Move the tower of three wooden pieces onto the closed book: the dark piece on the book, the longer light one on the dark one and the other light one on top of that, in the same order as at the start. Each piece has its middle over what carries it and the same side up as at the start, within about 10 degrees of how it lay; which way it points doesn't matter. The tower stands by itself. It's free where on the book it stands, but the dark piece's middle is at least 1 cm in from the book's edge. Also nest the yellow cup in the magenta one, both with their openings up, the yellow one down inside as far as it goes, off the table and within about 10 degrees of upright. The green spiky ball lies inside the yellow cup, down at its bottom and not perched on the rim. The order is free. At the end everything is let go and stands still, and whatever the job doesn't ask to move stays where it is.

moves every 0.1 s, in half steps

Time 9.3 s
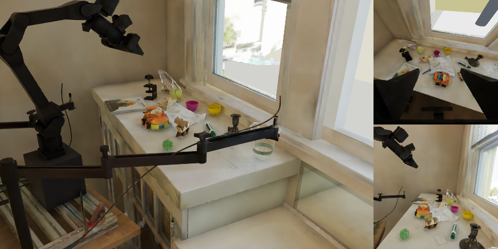C523 R454556553558562552567500426086

R513512500497502503500
R548544496489506506500
R590586485481510513500
R621628467476512522500
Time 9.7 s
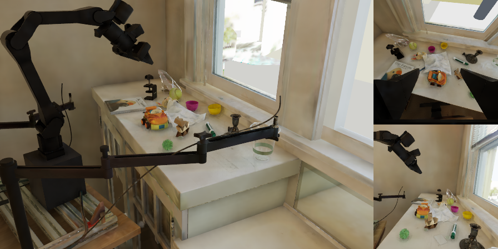C523 R466569550556571543563497422086

R631658446475514529500
R622668426480516530500
R600660414484516528500
R569634420489512525500
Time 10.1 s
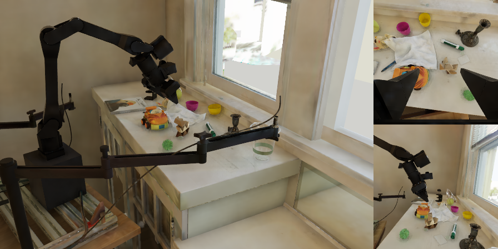C523 R487601535543586527555499416086

R538586446494506516500
R515534479498502506500
R503504497
hold
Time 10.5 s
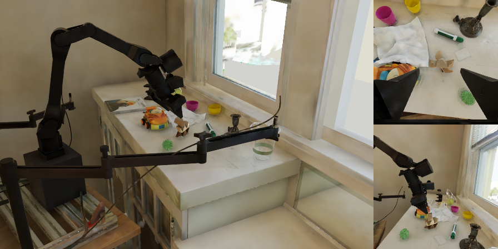C523 R490609531539589525554500416086

hold
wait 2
R507504501
R511510502
R511510502
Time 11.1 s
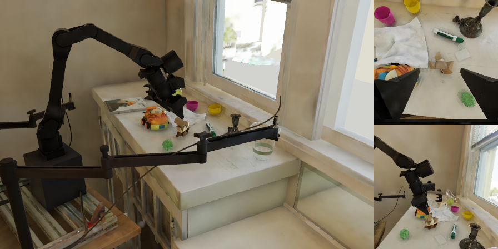C523 R491610531539588525554500416086

R510510501
R509512502
R507510504500502500500
R507510504
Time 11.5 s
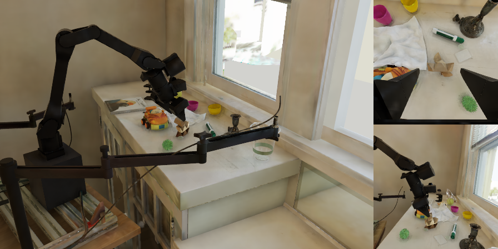C523 R493612531539588525553500415086

R507508501
R506510502
R506508502
R506508502
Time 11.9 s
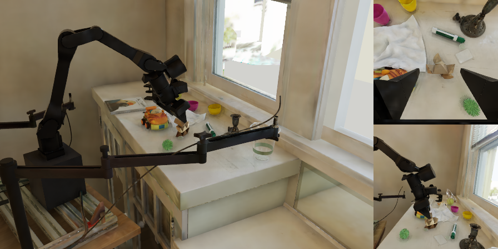C523 R494614532539589525553500415086

R506508502
R505506504
R504504501
R504504501
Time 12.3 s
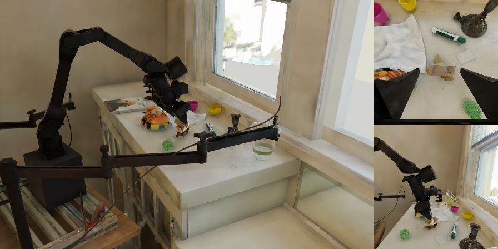C523 R495615532539589525553500415086

R505508504
R505508504
R505506504
R506508502
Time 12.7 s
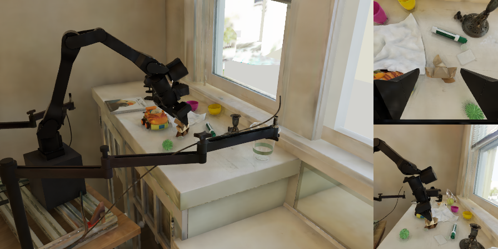C523 R495617532539589525553500415086

R504506501
hold
hold
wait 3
R500500500500500500495
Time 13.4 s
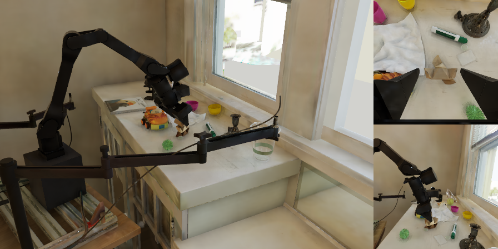C523 R496617533539589525553500415085

R499498502501500498495
R500498500501500498492
R498500499500500500492
R500500500500500500492
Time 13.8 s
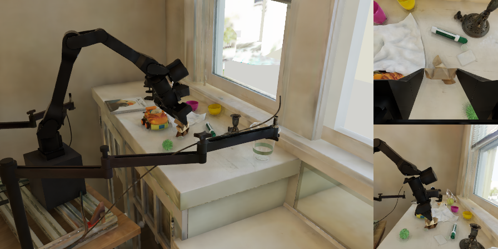C523 R496617533540588525553500415066

R499500502500500500492
R500500500500500500492
R500502500500500500492
R500500500500500500492
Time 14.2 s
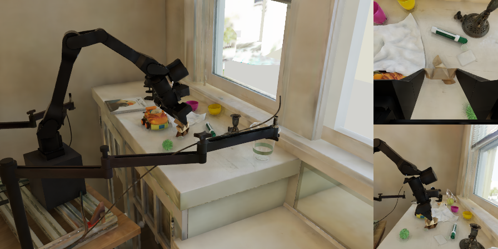C523 R496617533540588525553500415061

R500500500500500500495
R500500500500500500492
R500500500500500500495
R500500500500500500495
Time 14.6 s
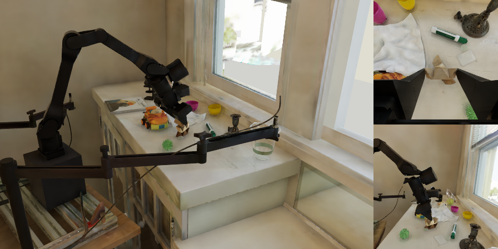C523 R496617533540588525553500415060

R500490500500500500506
R500480500
R500472500
R500472500
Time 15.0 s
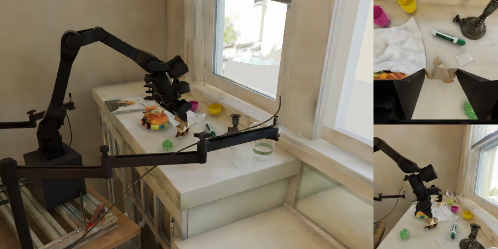C523 R496614533540588525553500415060

R502470501
R502470501
R500474500
R500472500
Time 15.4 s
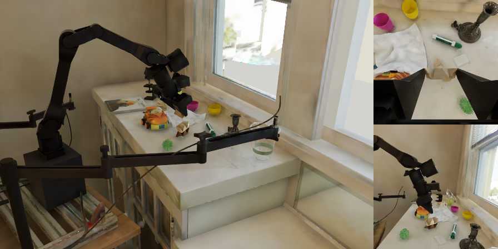C523 R496608533540588525553500415060

R500470500
R500468500
R499468502
R500474500
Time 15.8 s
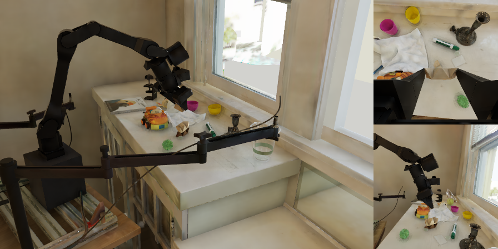C523 R496603533540588525553500415060

R502476501
R502476501
R500484500
R500496500
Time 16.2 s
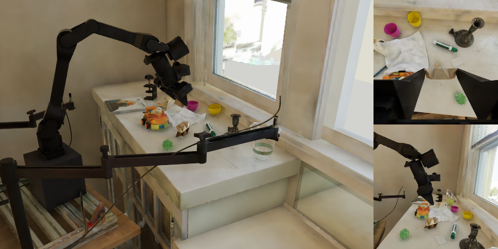C523 R496598533540588525553500415060

hold
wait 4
R497502510
R486508535500492500500
R469516573500484500500
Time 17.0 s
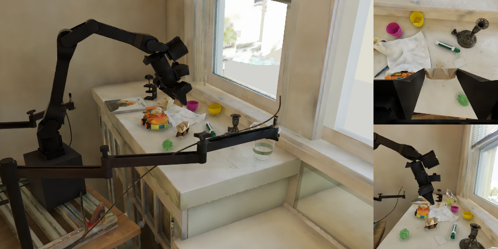C523 R494599537539588526556500417060

R450524607499478502500
R428528633499472502500
R406534646500468500500
R384534651500464500500
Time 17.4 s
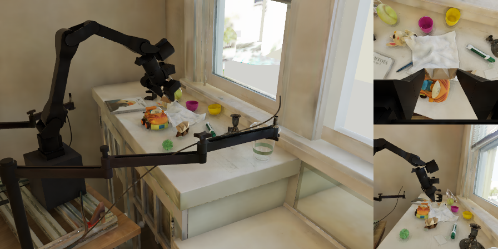C523 R482604560534588532569500428060

R365536648500462500500
R351538636500462500500
R345536620500462500500
R345534601500464500500
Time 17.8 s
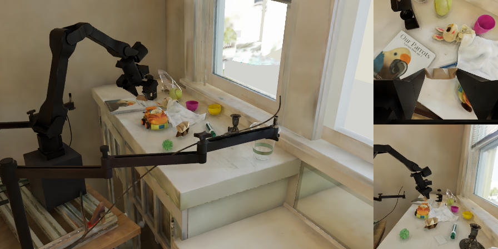C523 R449612590523588541587500451060

R356530579500468500500
R376524555500474500500
R406520535500482500500
R443512520500490500500
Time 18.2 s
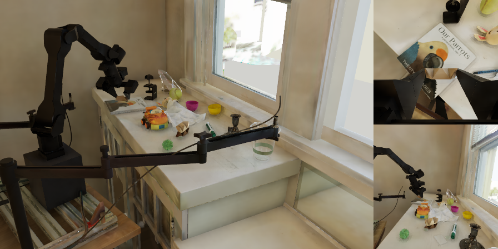C523 R427617601516588544594500466060

R478506507
R496500502
hold
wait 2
R500506500
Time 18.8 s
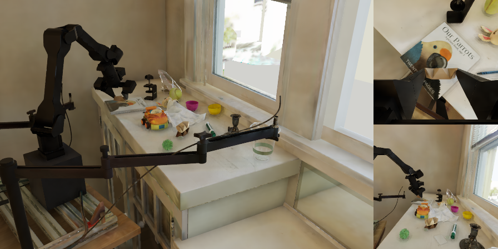C523 R426617601516588544594500467060

R500512500
R500514497
R500510500
R500510500
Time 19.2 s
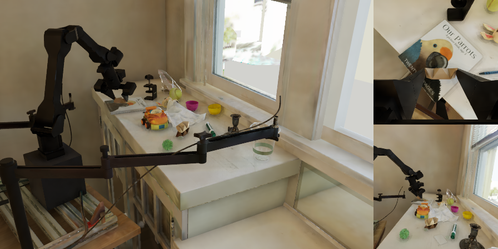C523 R426619601516588544594500467060

R500512500
R500510500
R498510499
R498510499
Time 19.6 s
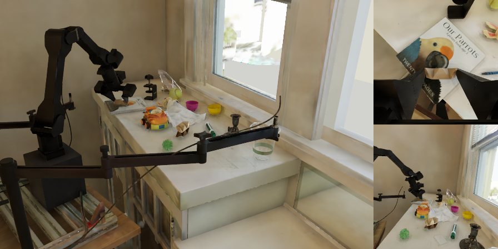C523 R426621601516588544594500467060

R500510500
R501510498
R500508500
R500508500
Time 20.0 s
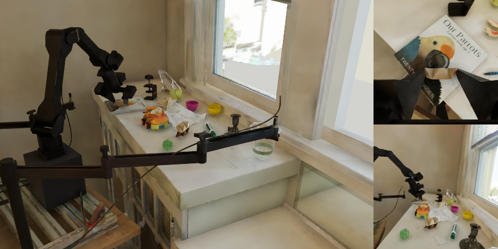C523 R426623601516588544594500467060

R498510499
R498510499
R501510498
R501506498
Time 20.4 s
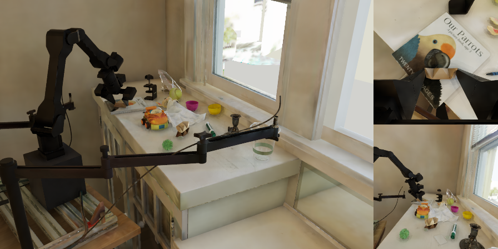C523 R426624601516588544594500467060

hold
hold
hold
R498502499498498499522
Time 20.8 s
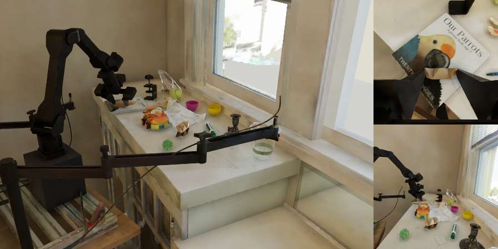C523 R426624601516588544594500467060

R498502499500500500522
R500498500500500500514
hold
R500486497
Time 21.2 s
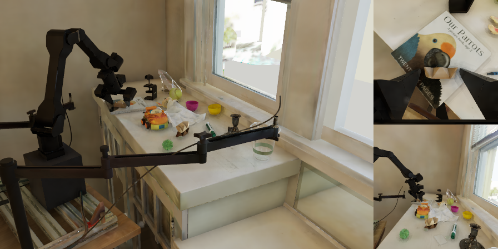C523 R425625601516588544594500467082

R496478489
R498484490
R496484489
R495478488
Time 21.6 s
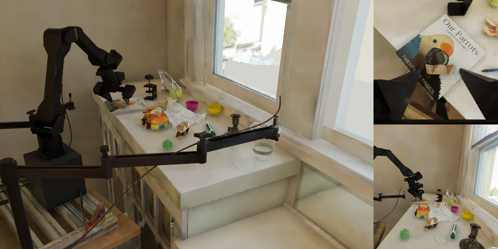C523 R425621599516588544594500467082

R496474486
R496474486
R495476485
R496484489
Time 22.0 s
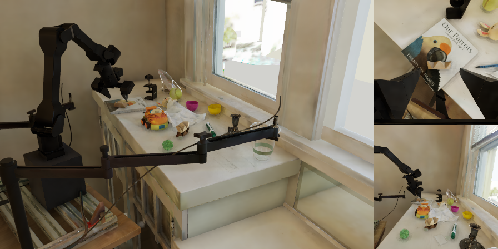C523 R424616597516588544594500467082

R496482489
R495478488
R497482492
R500492497
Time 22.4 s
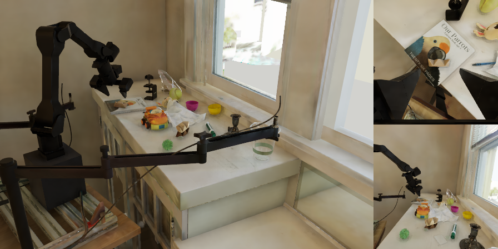C523 R423613595516588544594500467082

hold
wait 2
R510500498
R535498490497500497500
R569494478494502498500
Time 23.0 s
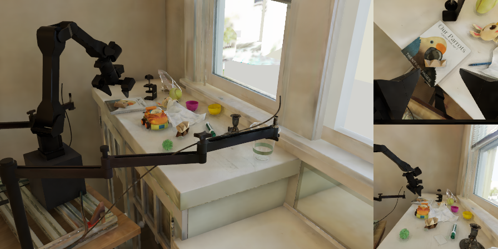C523 R428612594517589543594498466082

R599492461490502499500
R622490444489504501500
R639488424489504501500
R649486404490504502500
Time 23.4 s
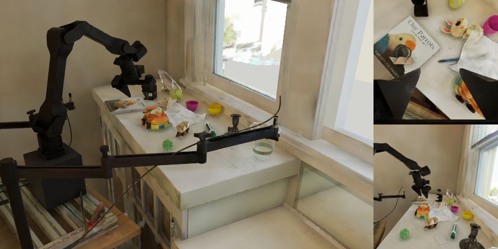C523 R453610581517592536593496464082

R646486385489504504500
R640482367493506505500
R627482356496506505500
R608482353498504506500
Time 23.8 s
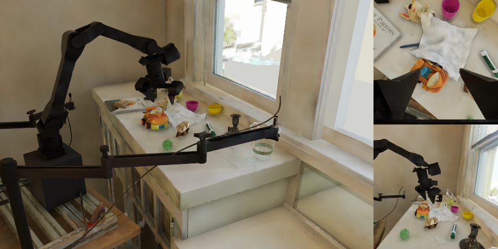C523 R477607558516594531592498461082

R588482357499504504500
R568482366
R549486384502504501500
R533488412
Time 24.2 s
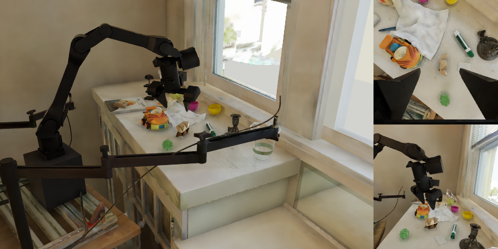C523 R492604531514594531591500459082

R517494449
R504496483
hold
hold
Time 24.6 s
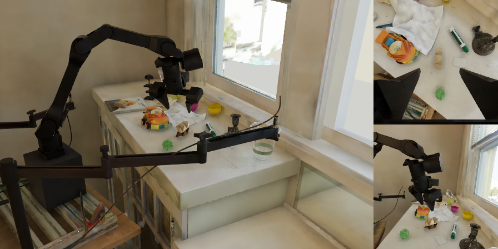C523 R494603524514594531591501458082

hold
hold
R500512506502500501495
R502522507502502501495
R503528508502502501492
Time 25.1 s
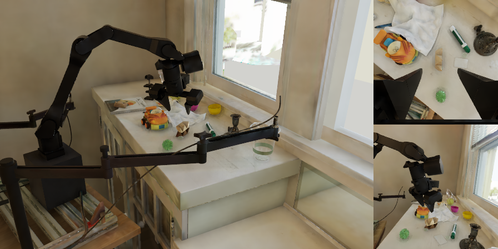C523 R494605525514594532591501458074

R505528510500502500492
R505528510500502500492
R504530511500502500492
R502528510500502500492
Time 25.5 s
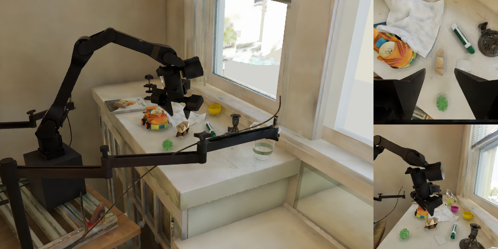C523 R495611527514594532590501456055

R503520505500502500492
R503518505500502500492
R502518507500500500492
R503520505
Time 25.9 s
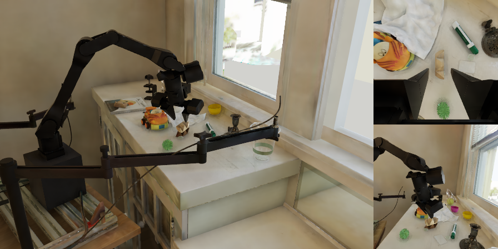C523 R495615529514594532590501456048

R503518505499500502495
R502516504499502502492
R502514504
R502512504
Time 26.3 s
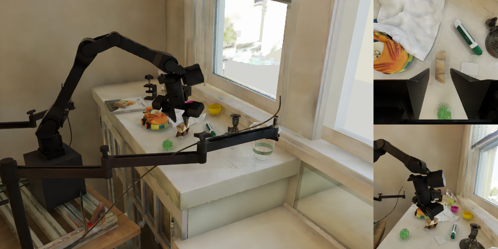C523 R496618530514594532590502456043

R500512503
R500510503
R500510503
R502508504
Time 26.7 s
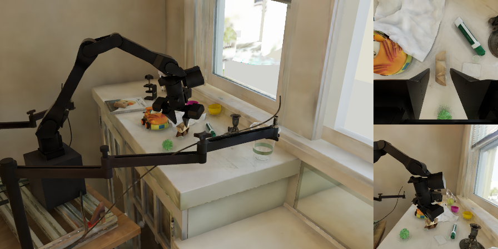C523 R496620530514594532590502456042

R503508503
R502506501
R500506503
R502508501
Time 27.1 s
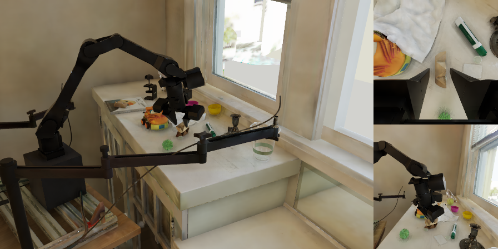C523 R496621531514594532590502456042

R500510503
R500510503
R502510501
R502510501
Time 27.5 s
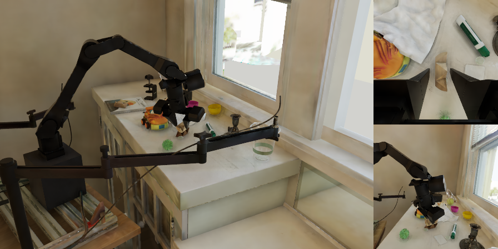C523 R496622531514594532590502456042

R502506501
hold
hold
hold
R500500500500500500495
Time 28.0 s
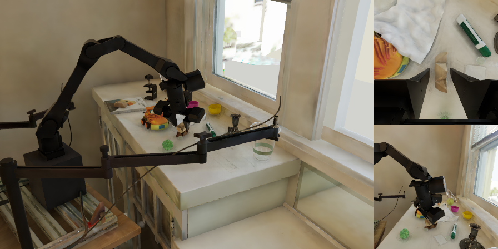C523 R496623531514594532590502456040

R500502500500500500495
R500502500500500500492
R500500500500500500492
R500500500500500500495
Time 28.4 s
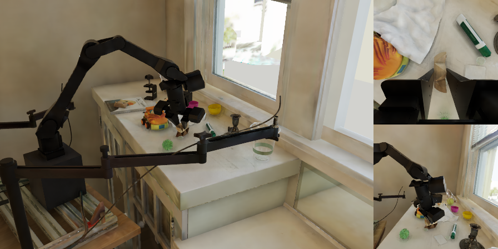C523 R496623531514594532590502456025

R500498500500500500492
R500500500500500500492
R499502502500500500492
R500500500500500500492
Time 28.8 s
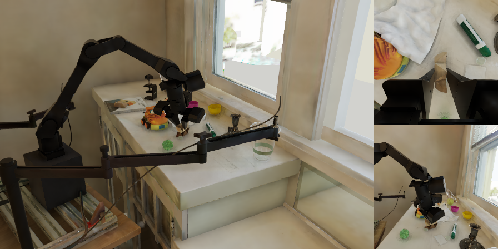C523 R496623531514594532590502456021

R500500500500500500495
R500500500500500500492
R500500500500500500495
R500500500500500500495
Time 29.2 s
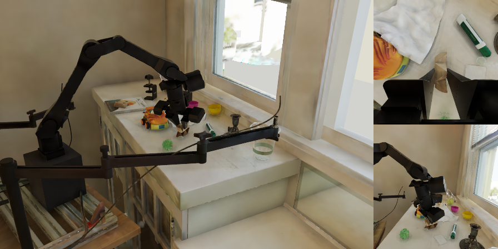C523 R496623531514594532590502456019

R500490500500500500506
R500480500
R500472500
R500468500
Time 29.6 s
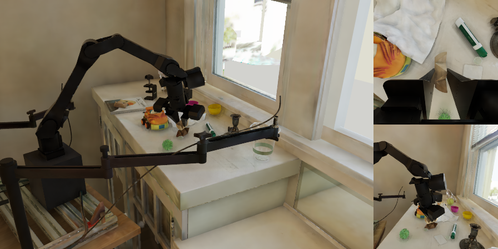C523 R496620531514594531590502455019

R502466501
R502466501
R501468498
R501468498
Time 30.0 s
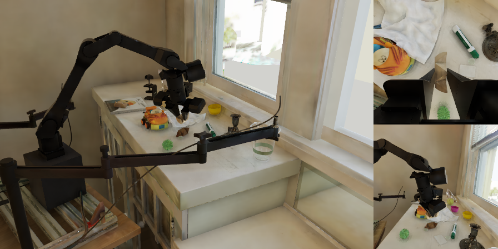C523 R496614532514594531590502456019

R501468498
R500466500
R500468500
R502470501
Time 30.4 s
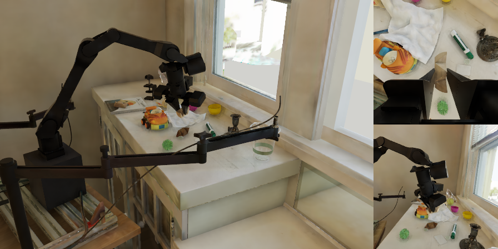C523 R497608532514594531590502456019

R502470501
R500470500
R500482500
R501492498
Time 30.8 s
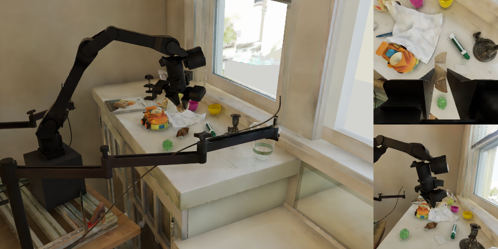C523 R497604532514594532590502456019

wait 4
R498502509
R491508538
R480514575499496502500
R464518612496494502500
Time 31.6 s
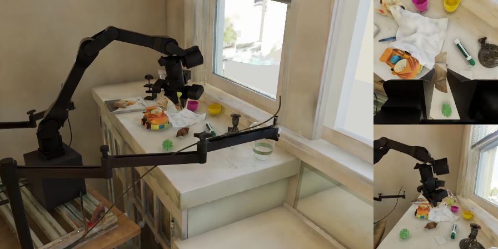C523 R494605541513594531590502457019

R449524639496492502500
R430526658496492502500
R408528671497492500500
R387532674498492499500
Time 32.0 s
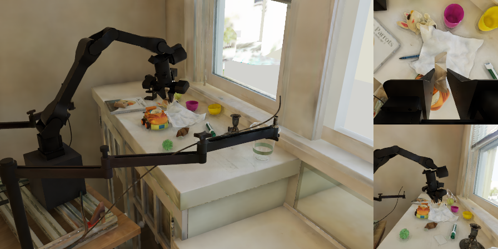C523 R479611573511595529593500462019

R364532671500490500500
R348532659500490500500
R342528641501490498500
R340526621504492498500
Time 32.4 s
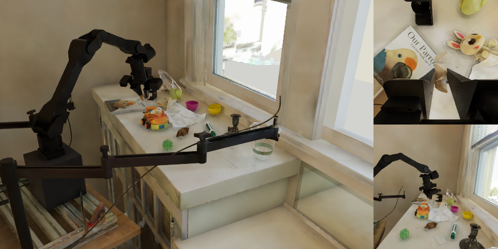C523 R453616601510595529595500468019

R351520596506494500500
R372518569504494498500
R401514547
R440508527
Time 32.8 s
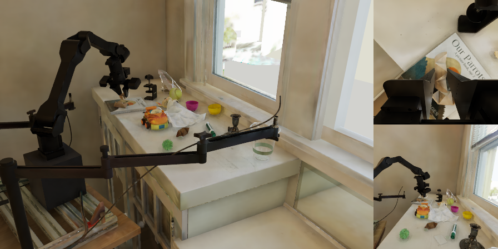C523 R425621617510594532596499472019

R478504510
hold
hold
hold
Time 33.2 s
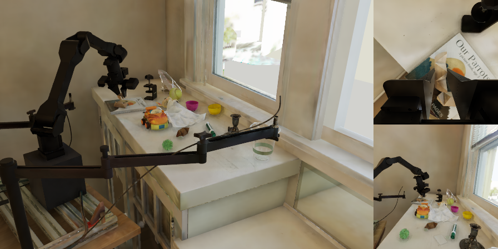C523 R424621618511594532596499471019

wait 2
R498504499
R500506500
R500508500
R500510500
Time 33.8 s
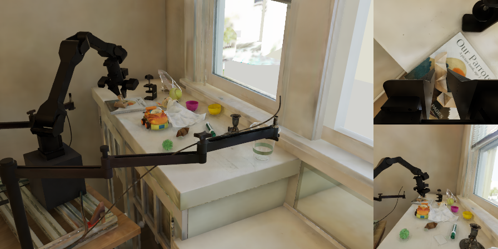C523 R424622618511594532596499471019

R500510500
R500510500
R500508500
R500508500
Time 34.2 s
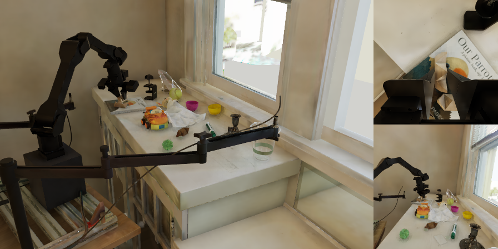C523 R424624618511594532596499471019

R500510500
R502508501
R500506500
hold
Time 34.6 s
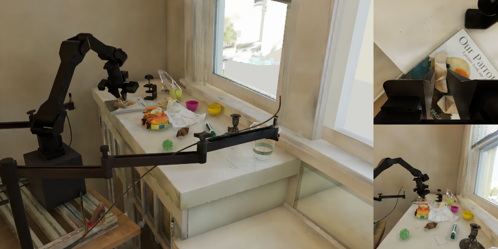C523 R424625618511594532596499471019

hold
hold
R501500498502500501522
R501500498502500501522
R500502500500500500514
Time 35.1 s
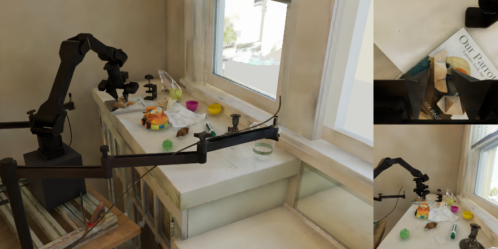C523 R424626618510594532596499471043

hold
R500486497
R498478490
R498482493
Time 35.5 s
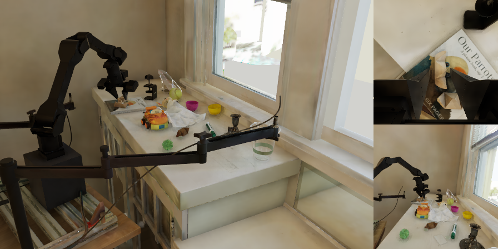C523 R424623617511594532596499472041

R498482493
R498478490
R496472489
R498470490
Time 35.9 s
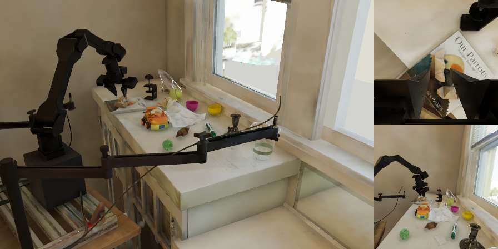C523 R423619615510594532596499472041

R496472489
R498478493
R498480493
R498476493
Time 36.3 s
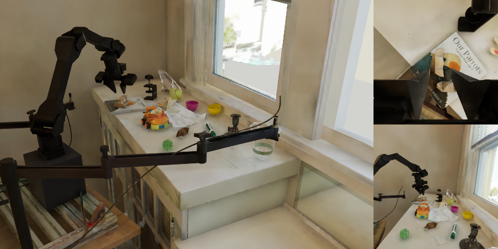C523 R423614614510594532596499472041

R500480494
R500490497
hold
hold
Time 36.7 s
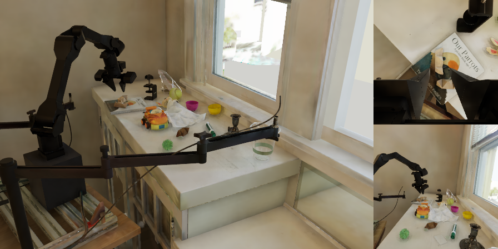C523 R423612613510594532596499472041

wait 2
R510498498
R540500484499502502500
R579500463497504500500
R615500440497508500500
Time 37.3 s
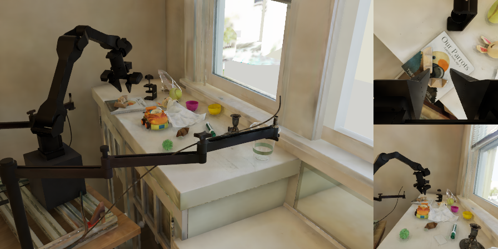C523 R430612610511594532595499470041

R640500417497508500500
R654500392496510502500
R659498367497512503500
R654498348499512502500
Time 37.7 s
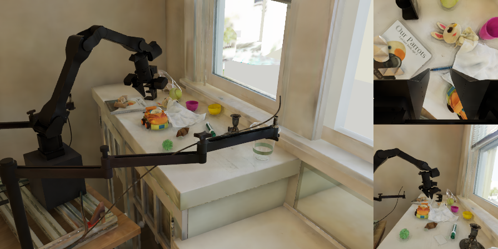C523 R460612589512595529593500463041

R642498335500512500500
R623498326500514500500
R600496325503512500500
R578496332503512500500
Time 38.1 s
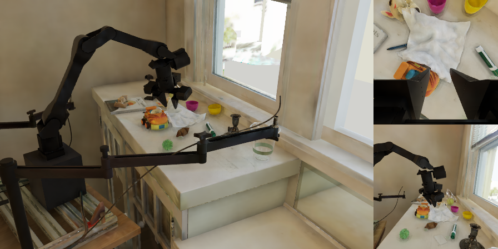C523 R487611551514595529589501454041

R558496350503510500500
R539496375501508498500
R524498405503506497500
R510498445
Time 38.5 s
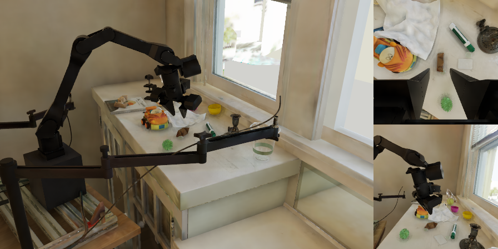C523 R494610527516594530586501449041

R503500479
hold
hold
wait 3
R502508504
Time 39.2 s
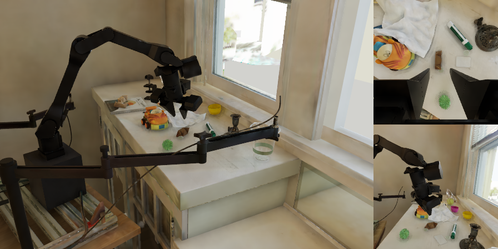C523 R494610526517594530586501449041

R502516507500502500500
R503526508
R505528510500504500500
R504528511
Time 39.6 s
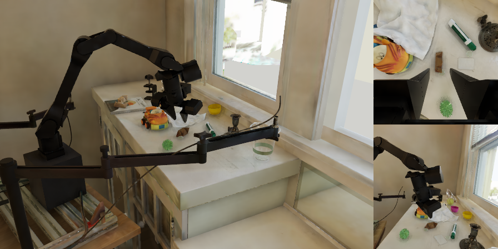C523 R495615528517594530585501448041

R503526508
R503522508500502500500
R503516505
R502516504
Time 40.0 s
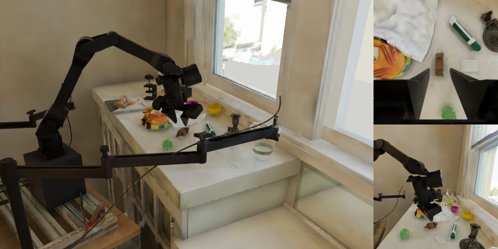C523 R496619529518594530585501447041

R502516507
R502518504
R502516504
R502514504
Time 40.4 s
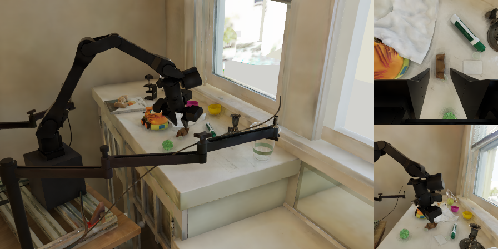C523 R496622530518594530585501447041

R502512504
R502512504
R503510503
R502510504
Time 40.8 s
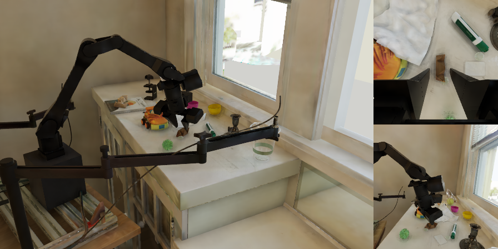C523 R496624531518594530585501447041

R502510504
R500510503
R500508503499502502500
R502508501
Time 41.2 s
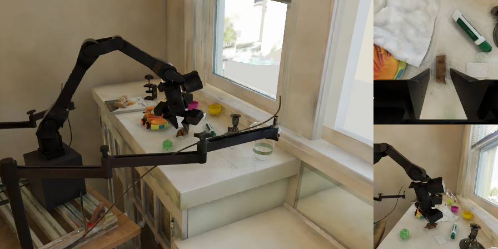C523 R497625532518594529584501446041

R502510501
R502510501
R503510503
R502510504
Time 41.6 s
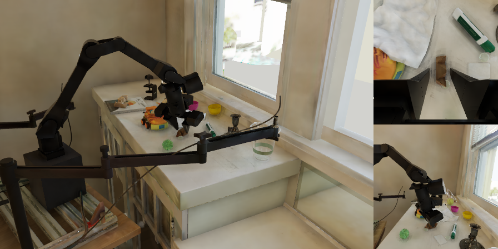C523 R497627532518594529584501446041

R500506503
hold
hold
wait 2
R501502498500500500495
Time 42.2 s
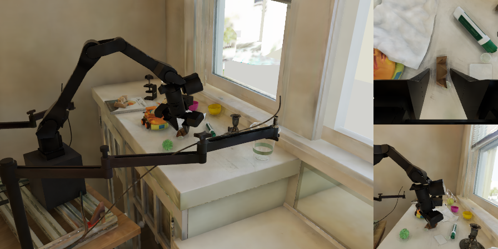C523 R497627532518594529584501446040

R500502500500500500495
R500502500500500500492
R500498500501500498492
R500500500500500500492
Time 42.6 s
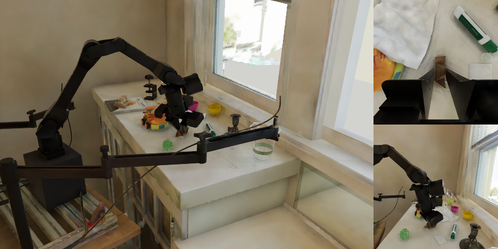C523 R497628532518594529584501446023

R500500500500500500492
R502498501500500500492
R500502500500500500492
R502498501501500498492
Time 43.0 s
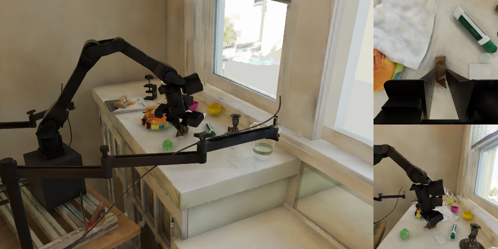C523 R497628533518594529584501446018

R500500500500500500495
R500500500500500500493
R500500500500500500506
hold
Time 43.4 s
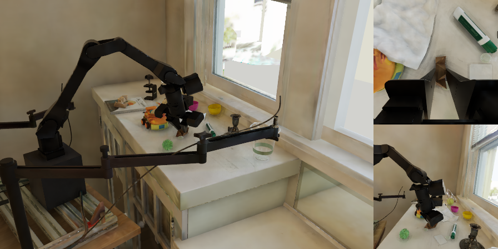C523 R497628533518594529584501446017

R500492500
R498484499
R500474500
R502468501
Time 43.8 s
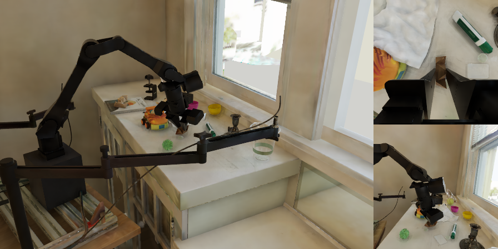C523 R497624533517594529584501446017

R502468501
R503468500
R503476500
R501476498
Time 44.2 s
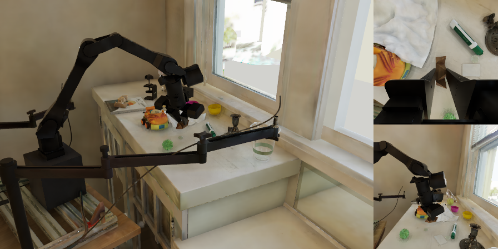C523 R497620533518594529584501446017

R502472501
R502468501
R503468500
R500468500
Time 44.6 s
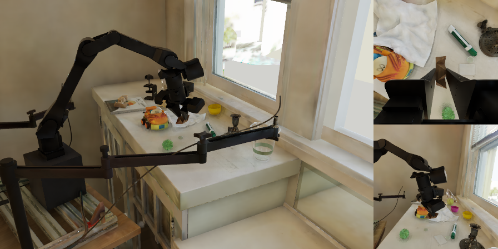C523 R497614533517594529584501446017

R500466500
R501476498
R501478498
R502472501
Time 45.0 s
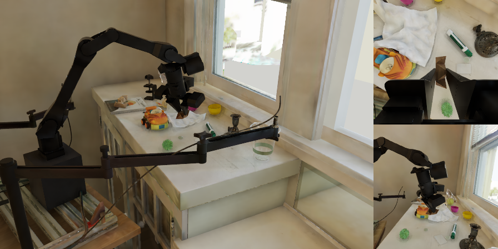C523 R497609533518594529584501446017

R502468501
R502466501
R500478500
R500480500
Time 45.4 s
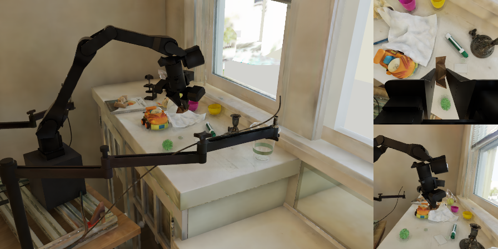C523 R497604533518594529584501446017

R500480500
R502484501
R502494501
hold
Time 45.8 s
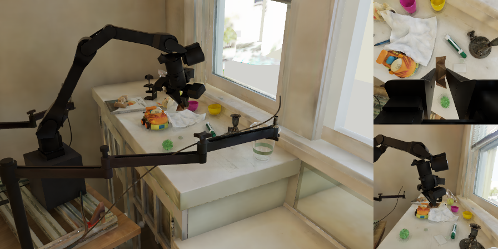C523 R498602533518594529584501446017

hold
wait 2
R498500509
R493506536500498500500
R481514574499496502500
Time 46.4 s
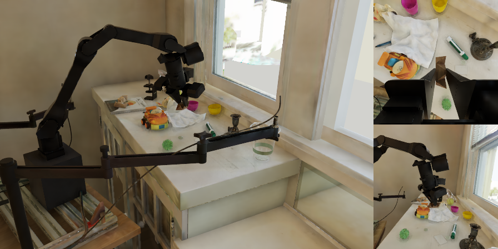C523 R497602535518594529584501446017

R466522610497494503500
R449526639497492503500
R431530657499490502500
R412532667498490499500
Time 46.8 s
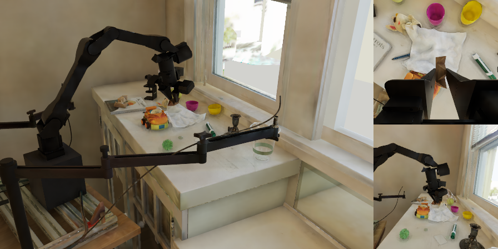C523 R485608566515595529588501452017

R390534671498490499500
R375534664500490500500
R361534652500490500500
R358530631501492498500
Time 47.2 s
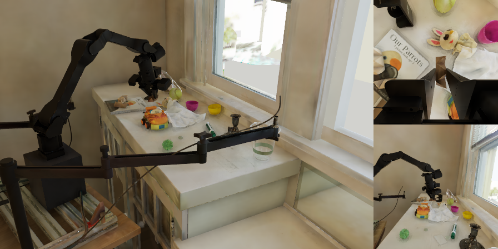C523 R460615597513595529591500459017

R364528610504492498500
R381524583504494498500
R408518558
R444512534
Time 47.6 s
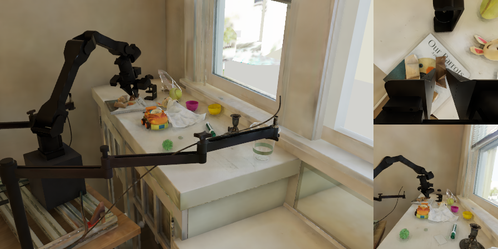C523 R438619613513594531592499462017

R478504513
hold
hold
hold
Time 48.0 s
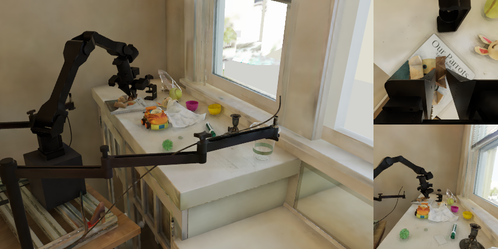C523 R437620614514594531592499461017

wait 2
R500504500
R500508500
R500510500
R500510497
R500510497
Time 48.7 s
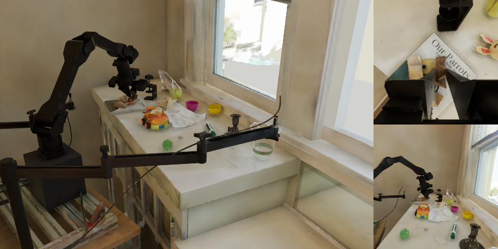C523 R437621614514594531592499461017

R500508500
R499506502
R500510500
R500510500
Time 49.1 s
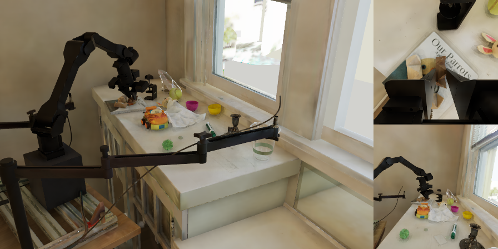C523 R437622614514594531592499461017

R500510500
R500512497
R500508497
R500504500
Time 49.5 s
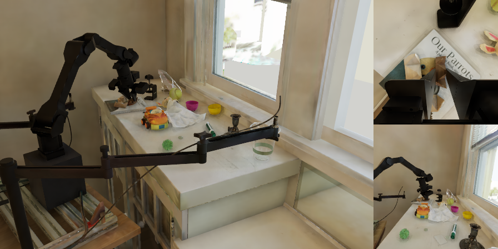C523 R437624614514594531592499461017

hold
hold
hold
hold
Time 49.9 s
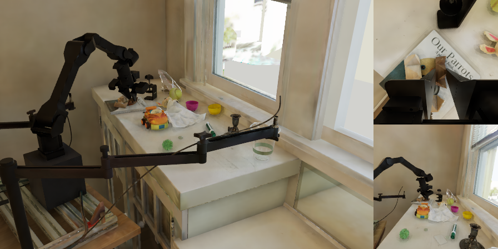C523 R437624614514594531592499461017

R500502500500498500523
R500502497500498500523
R501500498500500500514
hold
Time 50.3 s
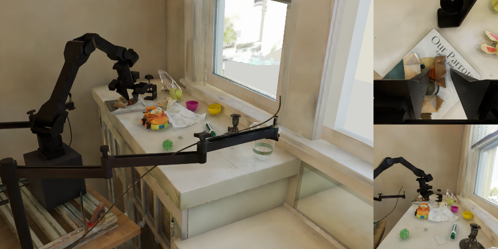C523 R437624613514594531592499462040

R500492500
R497488495
R497480492
R495474490
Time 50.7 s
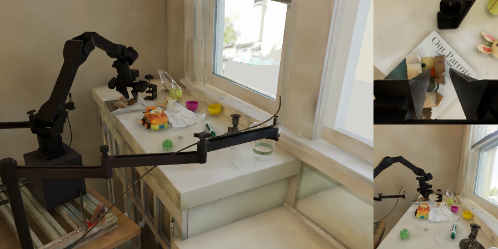C523 R437621613514594531592499462039

R497480492
R498484493
R500486494
R498492496
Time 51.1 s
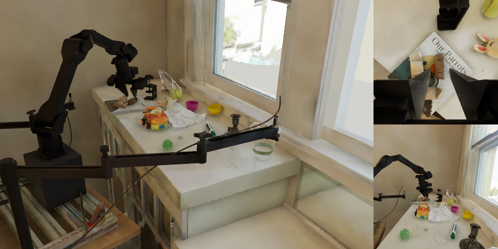C523 R436618612514594531592499462039

hold
hold
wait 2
R472494508500492500500
R419480517500482500500
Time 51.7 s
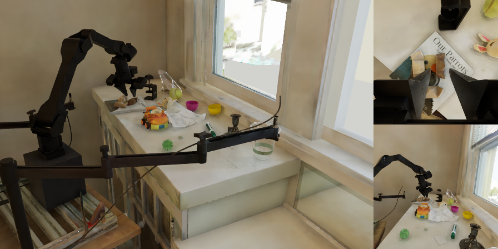C523 R433617612513594531593499464039

R402476519500478500500
R444486510500488500500
R489498501
R504502498
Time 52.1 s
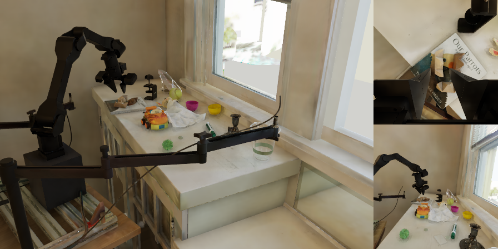C523 R423614614510594533596499472039

hold
hold
hold
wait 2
R502510504
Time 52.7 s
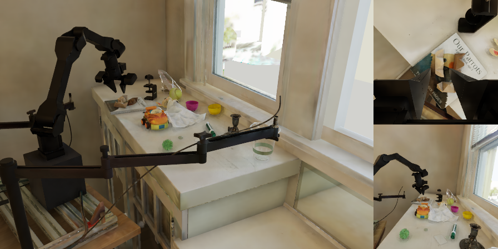C523 R423615614510594533596499472039

R502516507
R503514505
R502512504
R500514506
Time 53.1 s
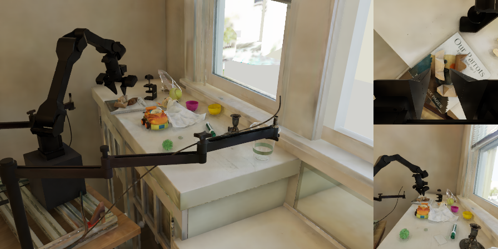C523 R423617616510594533596499472039

R500516506
R502514504
R502510504
R499510504
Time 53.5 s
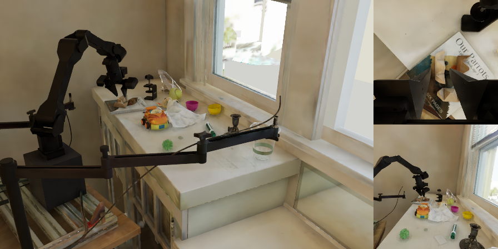C523 R423620617510594533596499472039

R500510503
R502510504
R503510503
R500508503
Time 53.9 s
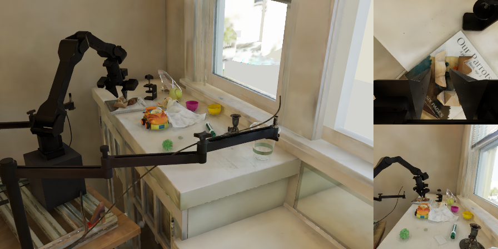C523 R424622617510594532596499472039

R502506501
R500508503
R500508503
R500508503
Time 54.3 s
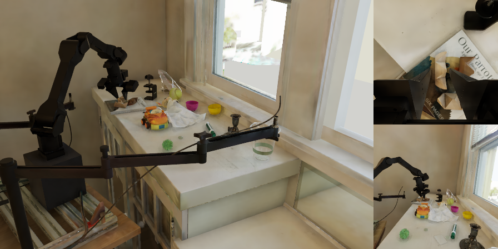C523 R424623618510594532596499472039

R500508503
R502510501
R502508501
R500504500
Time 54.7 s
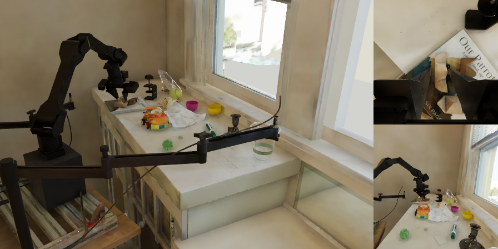C523 R424625618510594533596499472039

hold
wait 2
R500500500500500500495
R500502500500500500495
R500500500500500500492
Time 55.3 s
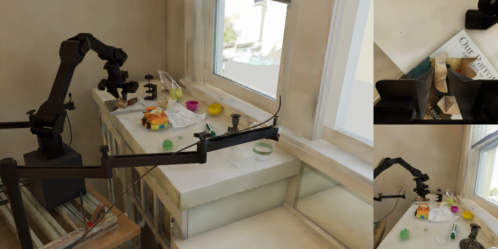C523 R424625618510594533596499472031

R500498500500500500492
R500500500500500500492
R500500500500500500492
R500502500500500500492
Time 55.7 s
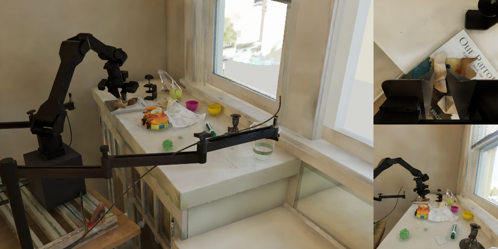C523 R424625618510594532596499472022

R500500500500500500492
R501500498500500500492
R500502500500500500495
R500500500500500500495
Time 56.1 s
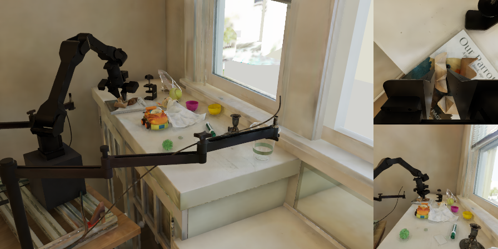C523 R424625618510594533596499472019

R500488500500500500506
R500476500
R500480500
R500478500
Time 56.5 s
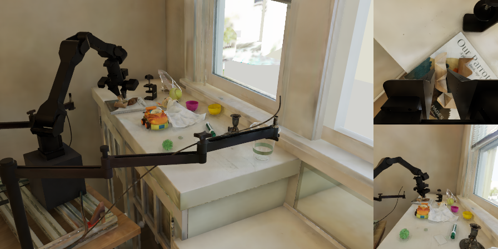C523 R424622618510594532596499472020

R502474501
R500478503
R500488503
hold
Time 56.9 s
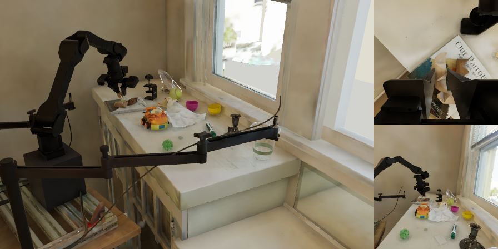C523 R424619618510594532596499472020

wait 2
R528494492500506500500
R580486474500518500500
R595482466500522500500
R555488479500512500500
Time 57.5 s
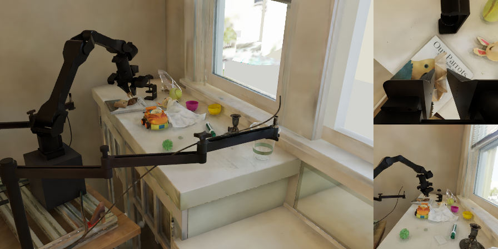C523 R437617614514594531592499462020

R511494496
R496498502
hold
hold
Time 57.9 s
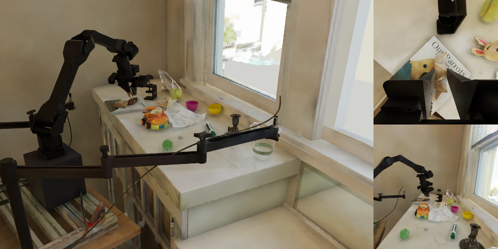C523 R438617613514594531592499462020

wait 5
R500504500
R500508500
R500510500
R500508500
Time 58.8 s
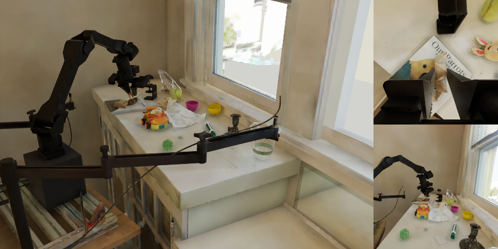C523 R438617614514594531592499462020

R500508500
R500512500
R498512499
R500508500
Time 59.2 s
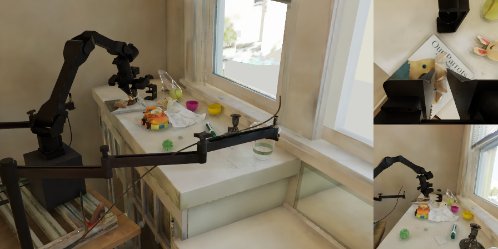C523 R438619614514594531592499462020

R500504500
hold
hold
hold
R500502500500500500540
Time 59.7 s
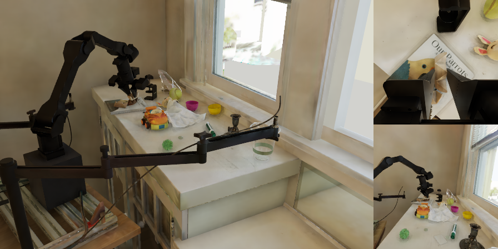C523 R438619613514594531592499462025

R500502500500500500540
R500500500500500500540
R500500500500500500529
R500496497500500500515
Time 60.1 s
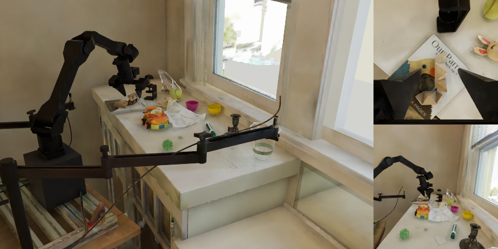C523 R438619614514594531592499462077

R498490496500500500505
R495482493
R494472492
R497476492
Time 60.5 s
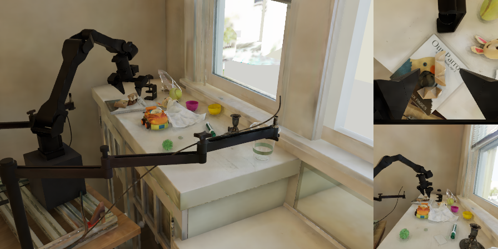C523 R437616612514594531592499462082

R498482496
R498486496
R498490499
R500494500
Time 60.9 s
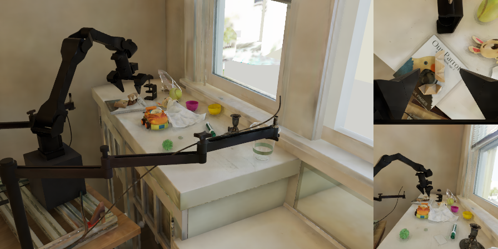C523 R437614611514594531592499462082

hold
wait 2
R497498497
R489498491503498500500
R480500480507498498500
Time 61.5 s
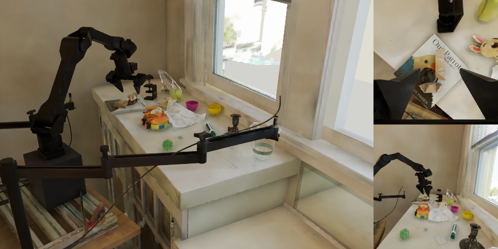C523 R435613610514594532593499462082

R472502471508496497500
R466504463511496496500
R464504456511496496500
R462510452510496495500
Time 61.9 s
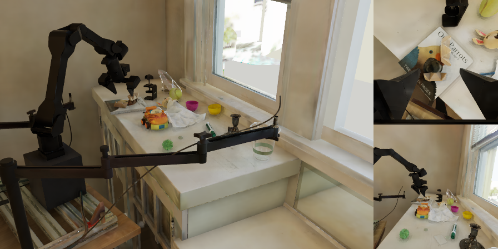C523 R430614604515591539594499465082

R467512453508496497500
R473510461508496497500
R485506474
R494502489
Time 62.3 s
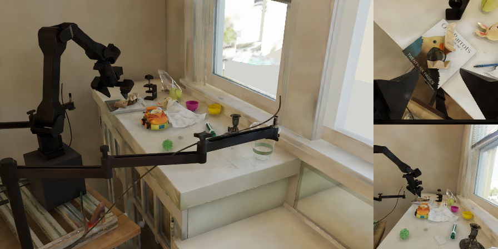C523 R424615596516588544594499467082

hold
hold
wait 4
R502510504
R501514511
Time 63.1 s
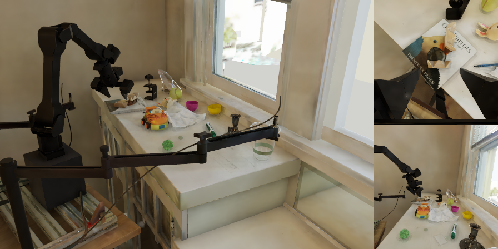C523 R424616596516588544594499467082

R502512510
R502512510
R503512508500502500500
R502512510
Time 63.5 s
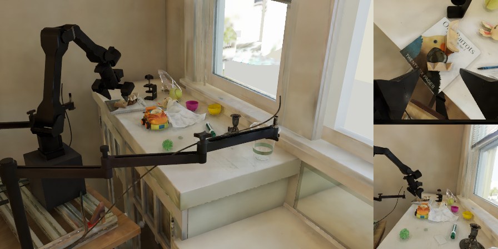C523 R424618598516588544594499467082

R502512507
R502510507
R502510507
R500508506
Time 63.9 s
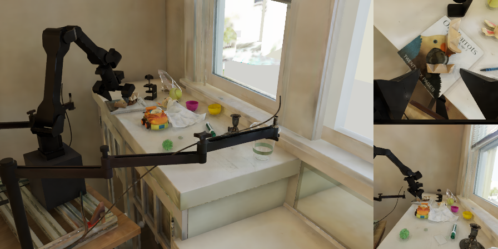C523 R425620599516588544594499467082

R500506506
R503508505
R502508507
R502508504
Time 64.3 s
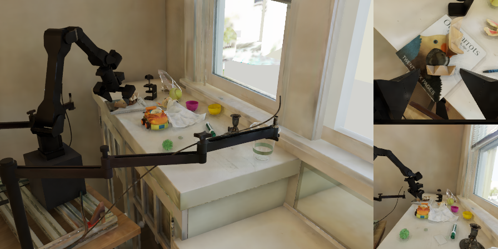C523 R425622600516588544594499467082

R500508503
R502506504
R500508506
R500508506
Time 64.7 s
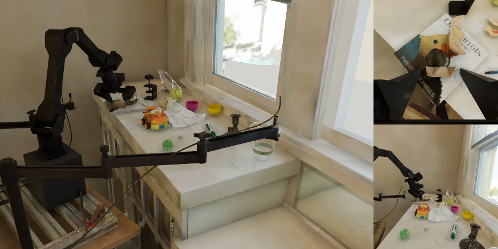C523 R425623601516588544594499467082

R502508504
R505506504
R502504501
hold
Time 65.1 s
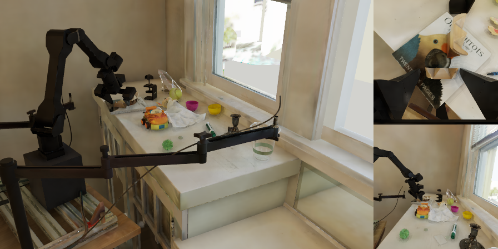C523 R425625602516588544594499467082

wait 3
R499500502500502500495
R499500502500502500495
R500500500500500500492
R500500500500500500492
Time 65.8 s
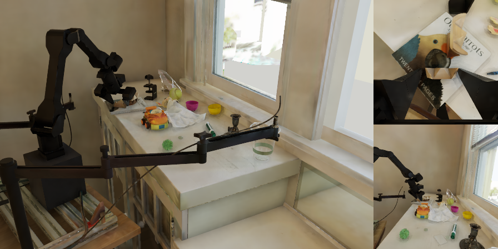C523 R425625602517588544594499466069

R500500500500500500495
R502500501500500500492
R500500500500500500492
R500500500500500500492
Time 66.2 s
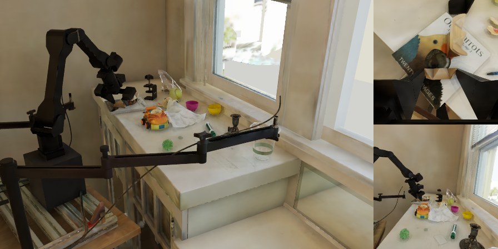C523 R425625602517588544594499466061

R498500499500500500492
R500500500500500500495
R500500500500500500492
R500500500500500500495
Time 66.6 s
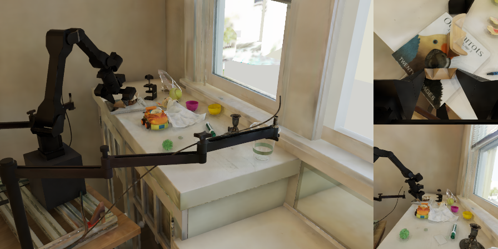C523 R425625602517588544594499466060

R500500500500500500495
R500488500500500500506
R500476500
R502480501
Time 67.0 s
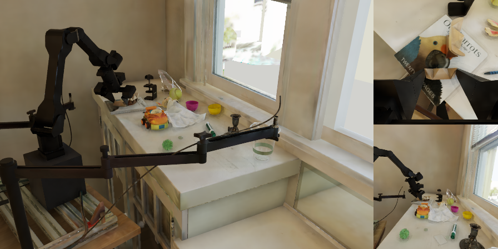C523 R425622602517589543594499466060

R502478501
R499474502
R499468502
R500468500
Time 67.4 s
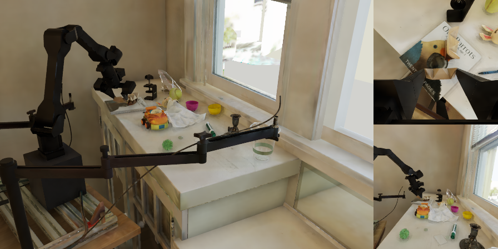C523 R425617602517589543594499466060

R500470500
R500480500
R502480501
R500476500
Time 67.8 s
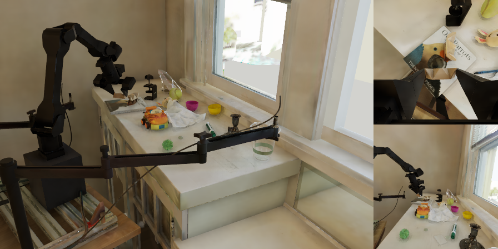C523 R425614602517589543594499466060

R502480501
R500492500
hold
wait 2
R508498509
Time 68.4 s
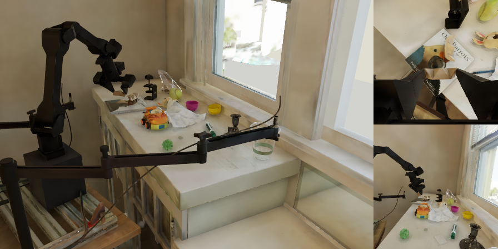C523 R426611602517588544594499466060

R525494529500502500500
R545492552500506500500
R556494561500506500500
R552496556502504501500
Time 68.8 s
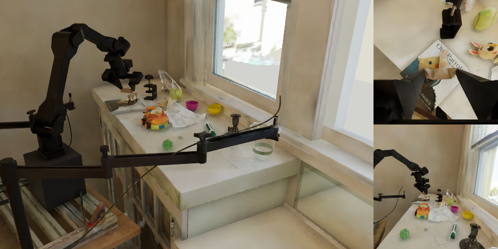C523 R434610612518588543593499463060

R537500537
R515502516
R502502504
hold
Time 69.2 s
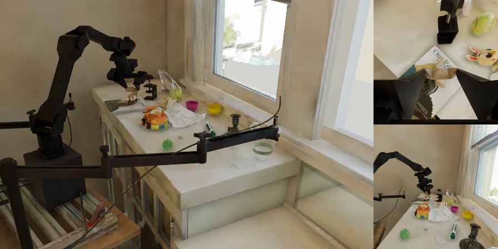C523 R438610615518588543593500462060

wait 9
R500504500
R500506500
R500510500
R500510500
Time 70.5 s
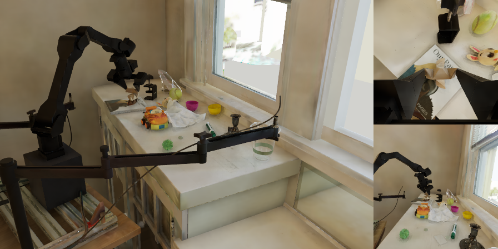C523 R438612615518588543593500462060

R500508500
R500506500
R500510500
R500510500
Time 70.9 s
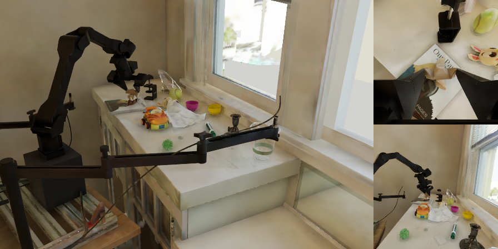C523 R438613615518588543593500462060

R500510500
R500506500
hold
hold
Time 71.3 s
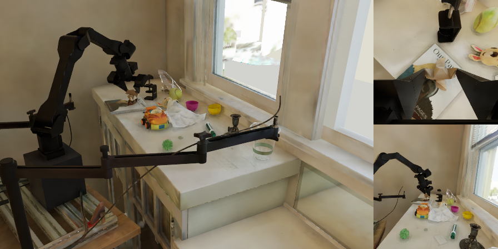C523 R438614615518588543593500462060

hold
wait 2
R498502499498502499522
R498502499498502499523
R500500500500500500514
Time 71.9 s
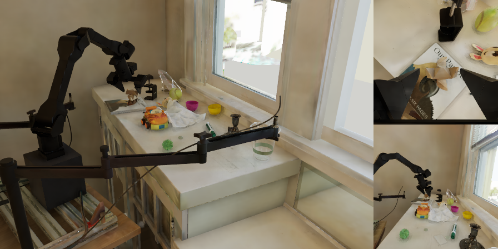C523 R437614615518589543593499462084

hold
R501490496
R497482492
R495476488
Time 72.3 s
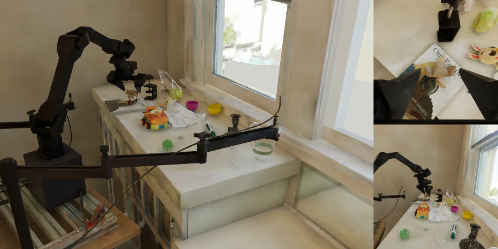C523 R437613614518589543592499462081

R493472486
R493474486
R495476488
R496478489
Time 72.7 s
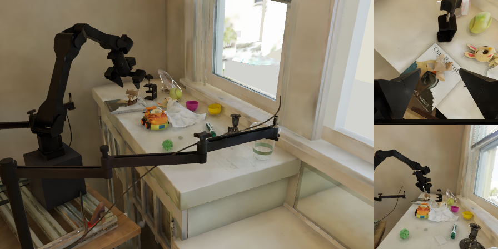C523 R436607611518589543593499462081

R496480489
R497488495
R500494497
hold
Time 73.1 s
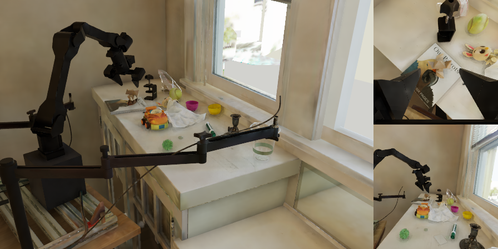C523 R436605610518588543593499462081

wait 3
R524500502503506497500
R590508506511520494500
R675514502519540487500
R748524481524556481500
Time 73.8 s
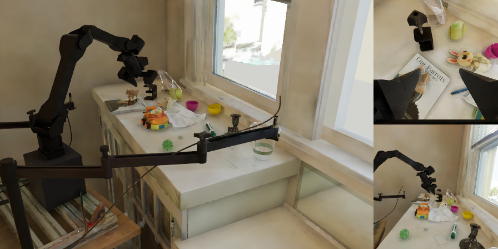C523 R458608611531583546584498446081

R785524444528564477500
R788526407528566474500
R760522381524560476500
R704516380518550479500
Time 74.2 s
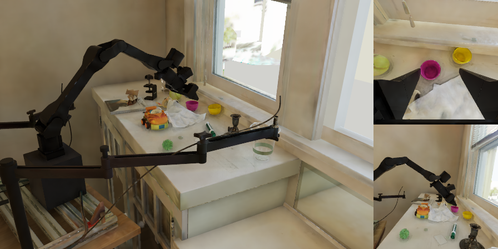C523 R512614591563568538553498415081

R623510416510530485500
R546506468505512494500
R507500498
R497498503
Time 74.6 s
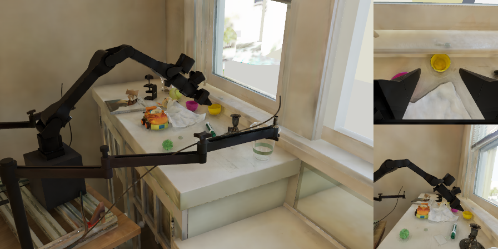C523 R523615584569564534545498411081

hold
hold
hold
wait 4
R506506505
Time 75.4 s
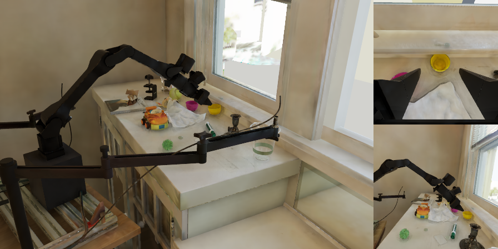C523 R523615584570563534545499411081

R515510507
R517506504
R515508505
R512510505
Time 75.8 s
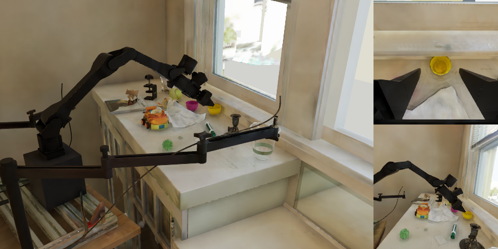C523 R526616585570563534545499411081

R512508505
R513508503
R513506503
R510508503
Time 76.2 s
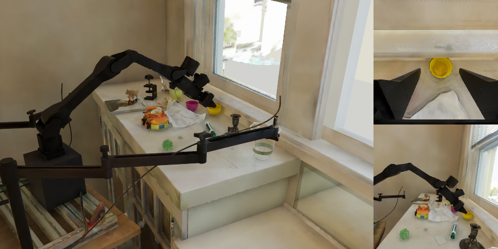C523 R528618586570563534545499411081

R509508502
R507506504
R507506504
R509506502
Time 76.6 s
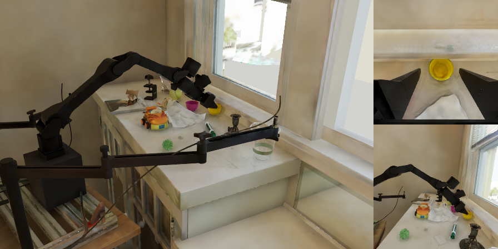C523 R529619587569563534545499411081

R507504501
R506504502
R507506504
R509506502
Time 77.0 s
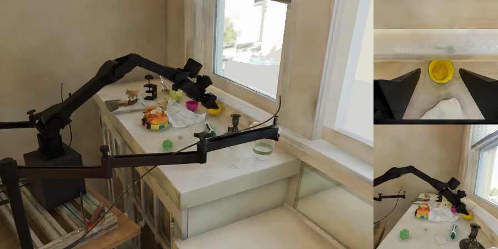C523 R531620587569563534545499410081

R507506504
R506506502
R507504501
R503506503
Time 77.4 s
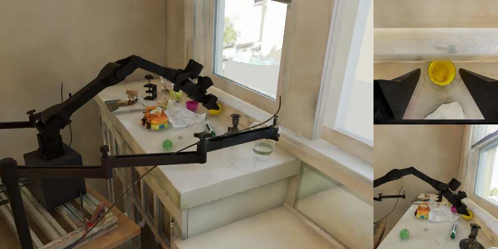C523 R532621588569563534545499411081

hold
hold
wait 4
R500500500502500501495
R500500500502500501495
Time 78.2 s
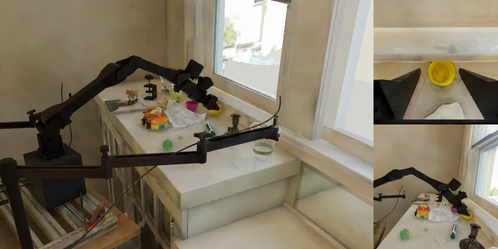C523 R532622588569564534545499411076

R501500498502500501492
R500500500500500500492
R500502500500500500492
R501502498500500500492
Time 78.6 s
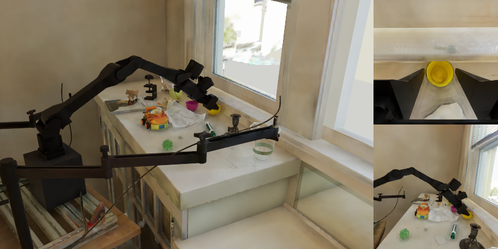C523 R532622588569564534545499411062

R500498500500500500492
R500498500500500500492
R501502498500500500492
R499498502500500500495
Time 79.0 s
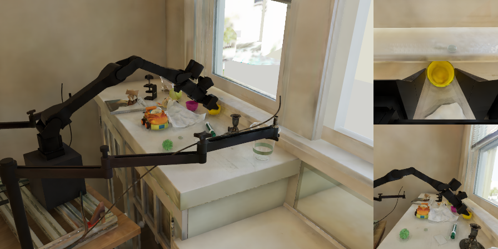C523 R532622588569564534545499411056

R500500500500500500492
R500502500500500500495
R500500500500500500495
R488498495500500500506
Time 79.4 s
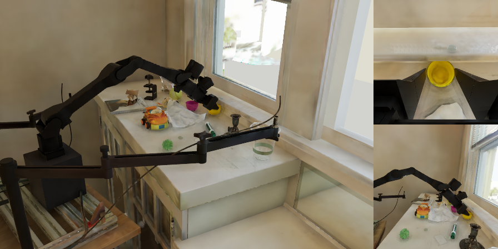C523 R532622587569564534545499411055

R481496489
R476496488
R478490489
R478488492
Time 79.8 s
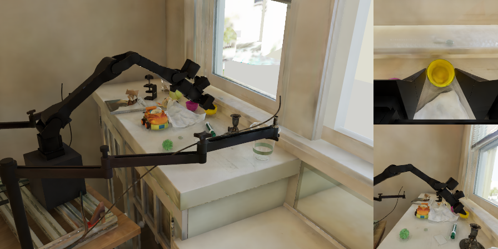C523 R527620585569564534545500411055

R481488492
R490494494
R495486496
R496476499
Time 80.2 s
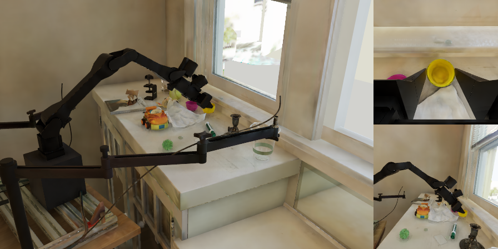C523 R525618584569564534545500411055

R497468497
R498466499
R498478499
R497474500
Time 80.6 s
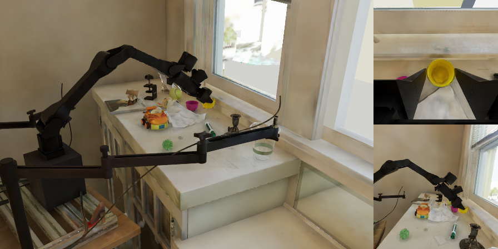C523 R525613584569564534545500411055

R496472499
R497480500
R500490500
hold
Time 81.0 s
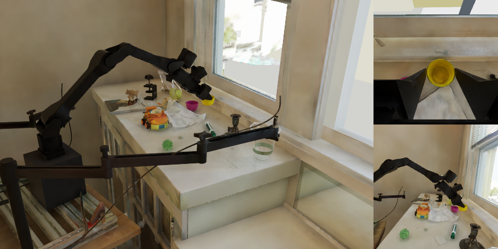C523 R524610584569564535545500411055

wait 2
R468502541497484503500
R402508608496454507500
R378510627496444507500
R425508572499466504500
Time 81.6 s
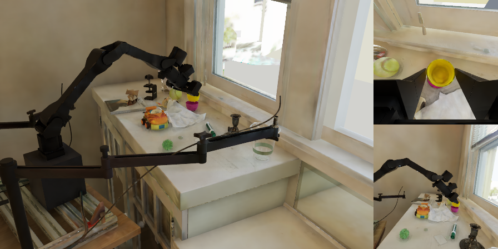C523 R509611601556567549566501424055

R483500514500492500500
R508498491
hold
hold
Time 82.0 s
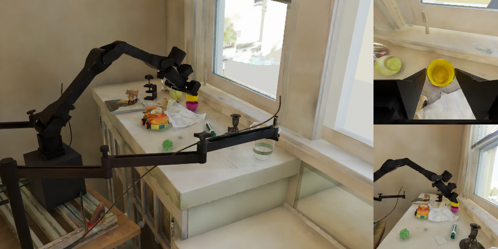C523 R507611602555567550567500426055

hold
hold
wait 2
R499506502
R499514502
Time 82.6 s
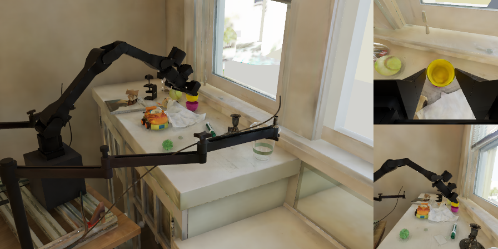C523 R507611602555567550567500426055

R500512500
R500512500
R500514500
R500514500
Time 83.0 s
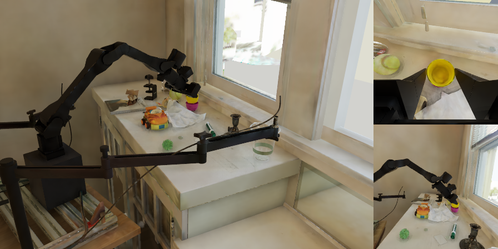C523 R507614602555567550567500426055

R500514500
R500512500
R500512500
R498514499
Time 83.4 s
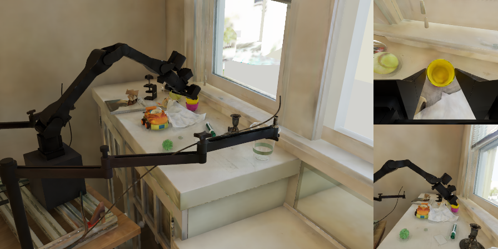C523 R507615602555567550567500426055

R498512499
R500512500
R500508500
R500508500
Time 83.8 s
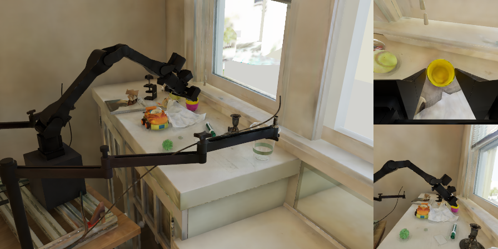C523 R507617602555567550567500426055

R500510500
R500510500
R500512500
R500508500
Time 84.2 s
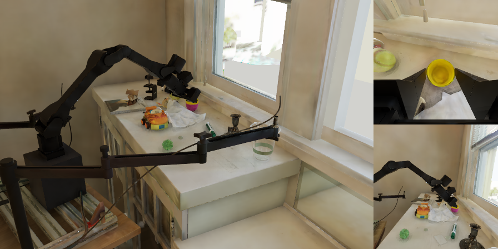C523 R507619602555567550567500426055

R498506499
hold
hold
R498504499
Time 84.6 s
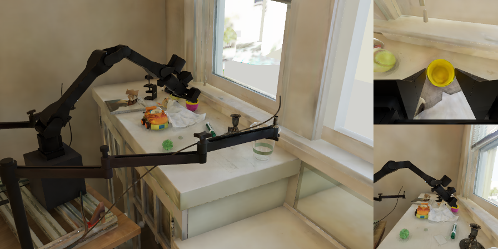C523 R507619602555566551567500426055

hold
R500502500499500502514
R500502500499500502513
R500500500500500500508
hold
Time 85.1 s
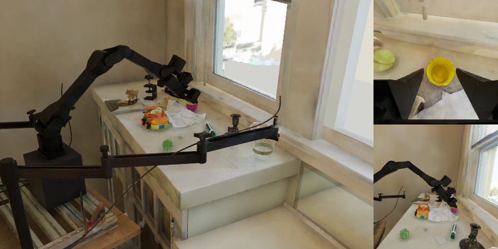C523 R507620601555567550567500426067

R497492497
R495484496
R491480492
R488476490
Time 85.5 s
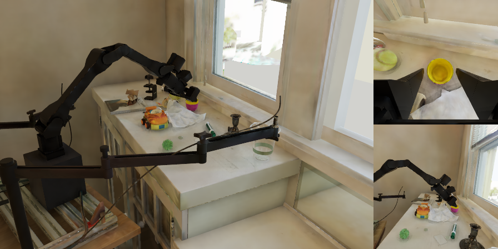C523 R506617601555567550567500426067

R486476488
R488482490
R491484492
R495492496
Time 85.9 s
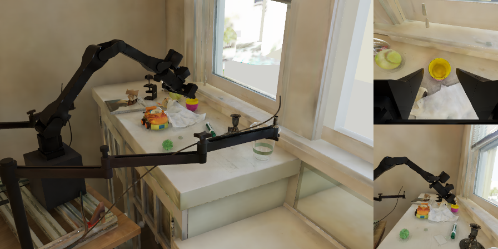C523 R504613599555567550567500426067

hold
hold
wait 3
R504500483499504502500
R515500434495512506500
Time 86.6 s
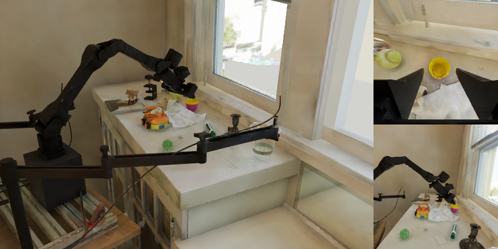C523 R504613596555568549566501425067

R524500368490522512500
R524500310487532518500
R507504271485538521500
R478510249483542525500
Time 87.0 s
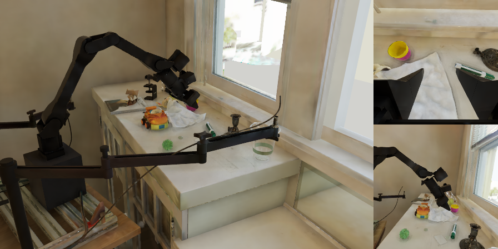C523 R507612557555578530547501412067

R447516246487544528500
R420520262488544529500
R401522296489540528500
R397522340493534523500
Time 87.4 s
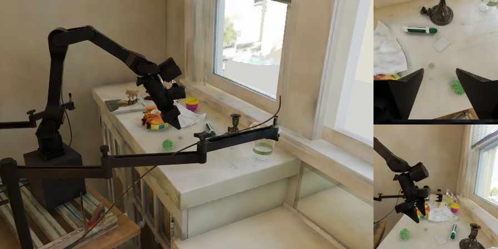C523 R493614517546588511523500403067

R413520386496526517500
R444514433498518511500
R477504475499508504500
R495500496
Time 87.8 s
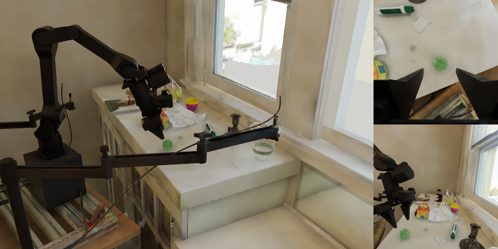C523 R480616501539592503510499400067

hold
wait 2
R503508500500500500495
R507516498500500500495
R505514497500500500492
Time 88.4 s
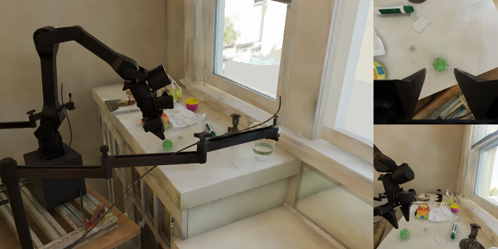C523 R481618501540592503510499400060

R504514498
R507512501500500500495
R507514501
R506514500
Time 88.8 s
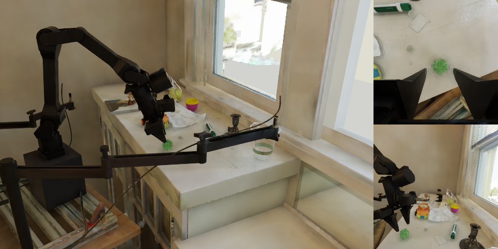C523 R482620501540592503509499400056

R506512500
R503512500
R503510500
R504510498
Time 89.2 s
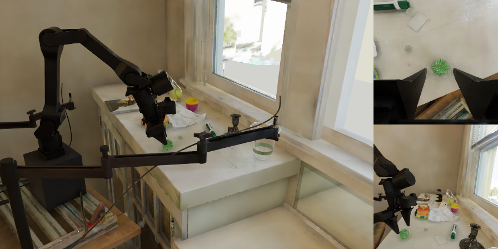C523 R483622501540592503509499400056

R504510498
R503510500
R504506501
R504508501
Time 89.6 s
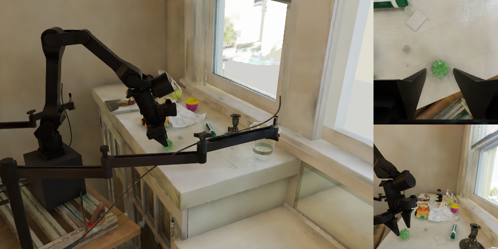C523 R483624501539592503509499400056

R504508501
R504508501
R503510500
R503510500
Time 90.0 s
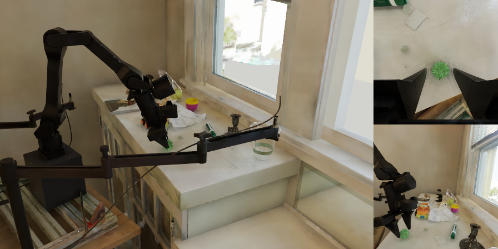C523 R484625501540592503509499400056

R503508500
hold
hold
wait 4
R500500500500500500495
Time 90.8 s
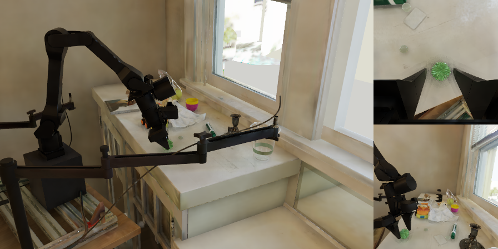C523 R484626501539592503509499400056

R500500500500500500495
R498500499500500500492
R499500502500500500492
R500500500500500500492
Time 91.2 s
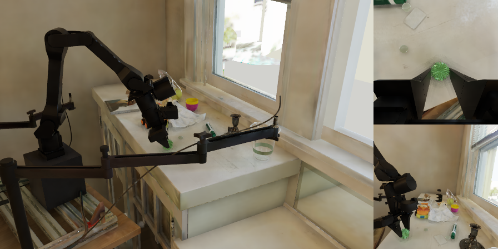C523 R484626501539592503509499400038

R500500500500500500492
R500500500500500500492
R500500500500500500492
R500500500500500500492
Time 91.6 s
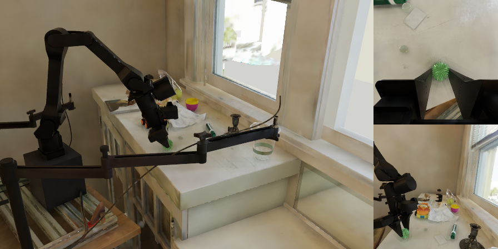C523 R484626501539592503509499400029

R500500500500500500492
R500500500500500500492
R500500500500500500495
R500500500500500500495
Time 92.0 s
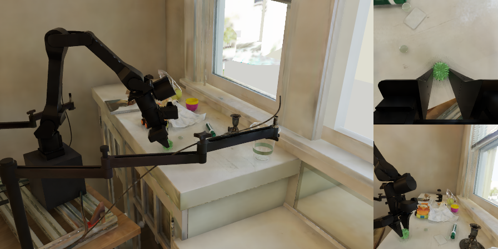C523 R484626501539592503509499400027

R500488500500500500506
R500476500
R502480501
R501480498
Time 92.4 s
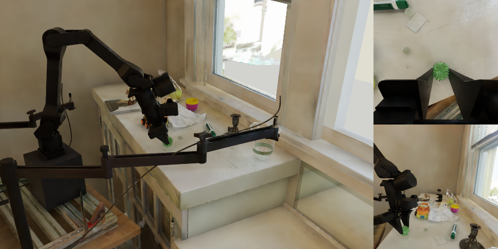C523 R484623501539592503509499400027

R501474498
R500478500
R500492503
hold
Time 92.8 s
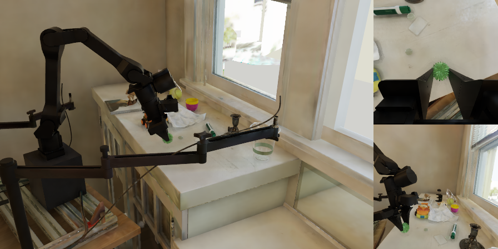C523 R484620501539592503509499400027

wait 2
R506498505
R518494518501496498500
R539486541500490494500
R556480567501484493500
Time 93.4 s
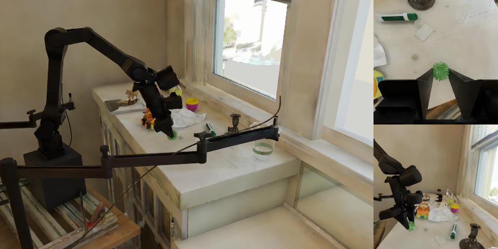C523 R488619504541591504512499401027

R568476590502480491500
R574474611502476489500
R572474631503474487500
R568476648503472487500
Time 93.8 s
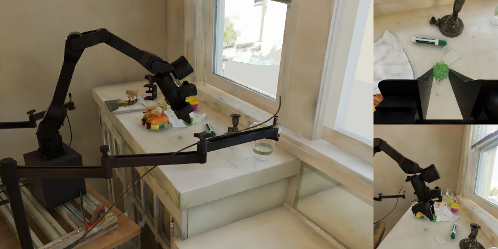C523 R503614526546588513528499404027

R556476665506470487500
R543478674506470487500
R526484681506470487500
R509488677506470487500
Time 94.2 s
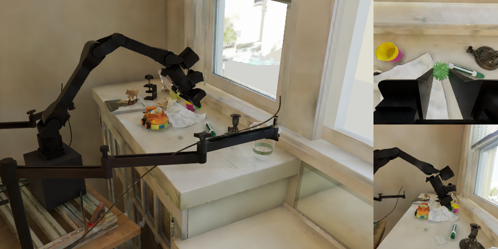C523 R512611564549582528550499413027

R494490669508472488500
R485494653506474490500
R479496632508478491500
R474500607505482494500
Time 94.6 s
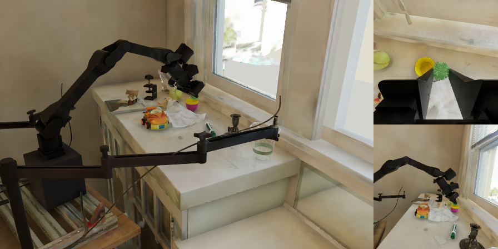C523 R509611593549578540564499423027

R476500580504486495500
R484498547503492497500
R494500516
hold
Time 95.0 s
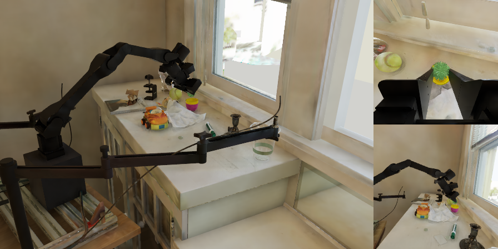C523 R507611602548576543567499426027

hold
hold
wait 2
R500504500
R500508500
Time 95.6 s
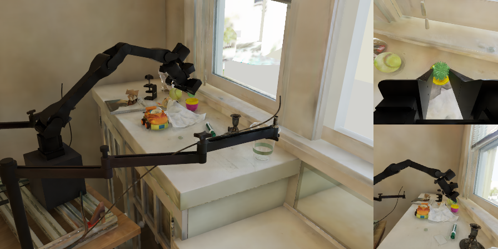C523 R507611602548576543567499426027

R500510500
R500510500
R500510500
R500510500
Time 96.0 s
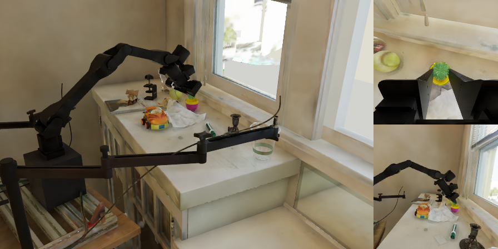C523 R507613602548576543567499426027

R500508500
R500510500
R500512500
R500508500
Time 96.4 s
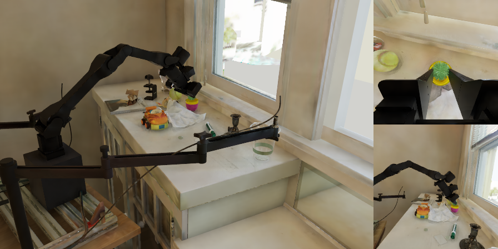C523 R507615602548576543567499426027

R500510500
R500508500
hold
hold
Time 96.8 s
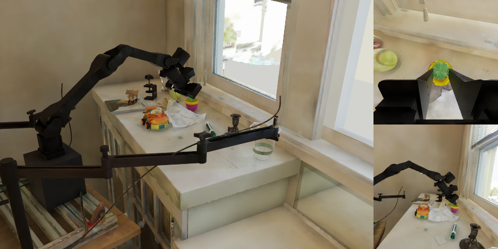C523 R507616602548576543567499426027

hold
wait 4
R498500499500500500520
R500502500500500500520
R500500500500500500511
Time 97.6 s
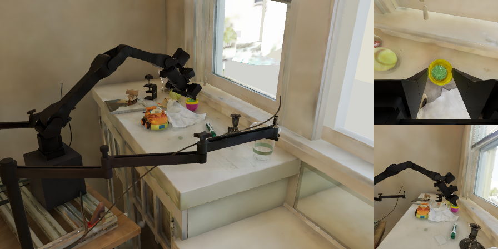C523 R507616601548576543567499426048

hold
R497490495
R492478493
R489474491
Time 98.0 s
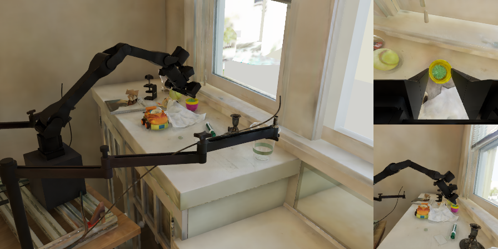C523 R506614601548576543567499426045

R491474489
R488474490
R489474491
R491478492
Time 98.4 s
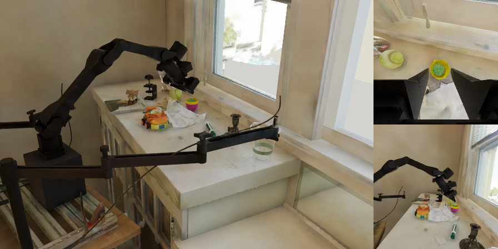C523 R504608599548576543567499426045

R491478492
R491478489
R495486493
R500496497
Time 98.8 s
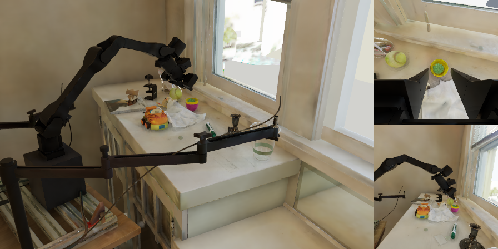C523 R503605598548576543567499426045

hold
hold
hold
hold
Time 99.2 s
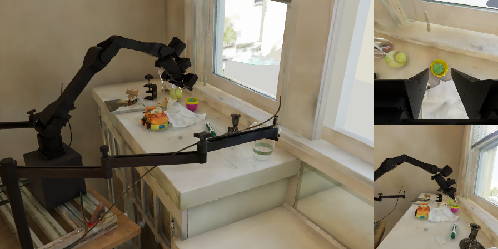C523 R503605598548576543567499426045

hold
hold
hold
hold
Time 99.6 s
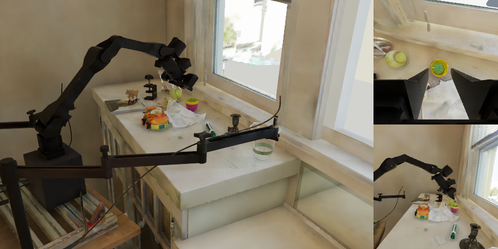C523 R503605598548576543567499426045

hold
hold
hold
hold
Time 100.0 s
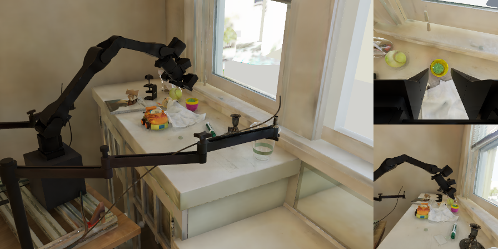C523 R503605598548576543567499426045

done
